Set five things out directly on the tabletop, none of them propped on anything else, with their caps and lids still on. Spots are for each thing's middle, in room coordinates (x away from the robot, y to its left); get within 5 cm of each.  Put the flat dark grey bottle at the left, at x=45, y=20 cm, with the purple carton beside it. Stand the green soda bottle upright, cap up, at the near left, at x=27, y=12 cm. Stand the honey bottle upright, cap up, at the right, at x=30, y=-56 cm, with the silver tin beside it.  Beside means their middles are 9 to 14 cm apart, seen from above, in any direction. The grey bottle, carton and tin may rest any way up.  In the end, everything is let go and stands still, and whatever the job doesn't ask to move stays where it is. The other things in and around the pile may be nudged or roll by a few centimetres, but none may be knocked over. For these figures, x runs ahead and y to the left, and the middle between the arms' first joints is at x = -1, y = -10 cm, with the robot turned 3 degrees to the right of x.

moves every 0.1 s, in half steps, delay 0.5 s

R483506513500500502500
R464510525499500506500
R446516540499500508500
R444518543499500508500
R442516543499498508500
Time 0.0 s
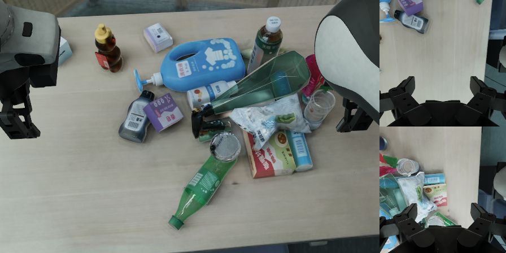C564 R564639328500600495506495400085e571550214 L438634322501600501508501400085e446551203

R442516541499498508500
R442516541499500508500
R444518541499500508500
R442518541499500508500
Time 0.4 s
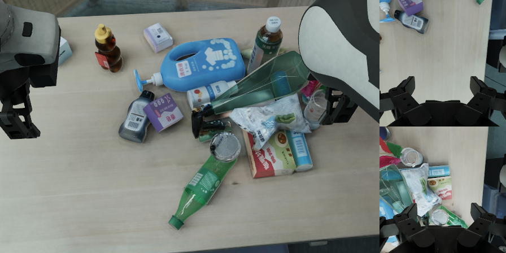C564 R558641332497600495506495400085e571548219 L438634322501600501508501400085e446551203

R442516543499500508500
R442516543499500508500
R442516543501500508500
R442518541501500508500
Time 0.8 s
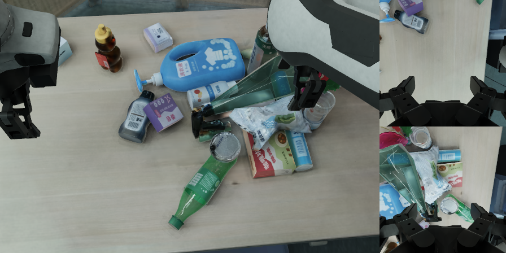C564 R545645341490599495507496400085e570544232 L438634322501600501508501400085e446551203

R442518541499500508500
R442518541499498508500
R442518543499498508500
R440518541499500508500
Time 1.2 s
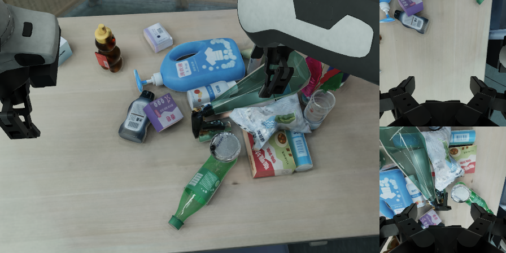C564 R533648350485599495508496400085e568543245 L438634322501600501508501400085e446551203

R442516543499500508500
R442516543499500508500
R442518541499498508500
R442518541499498510500
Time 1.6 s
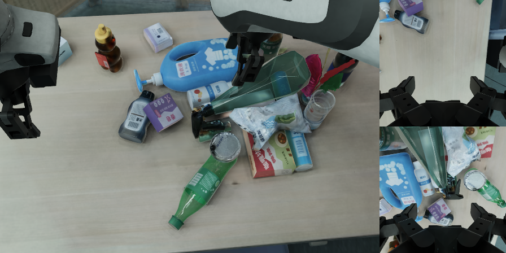C564 R521652359479598495509497400085e565543256 L438634322501600501508501400085e446551203

R442518543499500510500
R442516543501500508500
R440518541501498508500
R440518541499498508500
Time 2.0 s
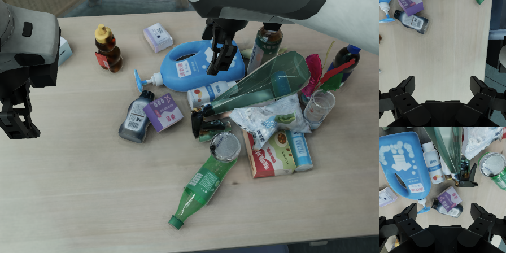C564 R509655367474596495509497400085e561545268 L438634322501600501508501400085e446551203

R444518543499500508500
R442516543499500508500
R441518539499498510500
R440518541499498508500
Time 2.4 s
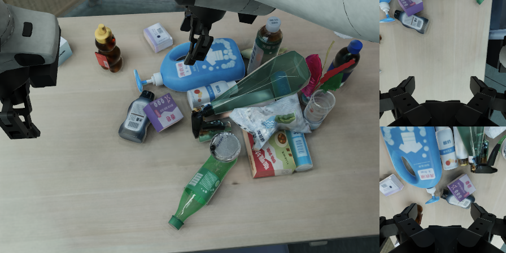C564 R497659376468595495510498400085e557550278 L438634322501600501508501400085e446551203

R444518545499500508500
R440516543499500508500
R440516541499500510500
R447518538499500508500
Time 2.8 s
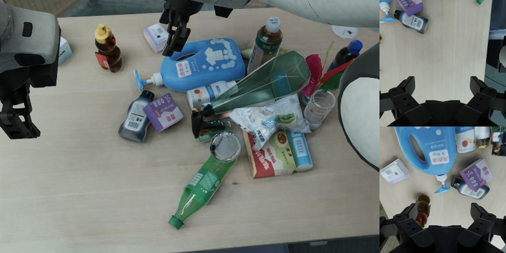C564 R485663384462592495510498401085e553555288 L438634322501600501508501400085e446551203

R455514532499498506500
R464510527500498504500
R481504514
R485506513500500502500
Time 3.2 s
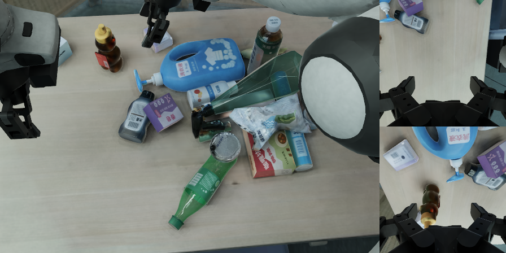C564 R474666392457590494511499401085e549563298 L438634322501600501508501400085e446551203

R483506511
R479508514500500504500
R483508511
R487504511
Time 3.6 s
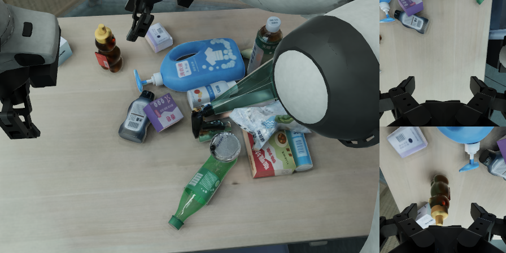C564 R465669399453588494512499401085e546570304 L438634322501600501508501400085e446551203

R487502509
R487506509500500502500
R487508509
R492504505
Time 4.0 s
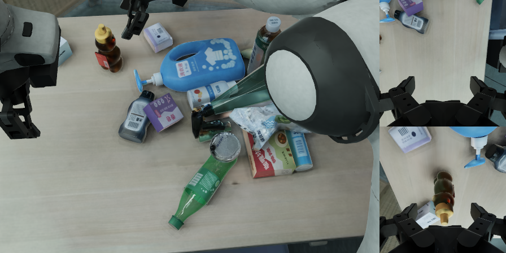C564 R462670401452587494512500401085e545573306 L438634322501600501508501400085e446551203

R494502501
R498500500
hold
hold
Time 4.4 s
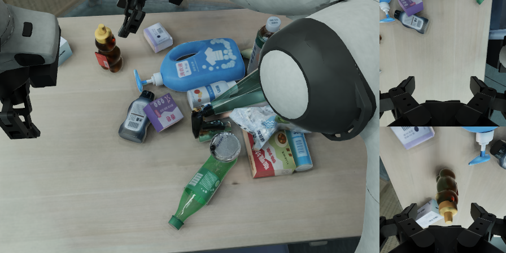C564 R460670403451587494512500401085e544575308 L438634322501600501508501400085e446551203

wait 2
R493508491
R483514483
R472532478
R465544481
R469550491
R474542498
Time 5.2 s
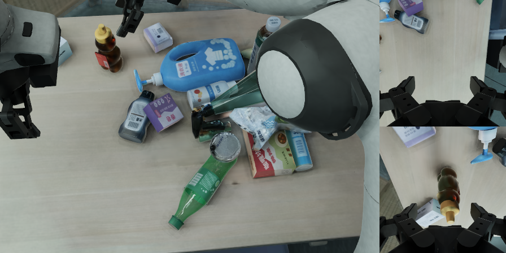C564 R459671403450587494512500401085e543576308 L438634322501600501508501400085e446551203

R480530502
R488514501
R490514501
R492514499
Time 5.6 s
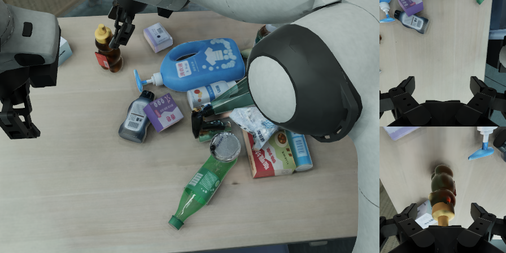C564 R453678399451587494512500401085e541578309 L438634322501600501508501400085e446551203

R490518499
R490516499
R490510501
R492512501
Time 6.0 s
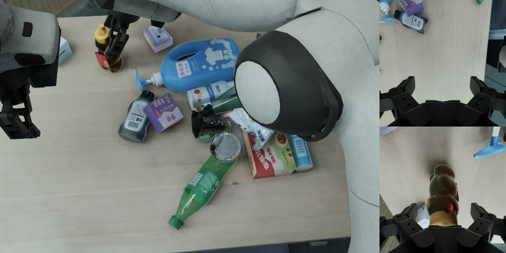C564 R450684398451587494512500401085e538582311 L438634322501600501508501400085e446551203

R492514501
R494512501
R496504502
hold
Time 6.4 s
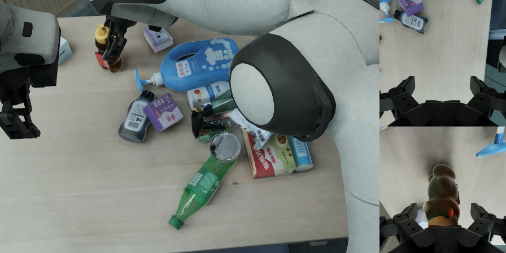C564 R448687398451587494512500401085e537584311 L438634322501600501508501400085e446551203

R498500500500500500460
R498500500500500500460
R498502500500500500460
R500502500500500500460
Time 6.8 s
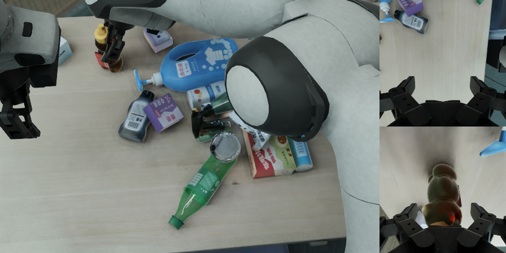C564 R447689398451587494512500401085e536586312 L438634322501600501508501400085e446551203

R500502500500500500460
R500502498500500500460
R500502498500500500460
R500502498500500500460
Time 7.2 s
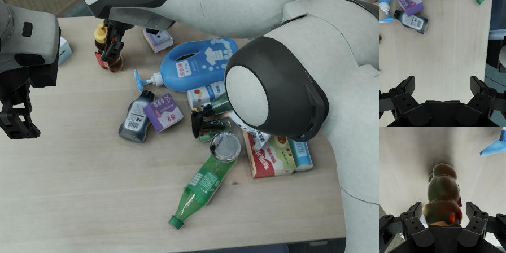C564 R447689398451587494512500401066e536586312 L438634322501600501508501400085e446551203

hold
hold
hold
hold
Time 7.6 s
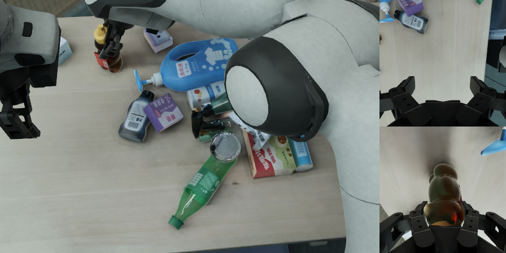C564 R446689398450587494511500401052e536586312 L438634322501600501508501400085e446551203

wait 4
R502482498
R502462498
R517422489
R532394483
R551416470
R555452466
R553476466
R555472468
R557464465
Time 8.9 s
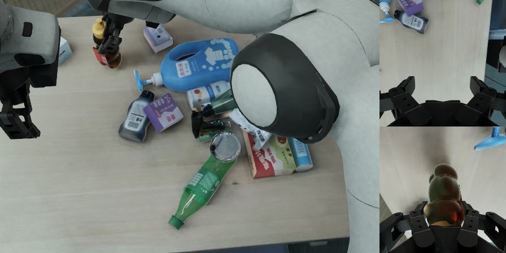C564 R448680397451587494512500401052e538580309 L438634322501600501508501400085e446551203

R559472463
R559476465
R559476467
R559474467
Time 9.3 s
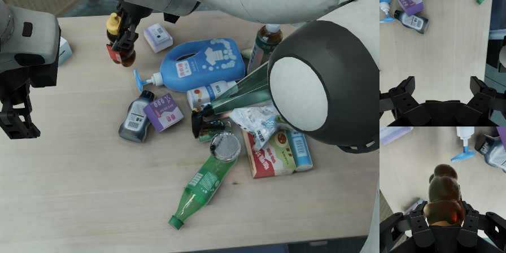C564 R459671390451587494512499401052e545568302 L438634322501600501508501400085e446551203

R561476467
R559476467
R561476467
R561476467
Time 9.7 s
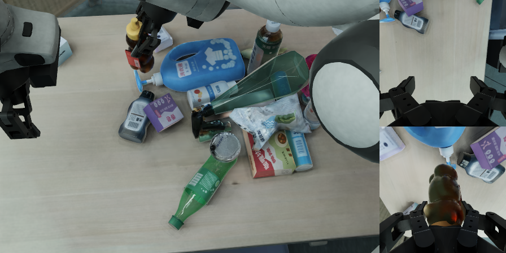C564 R472667383451587494512499401052e551559294 L438634322501600501508501400085e446551203

R561476467
R561476469
R561478469
R563478471
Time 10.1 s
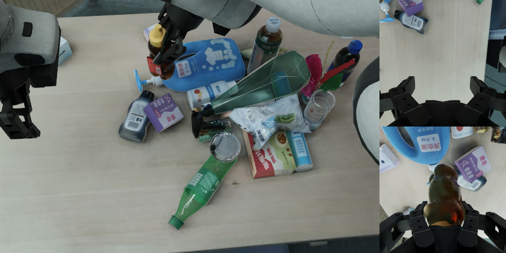C564 R485664376451587494512499401052e556553285 L438634322501600501508501400085e446551203

R561478471
R561478471
R561480471
R563480471
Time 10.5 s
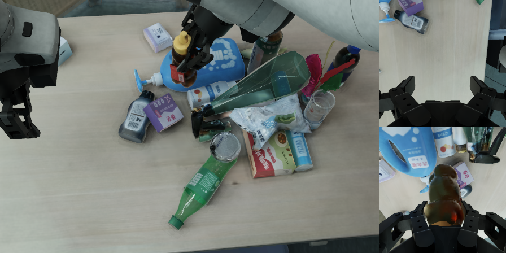C564 R497661369451587494512499401052e560548275 L438634322501600501508501400085e446551203

R564480473
R564480473
R564482473
R562482473
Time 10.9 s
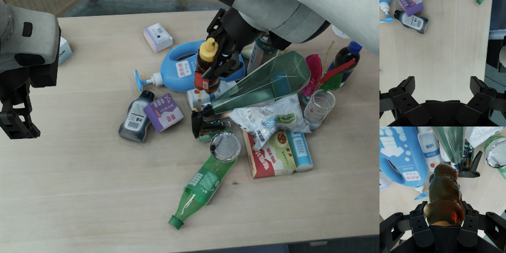C564 R511658363451587494512499401052e563545266 L438634322501600501508501400085e446551203

R564482475
R564484475
R566484475
R564484475
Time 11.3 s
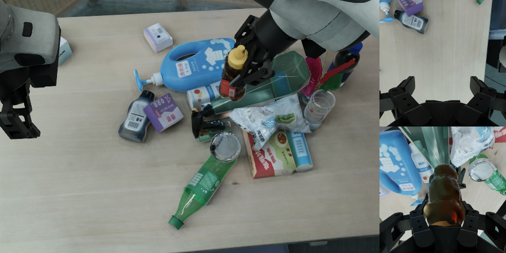C564 R524656357451587494511499401052e566543258 L438634322501600501508501400085e446551203

R564484477
R566486477
R566486479
R566486479
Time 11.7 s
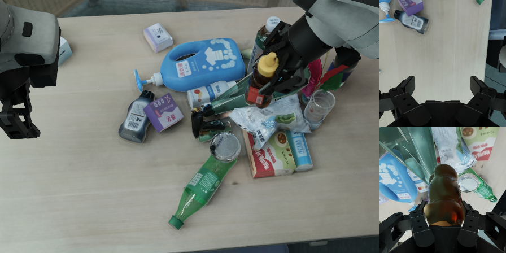C564 R538655352451587494511499401052e567543251 L438634322501600501508501400085e446551203

R566486479
R566488479
R566488479
R566490483
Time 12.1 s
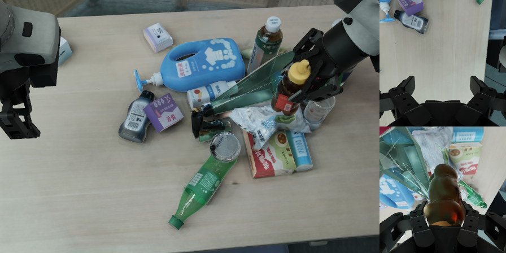C564 R550654348451587494511499401052e569543246 L438634322501600501508501400085e446551203

R568490484
R567490486
R567494486
R567496488
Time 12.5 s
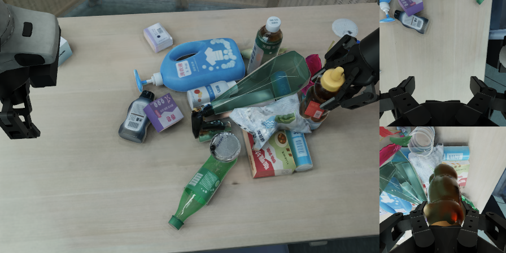C564 R566653343451587494511499401052e570543244 L438634322501600501508501400085e446551203

R567498488
R563508489
R561520489
R557530489
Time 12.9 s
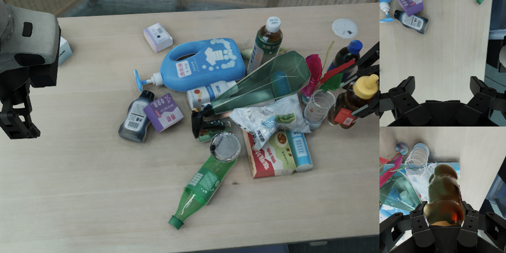C564 R581652339451587494511500401052e572543244 L438634322501600501508501400085e446551203

R549540492
R539548495
R532554497
R526558500
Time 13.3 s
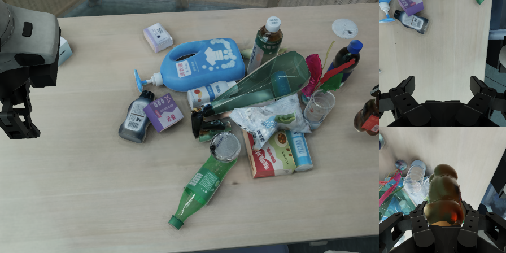C564 R593654336451587494511500401052e574543246 L438634322501600501508501400085e446551203

R518558502
R512556503
R506532504
R504522504
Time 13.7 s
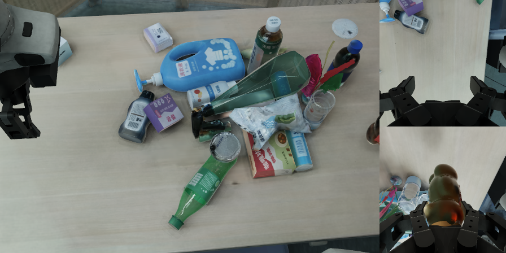C564 R604665333451587493512499401052e578544256 L438634322501600501508501400085e446551203

R501520506
R502530504
R502524504
R499512506
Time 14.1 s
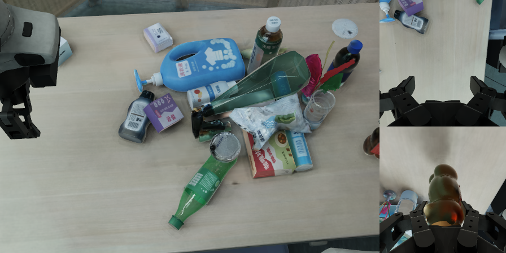C564 R608678333451587493512499401052e581546266 L438634322501600501508501400085e446551203

R499506506
R500510504
R500510504
R499508506
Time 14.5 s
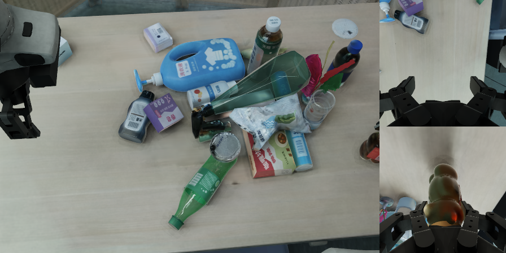C564 R608685332451587493512499401052e583547271 L438634322501600501508501400085e446551203

R501508506
R501502506
R502502504
R502502504
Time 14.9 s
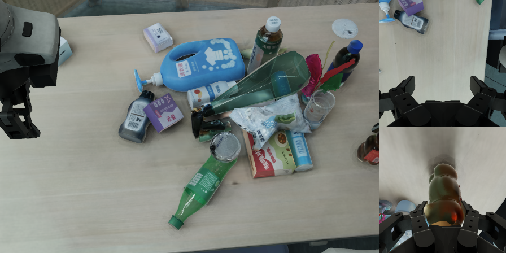C564 R608688333451587493512499401052e584548273 L438634322501600501508501400085e446551203

R502502504
R502502504
R502502504
R502502504
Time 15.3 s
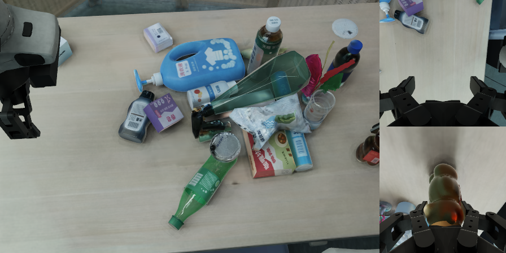C564 R608689333450587493512499401052e584548274 L438634322501600501508501400085e446551203

R502502504
R502502504502500500533
R502502504502500500533
R502502504502500500533
R500500504502500500525
R500500502500500500516
R500500502500500500506
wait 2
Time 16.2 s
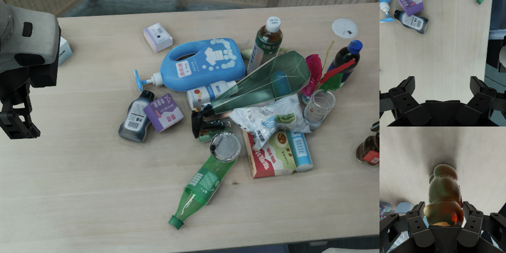C564 R608689333451587494512499401065e584549274 L438634322501600501508501400085e446551203

hold
hold
hold
hold
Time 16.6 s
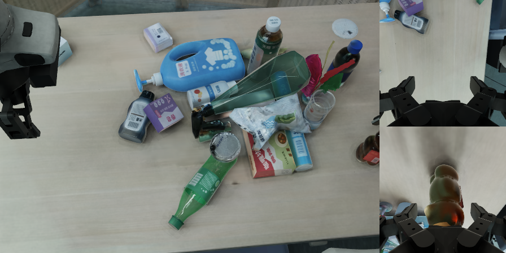C564 R609689333451587494512500401085e584548274 L438634322501600501508501400085e446551203

hold
R508480501
R516462501
R508438501500490500500
R494430499500480500500
R464442501498472500500
R448458502498468500500
R438470499498466500500
R442470499500466498500
R442470497500466498500
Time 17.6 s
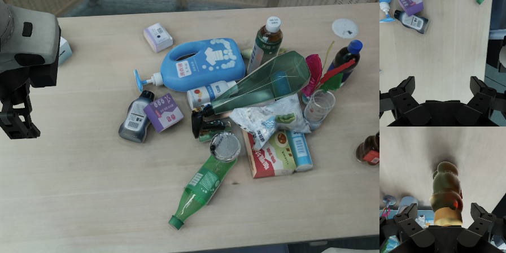C564 R610681334451587492517501401085e583547271 L438634322501600501508501400085e446551203

R440472499500466500500
R438478499500464500500
R440480501500464498500
R438480501500464498500
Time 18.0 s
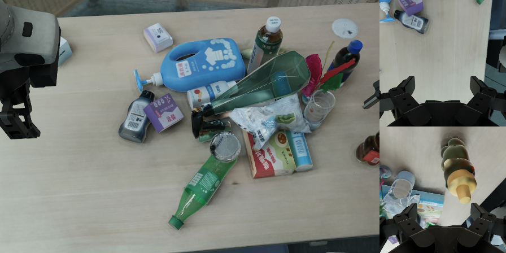C564 R598672335454586479540500409085e579545266 L438634322501600501508501400085e446551203

R438482501500464500500
R440488501500466500500
R440490501500464498500
R438494503500464498500
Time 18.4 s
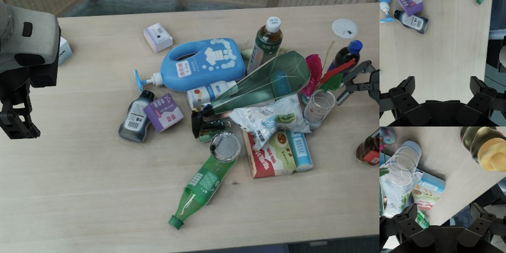C564 R584668336461586468563500423085e575544263 L438634322501600501508501400085e446551203

R437496505500464498500
R441500505500464500500
R441502505500464500500
R439504505500464500500
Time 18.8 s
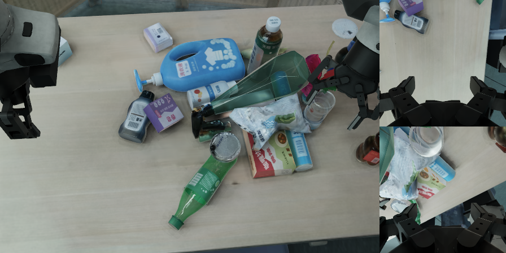C564 R570665336471586459582501442085e572544263 L438634322501600501508501400085e446551203

R439508505500464498500
R439510505500464498500
R441512507500466498500
R443516509500466498500
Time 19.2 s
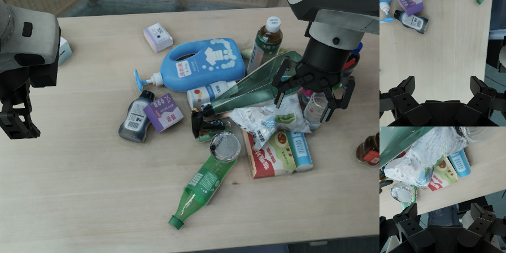C564 R555665337483587453594501467085e568545266 L438634322501600501508501400085e446551203

R443518509500466498500
R469510507500480498500
R475508506500484500500
R477508506502480500500
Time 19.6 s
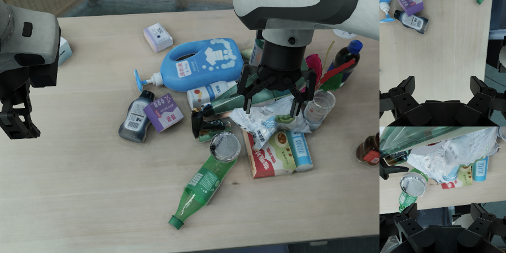C564 R541667338496587450600501494085e564546271 L438634322501600501508501400085e446551203

R463514505502478498500
R480508504500488498500
R493504507500494498500
R495502508500490500500
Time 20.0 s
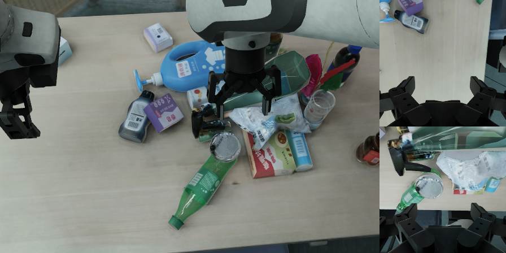C564 R530670339507586450599501514085e560549277 L438634322501600501508501400085e446551203

R484506503502488498500
R486506503502492498500
R494504505502494498500
R496502506500494500500
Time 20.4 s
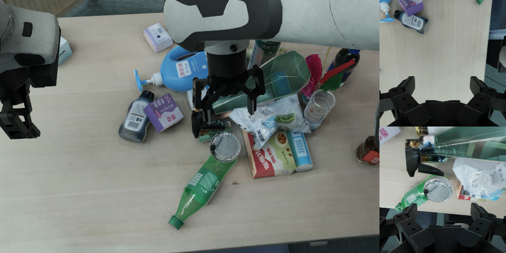C564 R523673339512586451597501525085e557550280 L438634322501600501508501400085e446551203

R494502503500492500500
R492502505500492498500
R498502504
R502500504
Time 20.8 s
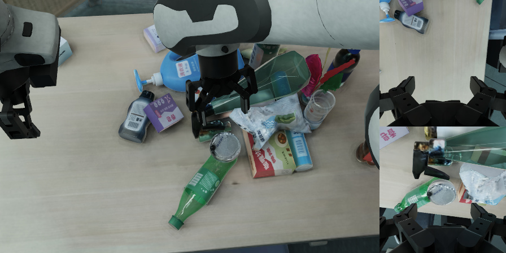C564 R520674339516587453595501532085e556551282 L438634322501600501508501400085e446551203

R508496503
R508496503
R506496502
R506496502
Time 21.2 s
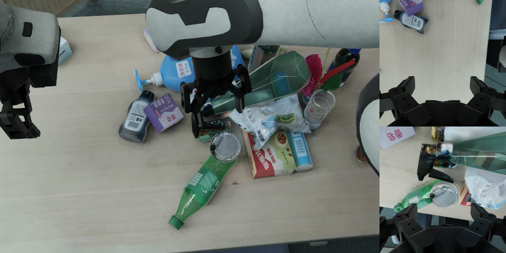C564 R518675340518586453593501537085e555552283 L438634322501600501508501400085e446551203

R506496502
R504498500
hold
hold
hold
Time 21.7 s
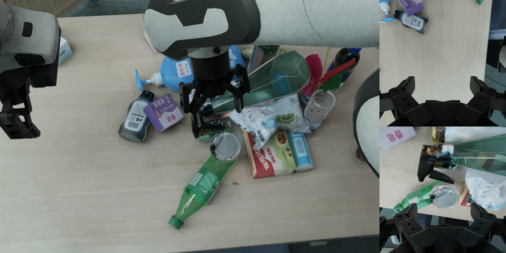C564 R518675340518586453593500537085e555552283 L438634322501600501508501400085e446551203

hold
R502510494
R505522486
R508540477
R510550473
R510550473
R508540479
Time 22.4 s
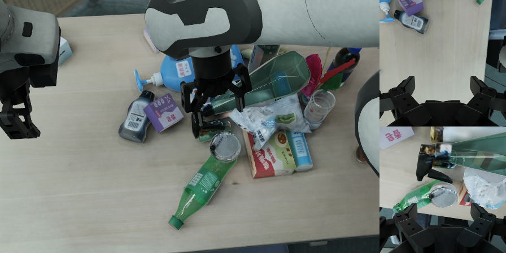C564 R518675340519586453593500537085e555552283 L438634322501600501508501400085e446551203

R505530484
R502516494
R501516494
R501516494
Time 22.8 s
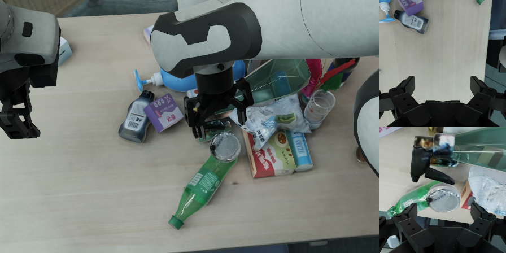C564 R520682336519586453593500537085e555552283 L438634322501600501508501400085e446551203

R503518490
R503516492
R502512494
R501514494
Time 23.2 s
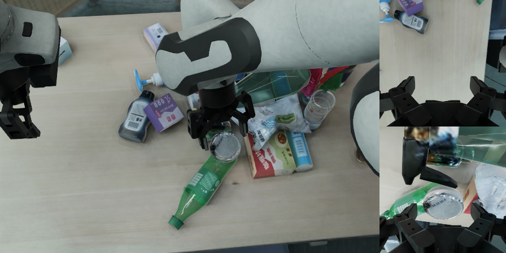C564 R522688332519586453593500537085e554553284 L438634322501600501508501400085e446551203

R502516494
R500512496
R500506500
hold
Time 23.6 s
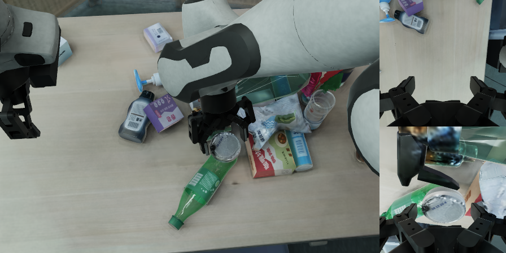C564 R522691330519586453593500537085e554553285 L438634322501600501508501400085e446551203

R498502502500500500460
R498502502500500500460
R500500502500500500460
R500500502500500500460
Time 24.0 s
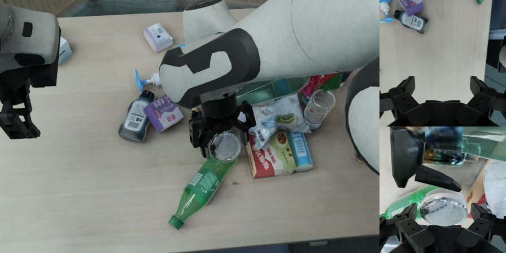C564 R523693329519587453593500537085e554553286 L438634322501600501508501400085e446551203

R500500500500500500460
R500500500500500500460
R500500500500500500460
hold
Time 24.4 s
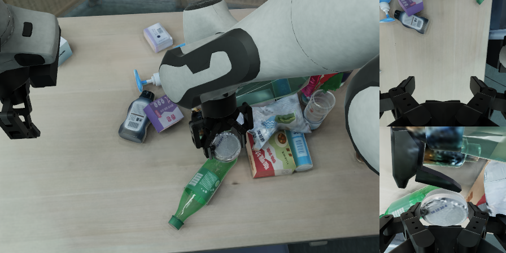C564 R523693329519587454593500537068e554553286 L438634322501600501508501400085e446551203

hold
hold
hold
hold
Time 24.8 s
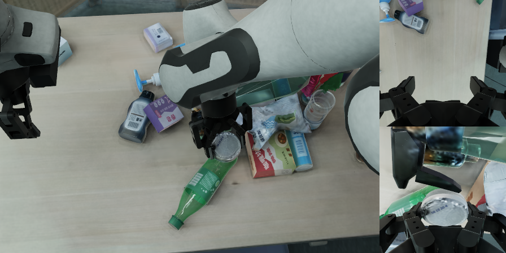C564 R523694329519587454593500537065e554553285 L438634322501600501508501400085e446551203

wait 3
R500486500
R502472500
R514448495500496500490
R525436490500494502490
R546452484500488500490
R560474481500482500490
R570494478500480500490
R570498480500480502490
R570498480500480502490
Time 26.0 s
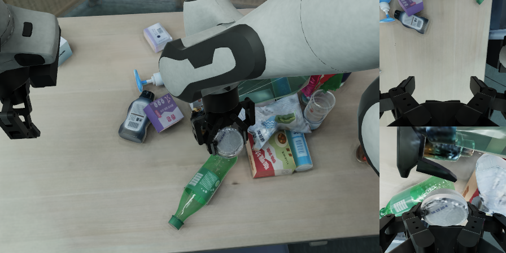C564 R523688329519587454592500538065e555552282 L438634322501600501508501400085e446551203

R568504482500480500490
R568506482502480500490
R570508482502480500490
R568510480502478502490
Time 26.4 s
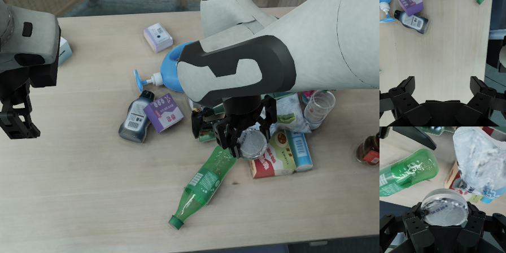C564 R537681325525586457586500550065e559547272 L438634322501600501508501400085e446551203

R568514480500478502490
R566518481500480500490
R568518482500480500490
R566522483502480502490
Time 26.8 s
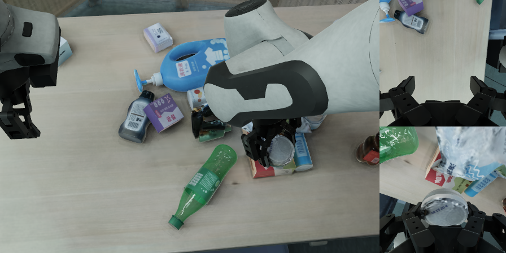C564 R551682322532586461578500563065e562545266 L438634322501600501508501400085e446551203

R566522481502480502490
R564526481502480500490
R564526481500480500490
R562530483500478502490
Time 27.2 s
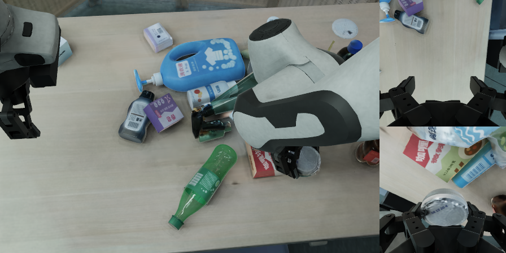C564 R564685318537586465568500573065e564544261 L438634322501600501508501400085e446551203

R561532485500480502490
R535522491502490500490
R525526494502492500490
R522530496500490500490
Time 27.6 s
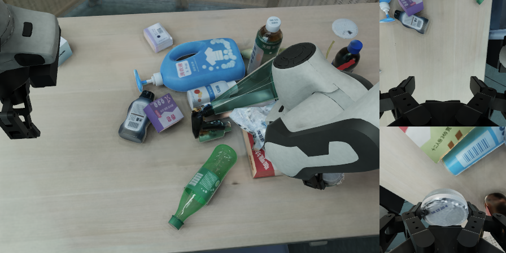C564 R579691314542586472555500584065e567543259 L438634322501600501508501400085e446551203

R529538490500492500490
R516522495
R504514502
R502518500
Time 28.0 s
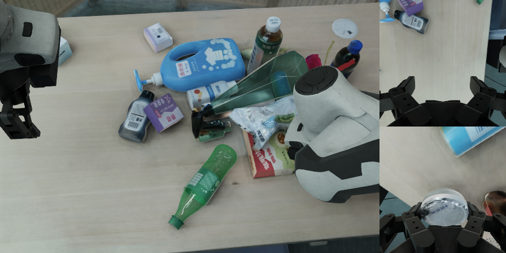C564 R589696311544587477546500589065e569544261 L438634322501600501508501400085e446551203

R502524498
R504520500
R504514500500498502490
R504514498
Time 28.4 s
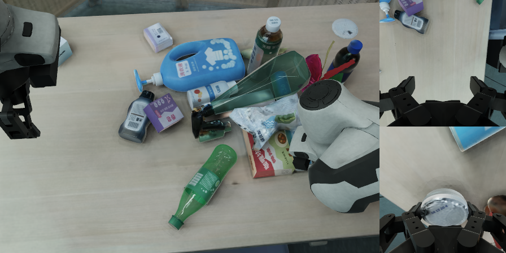C564 R593701311546587480541500591065e571545267 L438634322501600501508501400085e446551203

R502516498
R502514500
R502510500
R500508500
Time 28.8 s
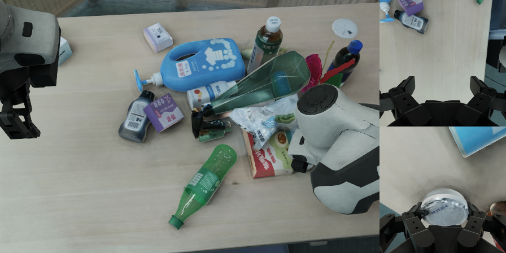C564 R593705311546586480540500592065e572547273 L438634322501600501508501400085e446551203

R500508500
R500508500
R500508500
R500508500
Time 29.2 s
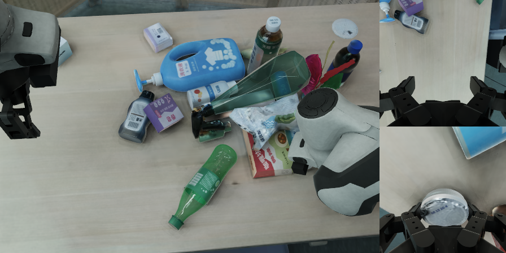C564 R594707310546587480540500592065e572548276 L438634322501600501508501400085e446551203

R500506500
R500506500
R500506500
R500506500500500502520 L509508507500504502500
R500506500500500502520 L519516512498508504500
R500506500500500502520 L534530523496516506500
R498506498500500500512 L542538532495520508500
L545540536495522508500
L545538534493522507500
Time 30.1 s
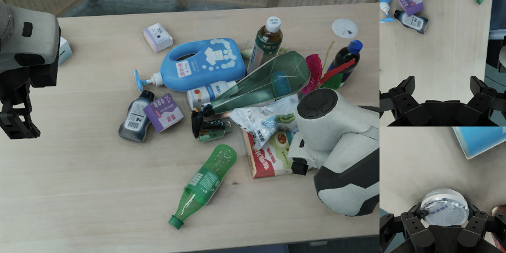C564 R594707310546586480540500592065e572548276 L438634322501600501508501400085e446551203

R494488503 L543536534493522507500
R488476505 L543536534495522508500
R479450508 L543538532495522508500
R475436508500500502500 L543538532495520508500
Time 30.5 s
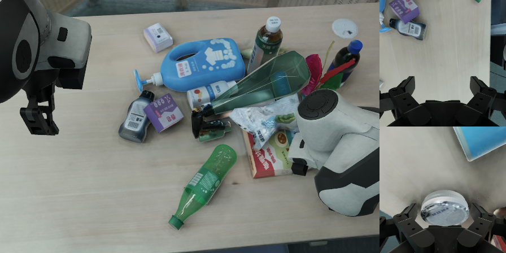C564 R594708310546587480540500592085e572548277 L446640327496600498495498400085e446548211

R479428510501500506500 L543538536495520508500
R483432509501500506500 L545538536495522508500
R489432507501500508500 L545538532495522508500
R489432509501500508500 L545538532495522508500
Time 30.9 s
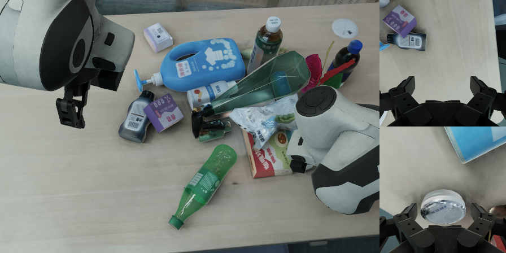C564 R592705312546587481540500592085e572547273 L455648333490599495478493403085e446544225

R493432509501500510500 L543538534495522508500
R493432509501500508500 L543538536495522508500
R493432509503500510500 L545538536495520508500
R493430509503500510500 L545538534493520507500
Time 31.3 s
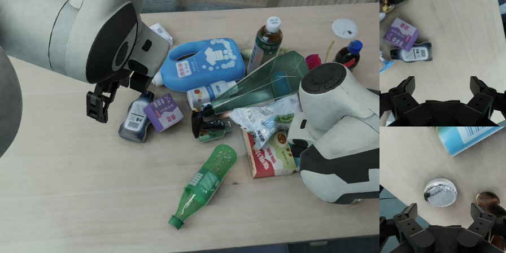C564 R589693314543588482540499592085e569543256 L464656339485599493465488407085e448543237

R493432507503500510500 L545538534493522507500
R491434509501500510500 L543538534495522510500
R494462503499500506500 L526522520498512506500
R498490498 L523518516498510504500
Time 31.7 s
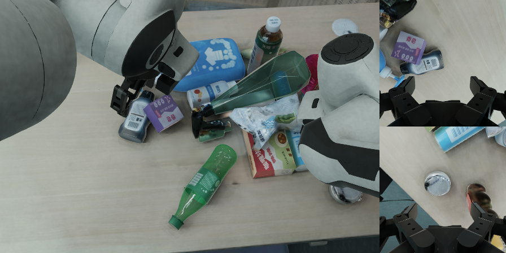C564 R588679317538591484540500592085e570543238 L473664345479597493451483415085e450544252

R496508496 L520516520498514504500
R496502500 L528524520498514506500
L519520512498506504500
L511510511498504502500
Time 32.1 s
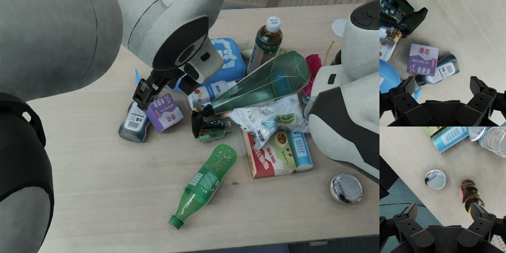C564 R587663320532594487540500592085e572546224 L484673352472596492438476425085e454548267

L509506511498506502500
L515512511498508504500
L513514509500506504500
L511508509500504502500
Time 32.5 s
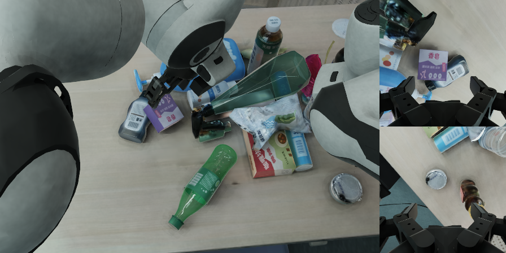C564 R587663320531594486540500592085e572546224 L489677355468595493433473431085e456551274

L509506509500504502500
Re512502497 L509508509498506502500
Re512502499 L509510507
L506506504
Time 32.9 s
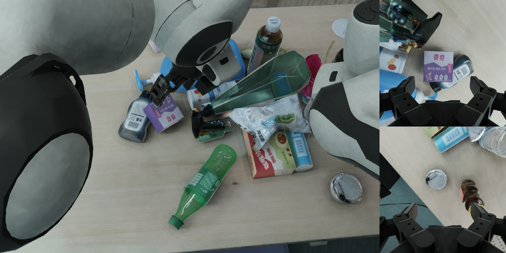C564 R587663320531594486540500592085e572546224 L491679357467594493430471434085e458553277

hold
hold
hold
hold
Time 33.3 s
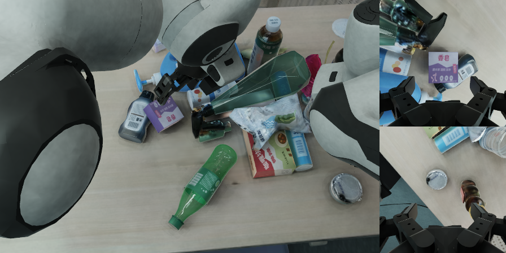C564 R586663320531594486540500592085e573546224 L493681358466594494429469437085e459555279

hold
hold
L494512499
L488524497
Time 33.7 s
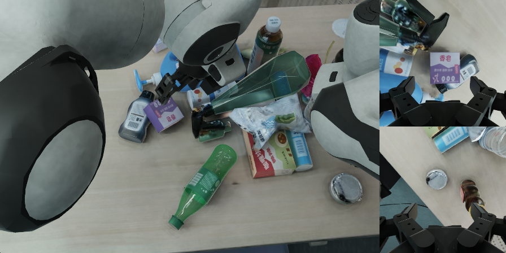C564 R586663320531594486540500592085e574546224 L493681359465594494429469437085e459555280

L480544496502502500500
L474554496
L484536497
L486528499
L488526499
L484536497
L490526499
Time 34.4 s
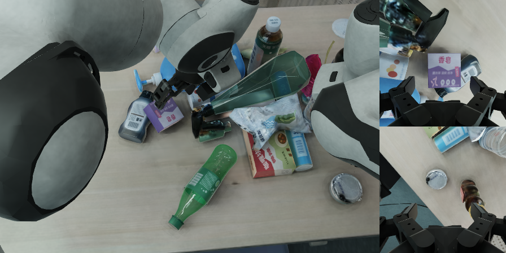C564 R586663320531594486540500592085e574546224 L491685358465593494428469438085e459556282

L492514501
L494512501
L492518499
L494518499
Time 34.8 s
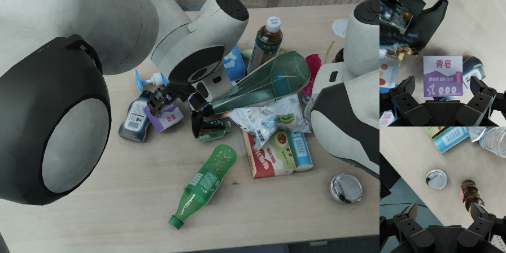C564 R586663320531594486540500592085e574546224 L487694357465593494428469438085e459558285

L494514499
L494512499
L492514499
L494512499
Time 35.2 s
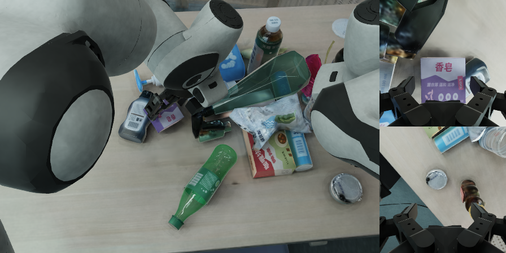C564 R586663320531594486540500592085e574546224 L486698357465593494428469438085e459559287

L498506500
hold
L500498502502500498460
L500498502502500498460
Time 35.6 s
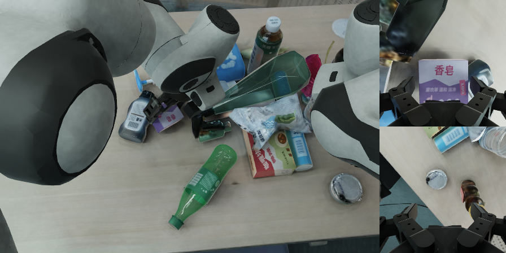C564 R586663320531594486540500592085e574546224 L485701357465593494428469438085e459560288

L498500500500500500460
L498500498500500500460
L500502500500500500460
L500502500500500500460
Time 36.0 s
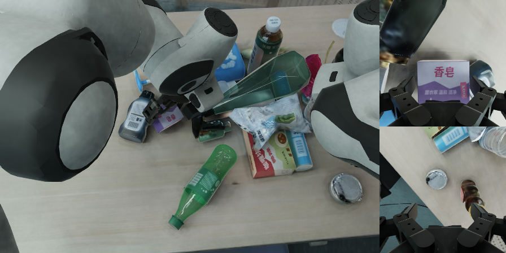C564 R586663320531594486540500592085e574546224 L484702357465593494428469438085e459561289

L500502500500500500460
L500502500500500500460
hold
hold
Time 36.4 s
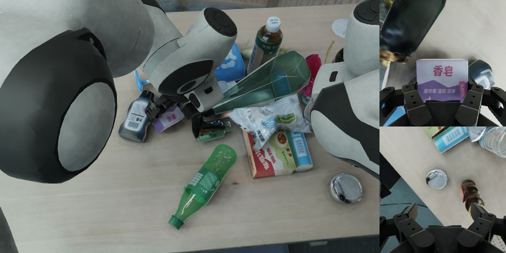C564 R586663320531594486540500592085e574546224 L484701357465594495428470437060e459561288

hold
hold
hold
hold
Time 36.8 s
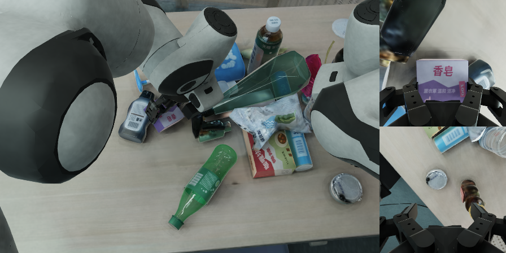C564 R586663320531594486540500592085e574546224 L484701357465594495428470437059e459560288

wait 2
L500488500
L498476500
L492450501498500498490
L486430501499500494490
L468436503497498490490
L453454504495500486490
L443482507496500482490
L441492511496500480490
L441500509496500480490
L441502511496500480490
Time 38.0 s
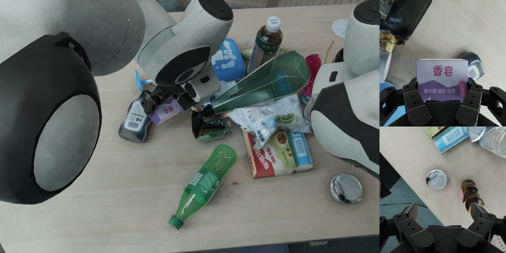C564 R586663320531594486540500592085e574546224 L482692358468594495427472437059e456556283

L441504511496502480490
L441504509496502480490
L443504513496500480490
L443508513496500480490
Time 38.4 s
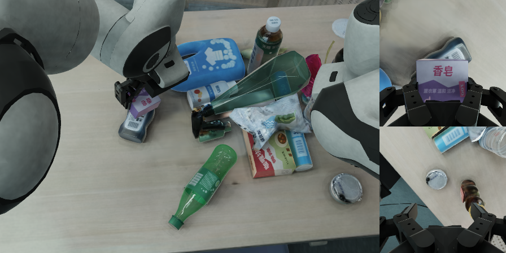C564 R586663320531594486540500592085e574546224 L470688360480598492425479438059e450553279

L447516516496500480490
L449524516498500480490
L465534511497502486490
L477536508499502490490
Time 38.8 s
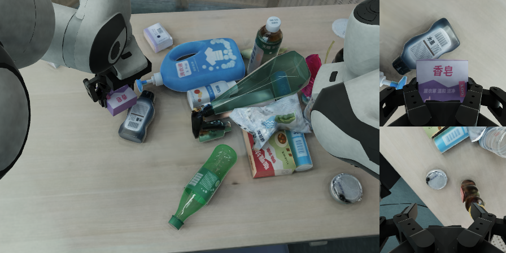C564 R586663320531594486540500592085e574546224 L456690362494599488422488438059e444553279

L491530507499500494490
L495512508
L496508504
L502512504
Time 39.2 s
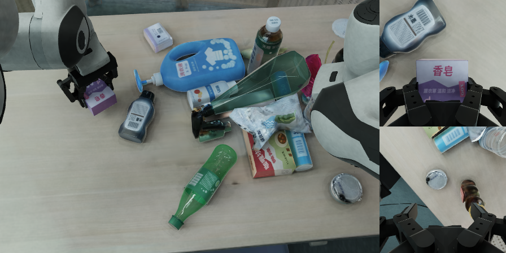C564 R586663320531594486540500592085e574546224 L445694364506599486421496438059e438555283

L500518502
L500516504
L498508504
L500506504
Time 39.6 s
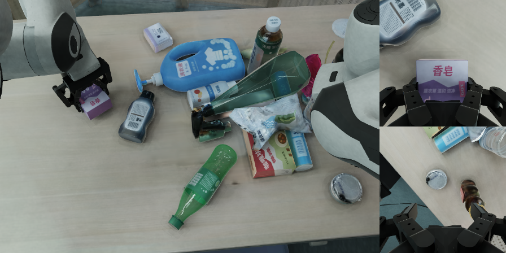C564 R586663320531594486540500592085e574546224 L441701365510598485421499438059e434560288

L500510504500500498490
L500510504
L500506504
L500506504
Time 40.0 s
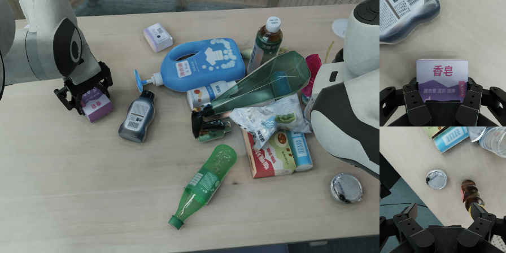C564 R586663320531594486540500592085e574546224 L441705365511598485421499438059e433561290

L500504504
L500504504
L500504504
L500504504
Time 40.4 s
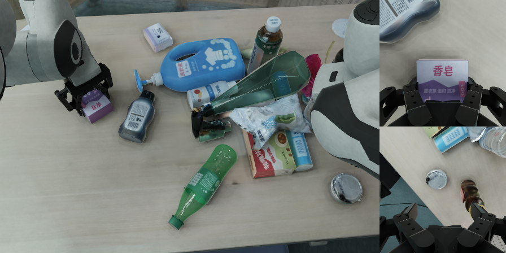C564 R586663320531594486540500592085e574546224 L441706365511598484421499438059e433562291

L500504504
L500504504
L500504504502502498526
L500504504502502498526
L500504504502500498526
L502502500500500500519
L504494502500500500510
L502494500
hold
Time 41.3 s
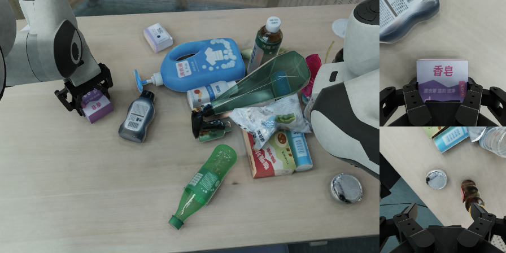C564 R586663320531594486540500592085e574546224 L441707365511598485421499439062e433562291

hold
hold
hold
hold
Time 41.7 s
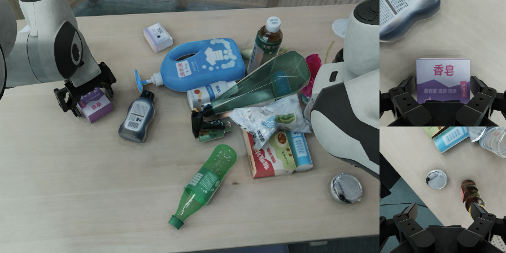C564 R586663320531594486540500592085e574546224 L441707366511598485421500439085e433563292

hold
L500484502
L500466504500502500500
L508446499502514500500
L518438496504524500500
L531454485506532501500
L536468481506536502500
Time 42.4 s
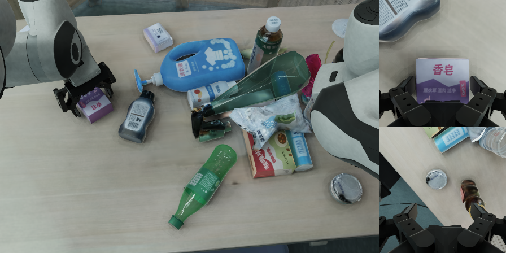C564 R586663320531594486540500592085e574546224 L441707366511598485421500439085e433562291

L540484479508536503500
L540486481508538503500
L540486479508538503500
L538486481508536503500
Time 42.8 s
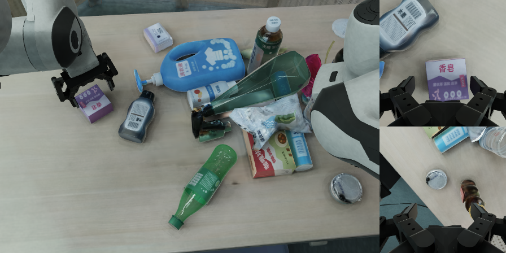C564 R586663320531594486540500592085e574546224 L443696366510599486414501450085e436557285

L538486481508536501500
L538486479508538501500
L534488483508534501500
L529490484506528502500
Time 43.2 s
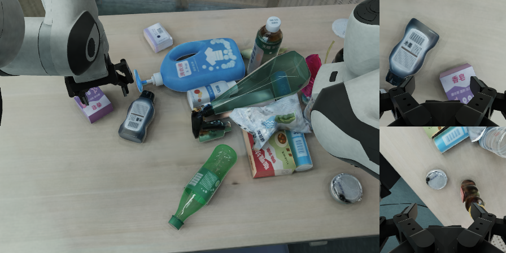C564 R586663320531594486540500592085e574546224 L452691362505599489403502477085e439553279

L523492488504522502500
L512496495504510500500
L508496497504510500500
L510496495502512500500
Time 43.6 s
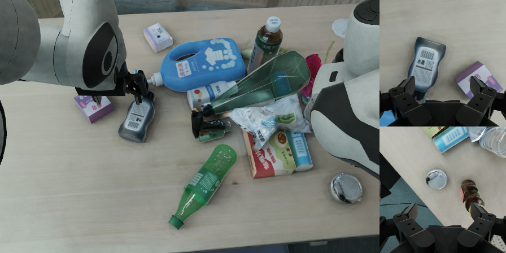C564 R586663320531594486540500592085e574546224 L461688358502600494400502505085e443550273

L515494493502512500500
L513494493502510500500
L511496493502510500500
L512496495502512500500
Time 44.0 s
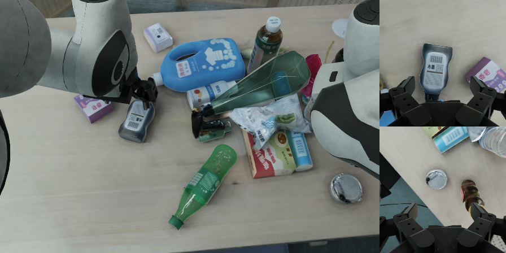C564 R586663320531594486540500592085e574546224 L465687355501600497402501519085e445549270

L510496497502508500500
L504498498
hold
hold
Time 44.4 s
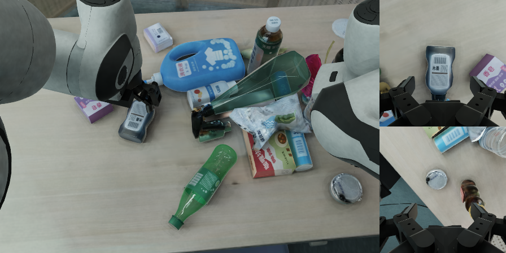C564 R586663320531594486540500592085e574546224 L468686354500600499404501527085e446548268

hold
L500514500
L498528498
L496548496
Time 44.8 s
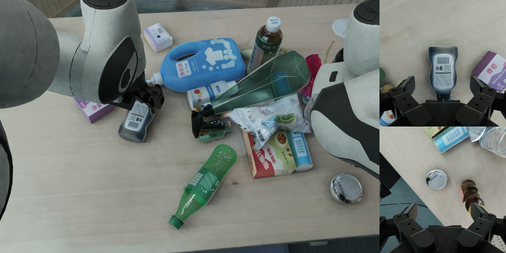C564 R586663320531594486540500592085e574546224 L469685354500600500405500532085e446548267

L496556498
L500534500
L502528502
L500526502
L500538500
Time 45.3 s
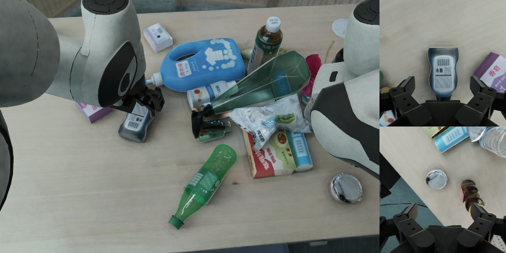C564 R586663320531594486540500592085e574546224 L469689353501600500405501532085e446548270

L500526502
L500514504
L500512502
L500520500
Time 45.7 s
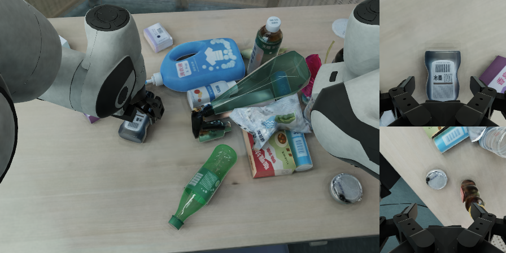C564 R586663320531594486540500592085e574546224 L469697352500600500405501532085e444551276

L500520502
L500516502
L502514502
L502514502
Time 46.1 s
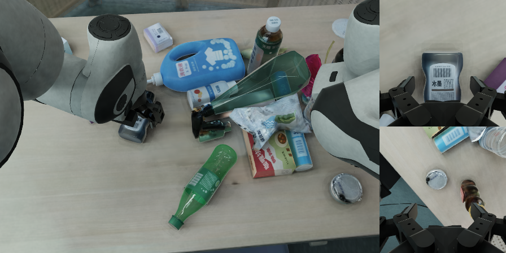C564 R586663320531594486540500592085e574546224 L468702352501600500405501532085e443554280

L502510502
L500504502
hold
L500500502500500502460
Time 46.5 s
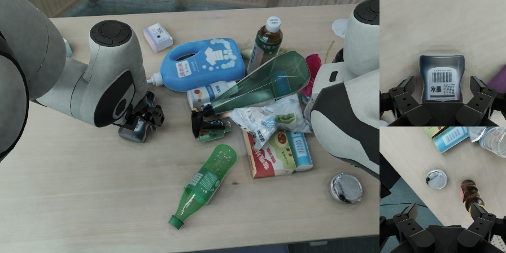C564 R586663320531594486540500592085e574546224 L468705352501600500405501532085e443555283

L500500500500500502460
L500500500500500502460
L500500500500500500460
L500500500500500500460
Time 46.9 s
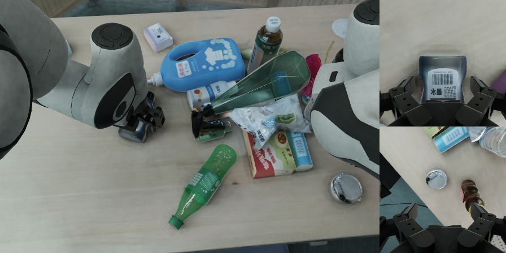C564 R586663320531594486540500592085e574546224 L468707352501600500405501532085e443556284

L500502500500500500460
L500502500500500500460
hold
hold
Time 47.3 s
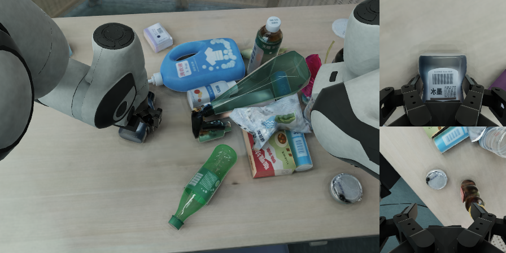C564 R586663320531594486540500592085e574546224 L469707352500600500405500532062e443556284

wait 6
L500486496
L499470492
L491444485500498500490
L481430482500494500490
L461440483500490500490
L449454486500486500490
L437470487500484500490
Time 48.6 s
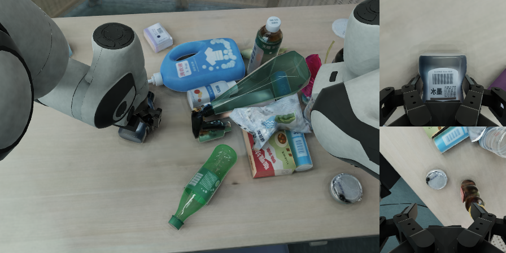C564 R586663320531594486540500592085e574546224 L468706352500600500405500531061e443555283

L437474489500482498490
L435482489500480498490
L433486490500482500490
L433494490500482500490
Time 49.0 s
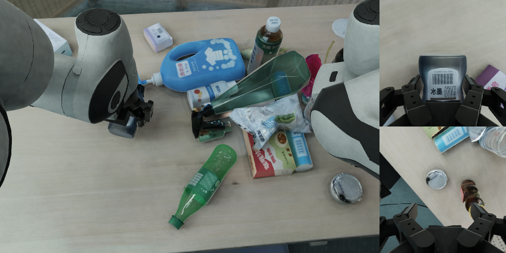C564 R586663320531594486540500592085e574546224 L463694350499600500403499525061e444549271

L433498490500480500490
L433506490500480500490
L434510492500482500490
L436518495500482500490
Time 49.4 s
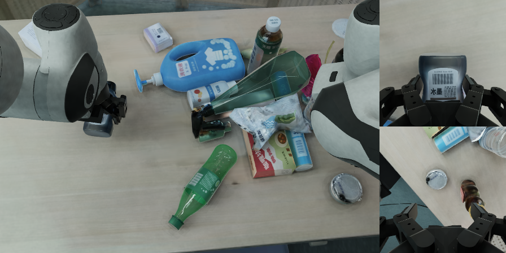C564 R586663320531594486540500592085e574546224 L449690348500600500401500511061e443547265

L436524495500482500490
L464514499502490500490
L476520500502494500490
L480524498500494500490
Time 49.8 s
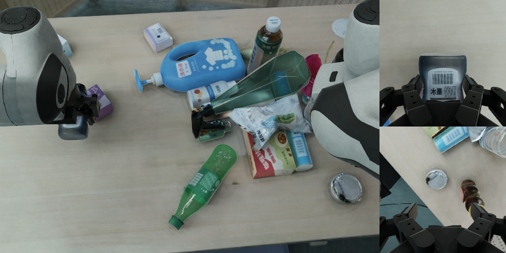C564 R586663320531594486540500592085e574546224 L434691346500600500400500496061e440547264

L470532496500492500490
L482516500
L496510504
L502512502
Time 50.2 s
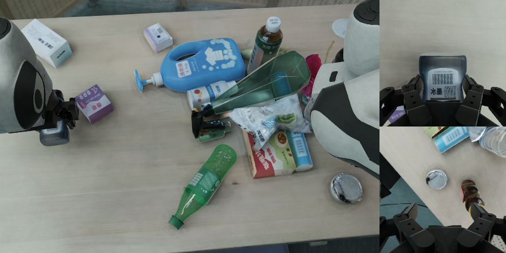C564 R586663320531594486540500592085e574546224 L423695345500600500401500485061e435548268

L498520502
L496518502
L498510502500498500490
L498508502
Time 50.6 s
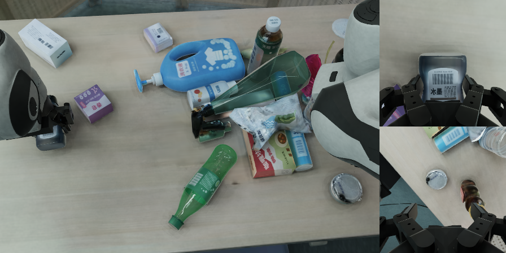C564 R586663320531594486540500592085e574546224 L419700344500600500402500481061e432551273

L498510502
L498512502
L500506502
hold
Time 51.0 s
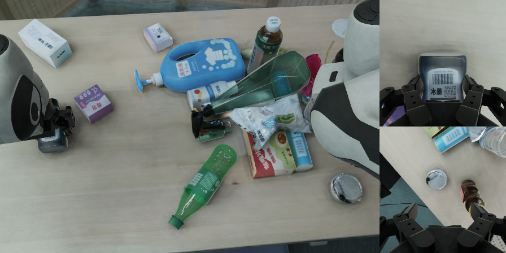C564 R586663320531594486540500592085e574546224 L419704344500600500402500481061e431552276

hold
hold
hold
L500502502500500500524
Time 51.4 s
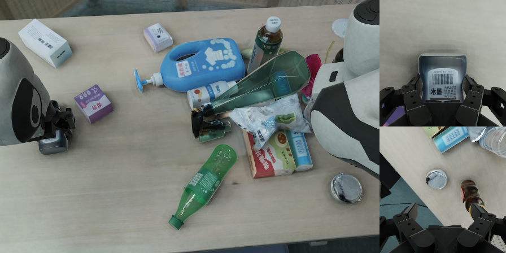C564 R586663320531594486540500592085e574546224 L418707344500600500402500481061e430553277

L500502502500500500524
L500502502500500500524
L502500502500500500516
L502496500500500502507
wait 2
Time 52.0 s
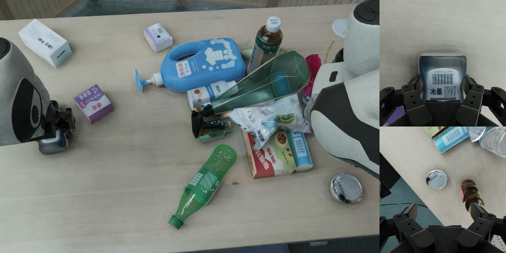C564 R586663320531594486540500592085e574546224 L418707344500600500402500481065e430553278

hold
hold
hold
hold
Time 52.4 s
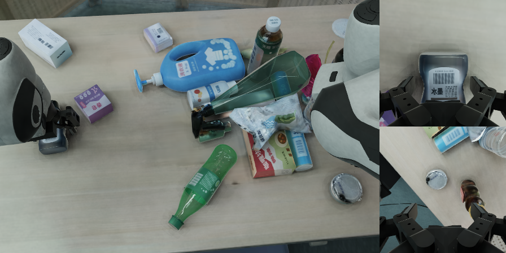C564 R586663320531594486540500592085e574546224 L418707345500600500402500481084e430554278

hold
L500486500
L500474500
L512452495500502498500
L525442490502506498500
L546452482502510498500
L556468477502514498500
L564486477500516496500
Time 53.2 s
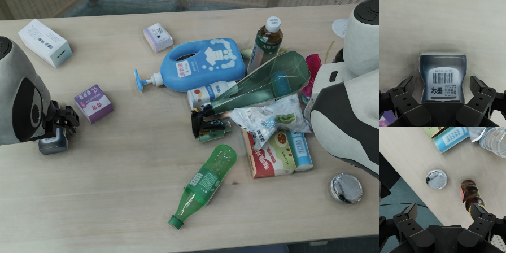C564 R586663320531594486540500592085e574546224 L418705344499600500402499481084e431553276

L564490479502514496500
L564492479502514496500
L566492477502516496500
L564490477502516496500
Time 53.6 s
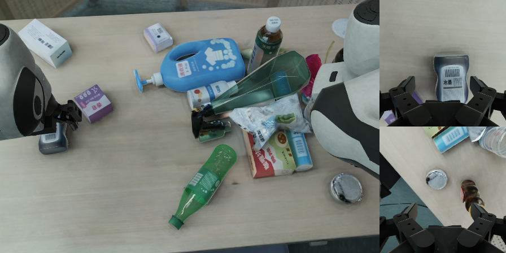C564 R586663320531594486540500592085e574546224 L424695342500600501401500487084e437547266

L564490477502516498500
L564490477502516498500
L564490479502516496500
L564490479502516496500
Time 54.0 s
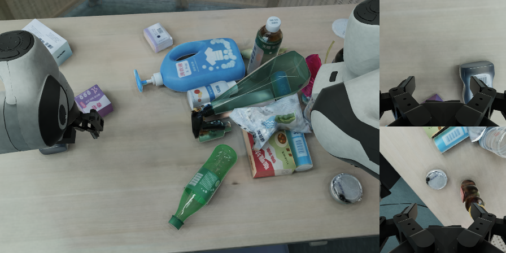C564 R586663320531594486540500592085e574546224 L438693337503600502400503499084e443545260

L564490477502516496500
L566490477502514496500
L564490477502514496500
L564492477502516498500
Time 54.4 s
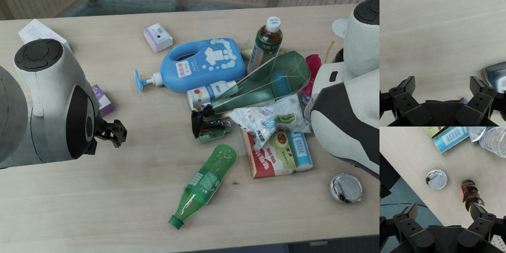C564 R586663320531594486540500592085e574546224 L450691333504600502401504510084e447544254

L564492477502516498500
L566492477502516496500
L564490477502516496500
L564490477502516496500
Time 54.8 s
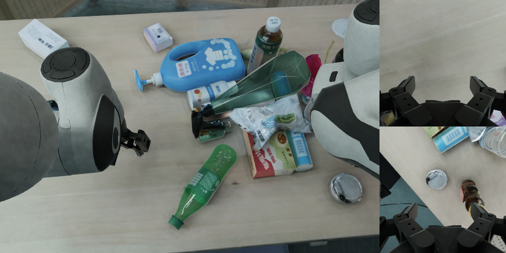C564 R586663320531594486540500592085e574546224 L465689328508600504403507523084e452543248

L564490477502516498500e493498487
L564490477500514496500e491498493
L564490477500514496500
L558492481502514498500
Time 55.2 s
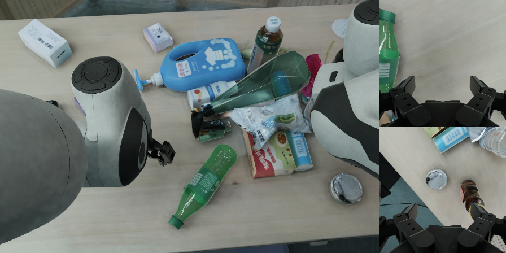C564 R586663320531594486540500592085e574546224 L479687323510599504407508536084e453543243

L550494484502512498500
L541494487502508498500
L521496494
L518498496500504498500
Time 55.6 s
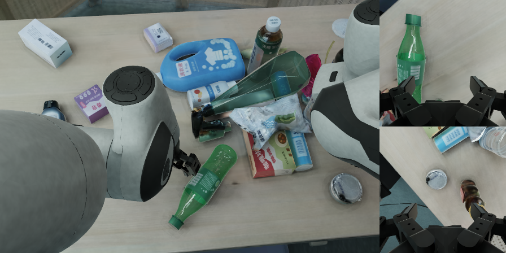C564 R586663320531594486540500592085e574546224 L492685318512599504412509547084e453543240

L520498496500506498500
L525498492
L521498494500504500500
L516500495e491500511
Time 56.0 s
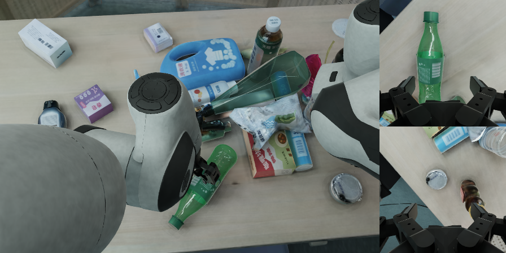C564 R586663320531594486540500592085e574546224 L501684315514599504416509554084e454543239

L516498497500504500500e491498513
L516500495
L512498497500502498500
L510500499
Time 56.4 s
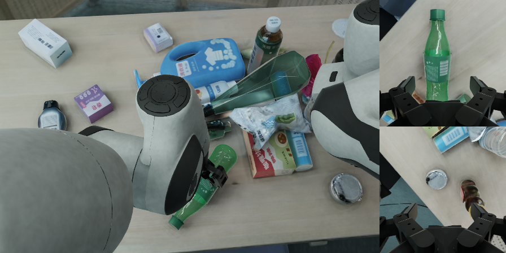C564 R586663320531594486540500592085e574546224 L505683313515599504418510557084e454543239

L506500501
hold
hold
L504514502
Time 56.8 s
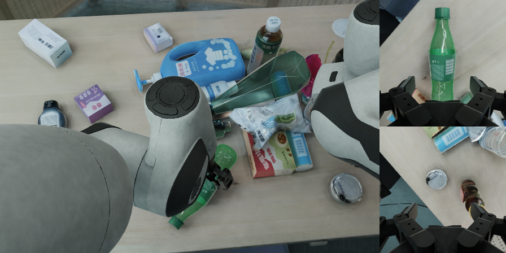C564 R586663320531594486540500592085e574546224 L507683313515599504420510559084e453543240

L504528504
L505548506
L509556507
L511554507
L510544505
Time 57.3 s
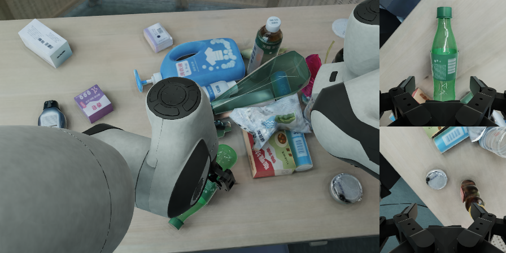C564 R586663320531594486540500592085e574546224 L508683312515599504420510559084e453543241

L508532505
L504516502
L506516502
L504516500
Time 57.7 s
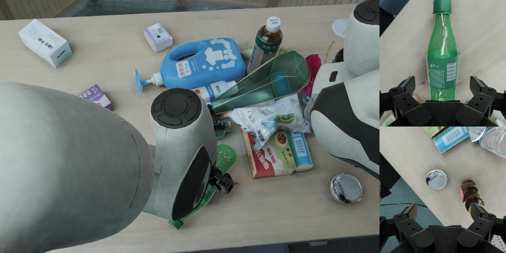C564 R586663320531594486540500592085e574546224 L509693313515599503420510559084e457545252

L506520501
L506516502
L506514502
L504514502
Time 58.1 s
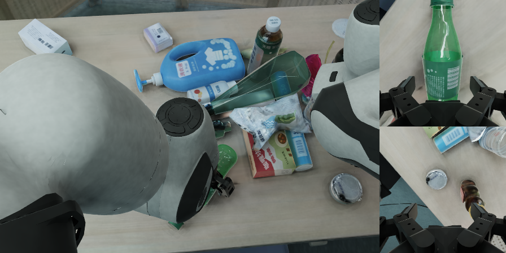C564 R586663320531594486540500592085e574546224 L510699314516599504420511559084e461547261

L504516500
L504510502
L502504502e493504513
Le491500507
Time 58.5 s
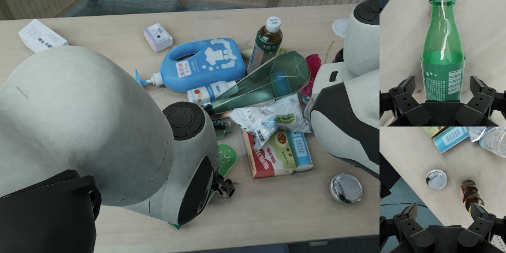C564 R586663320531594486540500592085e574546224 L511702314516599504420511559084e462549264

L500500500500500500460
L502502496500500500460
L504502496500500500460
L498500502500500500460
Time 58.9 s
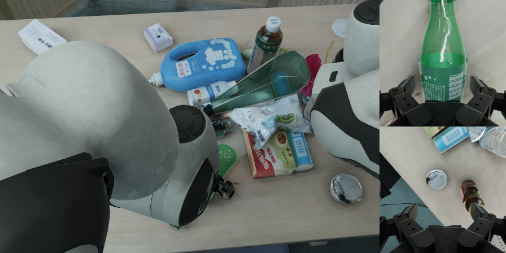C564 R586663320531594486540500592085e574546224 L511704314516599504420511559084e463550268

L498500502500500500460
L500500500500500500460
L500500498500500500460
L500500498500500500460
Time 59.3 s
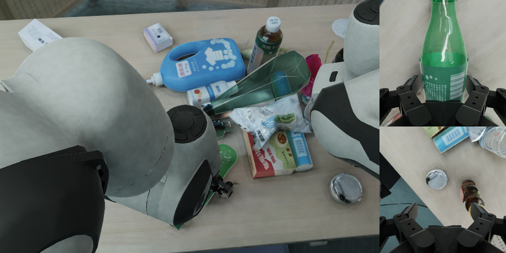C564 R586663320531594486540500592085e574546224 L512704314516599503420511559071e463550268

L500502498500500500460
hold
hold
hold
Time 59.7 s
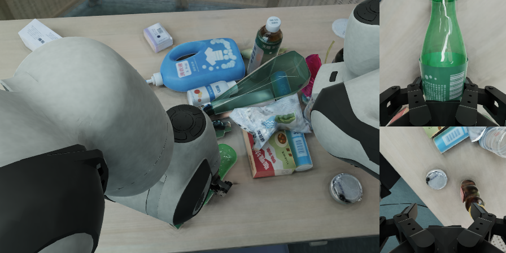C564 R586663320531594486540500592085e574546224 L511704314516599504420510559050e463550268

hold
hold
hold
hold
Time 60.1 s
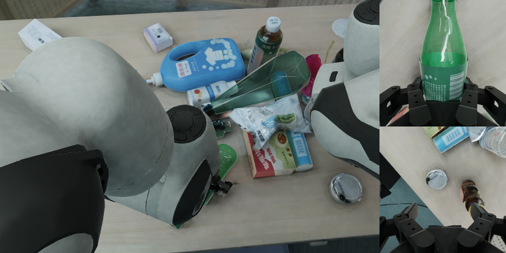C564 R586663320531594486540500592085e574546224 L511704314516599504420510559050e463550268

hold
L500488500
L498474498
L491450491494500505490
L483436485489500507490
L470442473483500513490
L459460464479500516490
L449478460474500520490
L449480464472500520490
L449482464470500522490
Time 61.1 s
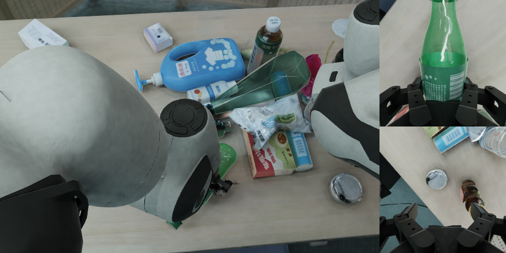C564 R586663320531594486540500592085e574546224 L510698312513599501420510559050e460547261

L447482467472500522490
L446480473472500522490
L446482475470500522490
L445482483470500522490
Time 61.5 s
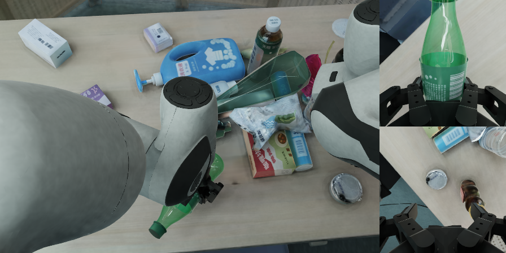C564 R586663320531594486540500592085e574546224 L501691304501599484418510557050e456544249

L445482489470500522490
L444482493470500522490
L444482497470500522490
L444482503470500522490
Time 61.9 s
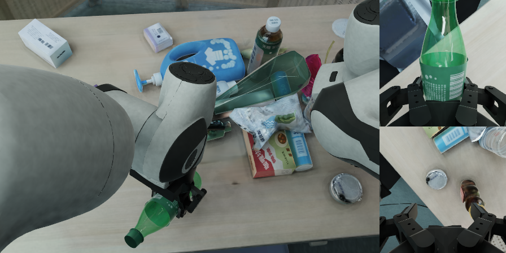C564 R586663320531594486540500592085e574546224 L489688296485592463417509555050e455544250

L441482505470500524490
L443480513470500522490
L442482517470500522490
L442482523470500522490
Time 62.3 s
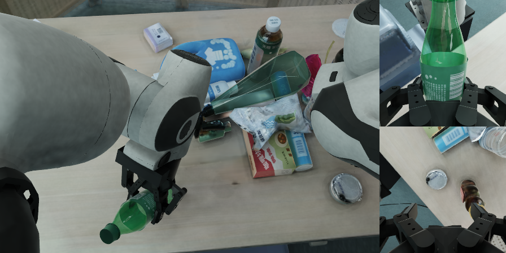C564 R586663320531594486540500592085e574546224 L476685292471577443415507553050e455546260

L442482525470500522490
L443482531470500522490
L443480533472500520490
L468488523483500511490
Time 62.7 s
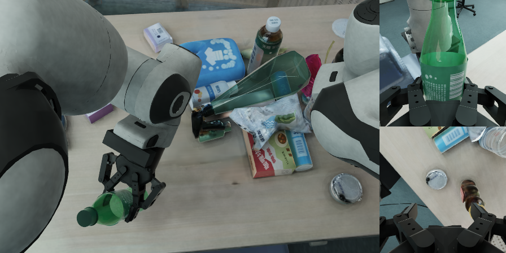C564 R586663320531594486540500592085e574546224 L463682293460557428414505552050e454551274

L476498520487500509490
L472502518485500511490
L466506523483500513490
L483508517492500505490
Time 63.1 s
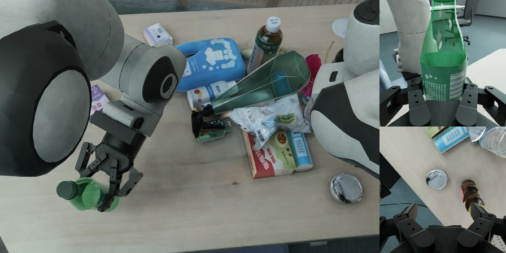C564 R586663320531594486540500592085e574546224 L450679297452532418414502551050e454560289

L497504508498500502490
L502506504
L498516504498500502490
L498518504
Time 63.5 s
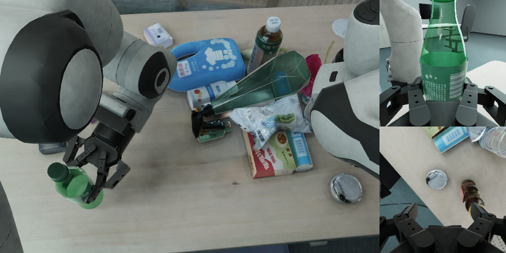C564 R586663320531594486540500592085e574546224 L444678300450520416414501551050e454566296

L499512506
L499508506498498500490
L498508506e495514512
L498510504
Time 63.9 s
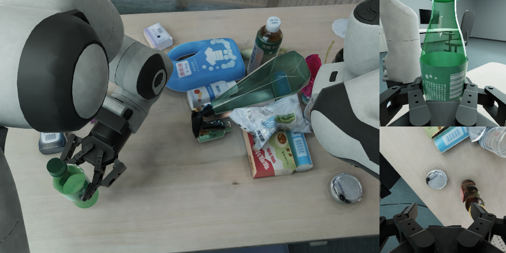C564 R586663320531594486540500592085e574546224 L442682302450515415414500551050e454571301

L500506504
L500504504
L500504504
L500504504
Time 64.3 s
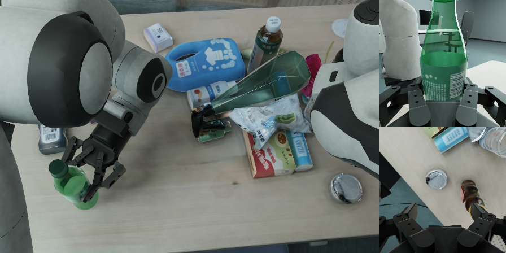C564 R586663320531594486540500592085e574546224 L441685303450513415414500551050e454574303

L500504504
L500504504
L500504504
L500504504
L500504504502500500535
L500504504502500500535
L502506504502500500535
L502500502500500500527
L502496502500500500518
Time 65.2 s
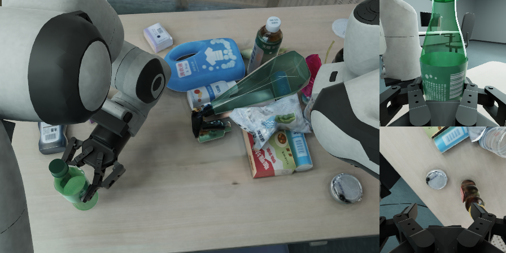C564 R586663320531594486540500592085e574546224 L441685303450512414414501550050e453575304

L500496502500500500509
hold
hold
hold
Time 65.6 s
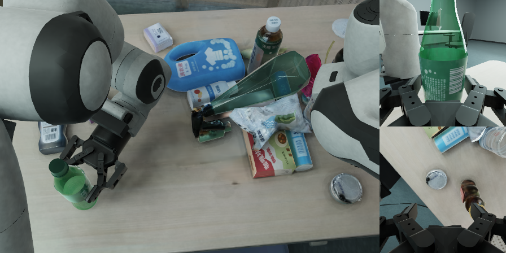C564 R586663320531594486540500592085e574546224 L441686303450513414414500551072e453576304

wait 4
L514496521
L527494542
L537488561
L535488559
L532488553
L519492534
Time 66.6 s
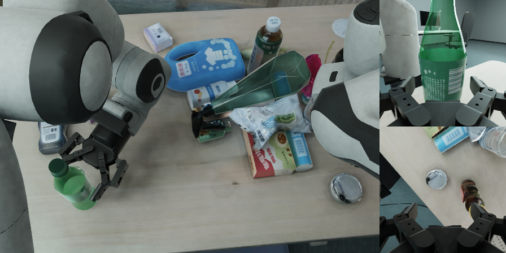C564 R586663320531594486540500592085e574546224 L441686304450513414414500551085e454576305

L516458527
L516424527
L514438523
L505480506
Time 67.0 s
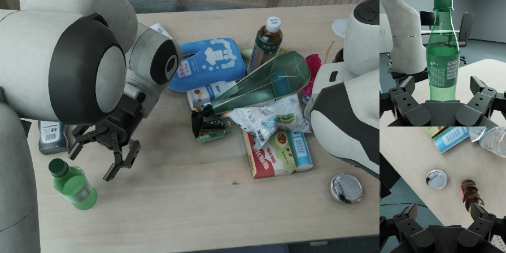C564 R586663320531594486540500592085e574546224 L448683315450513415414500551085e456580307

L497518492
L496512498
L500498504
L500496502
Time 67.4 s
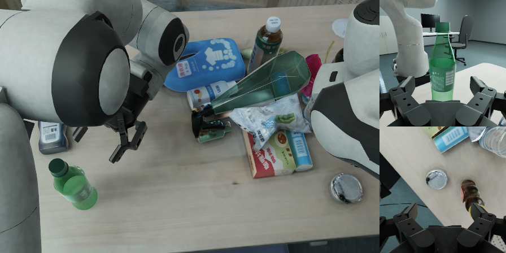C564 R586663320531594486540500592085e574546224 L451673321450513414414500551085e457579306

hold
L500504498
hold
hold
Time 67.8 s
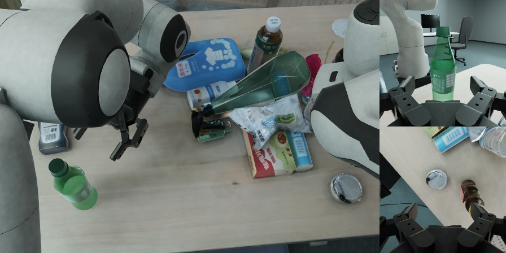C564 R586663320531594486540500592085e574546224 L451673321450513414414500551085e457579306

hold
hold
hold
hold
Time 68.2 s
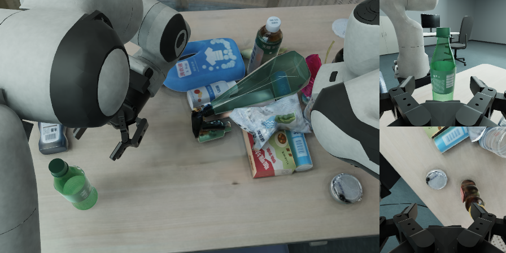C564 R586663320531594486540500592085e574546224 L452673321450513414414500551085e457579306

hold
hold
hold
hold
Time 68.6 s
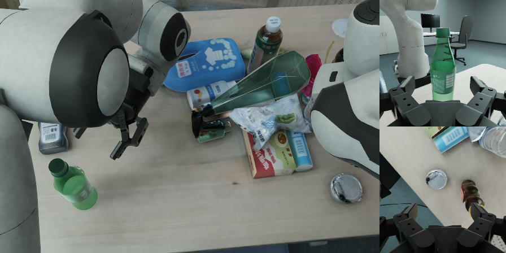C564 R586663320531594486540500592085e574546224 L452673321450513414414500551085e457578306

hold
hold
hold
hold
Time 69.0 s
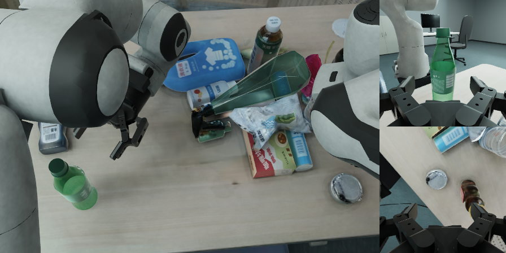C564 R586663320531594486540500592085e574546224 L452673321450513414414500551085e457578306

hold
hold
hold
hold
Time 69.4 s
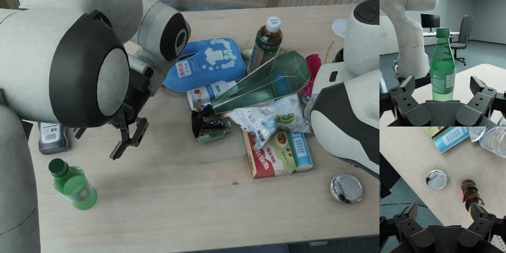C564 R586663320531594486540500592085e574546224 L452673321450513414414500551085e457578306

done
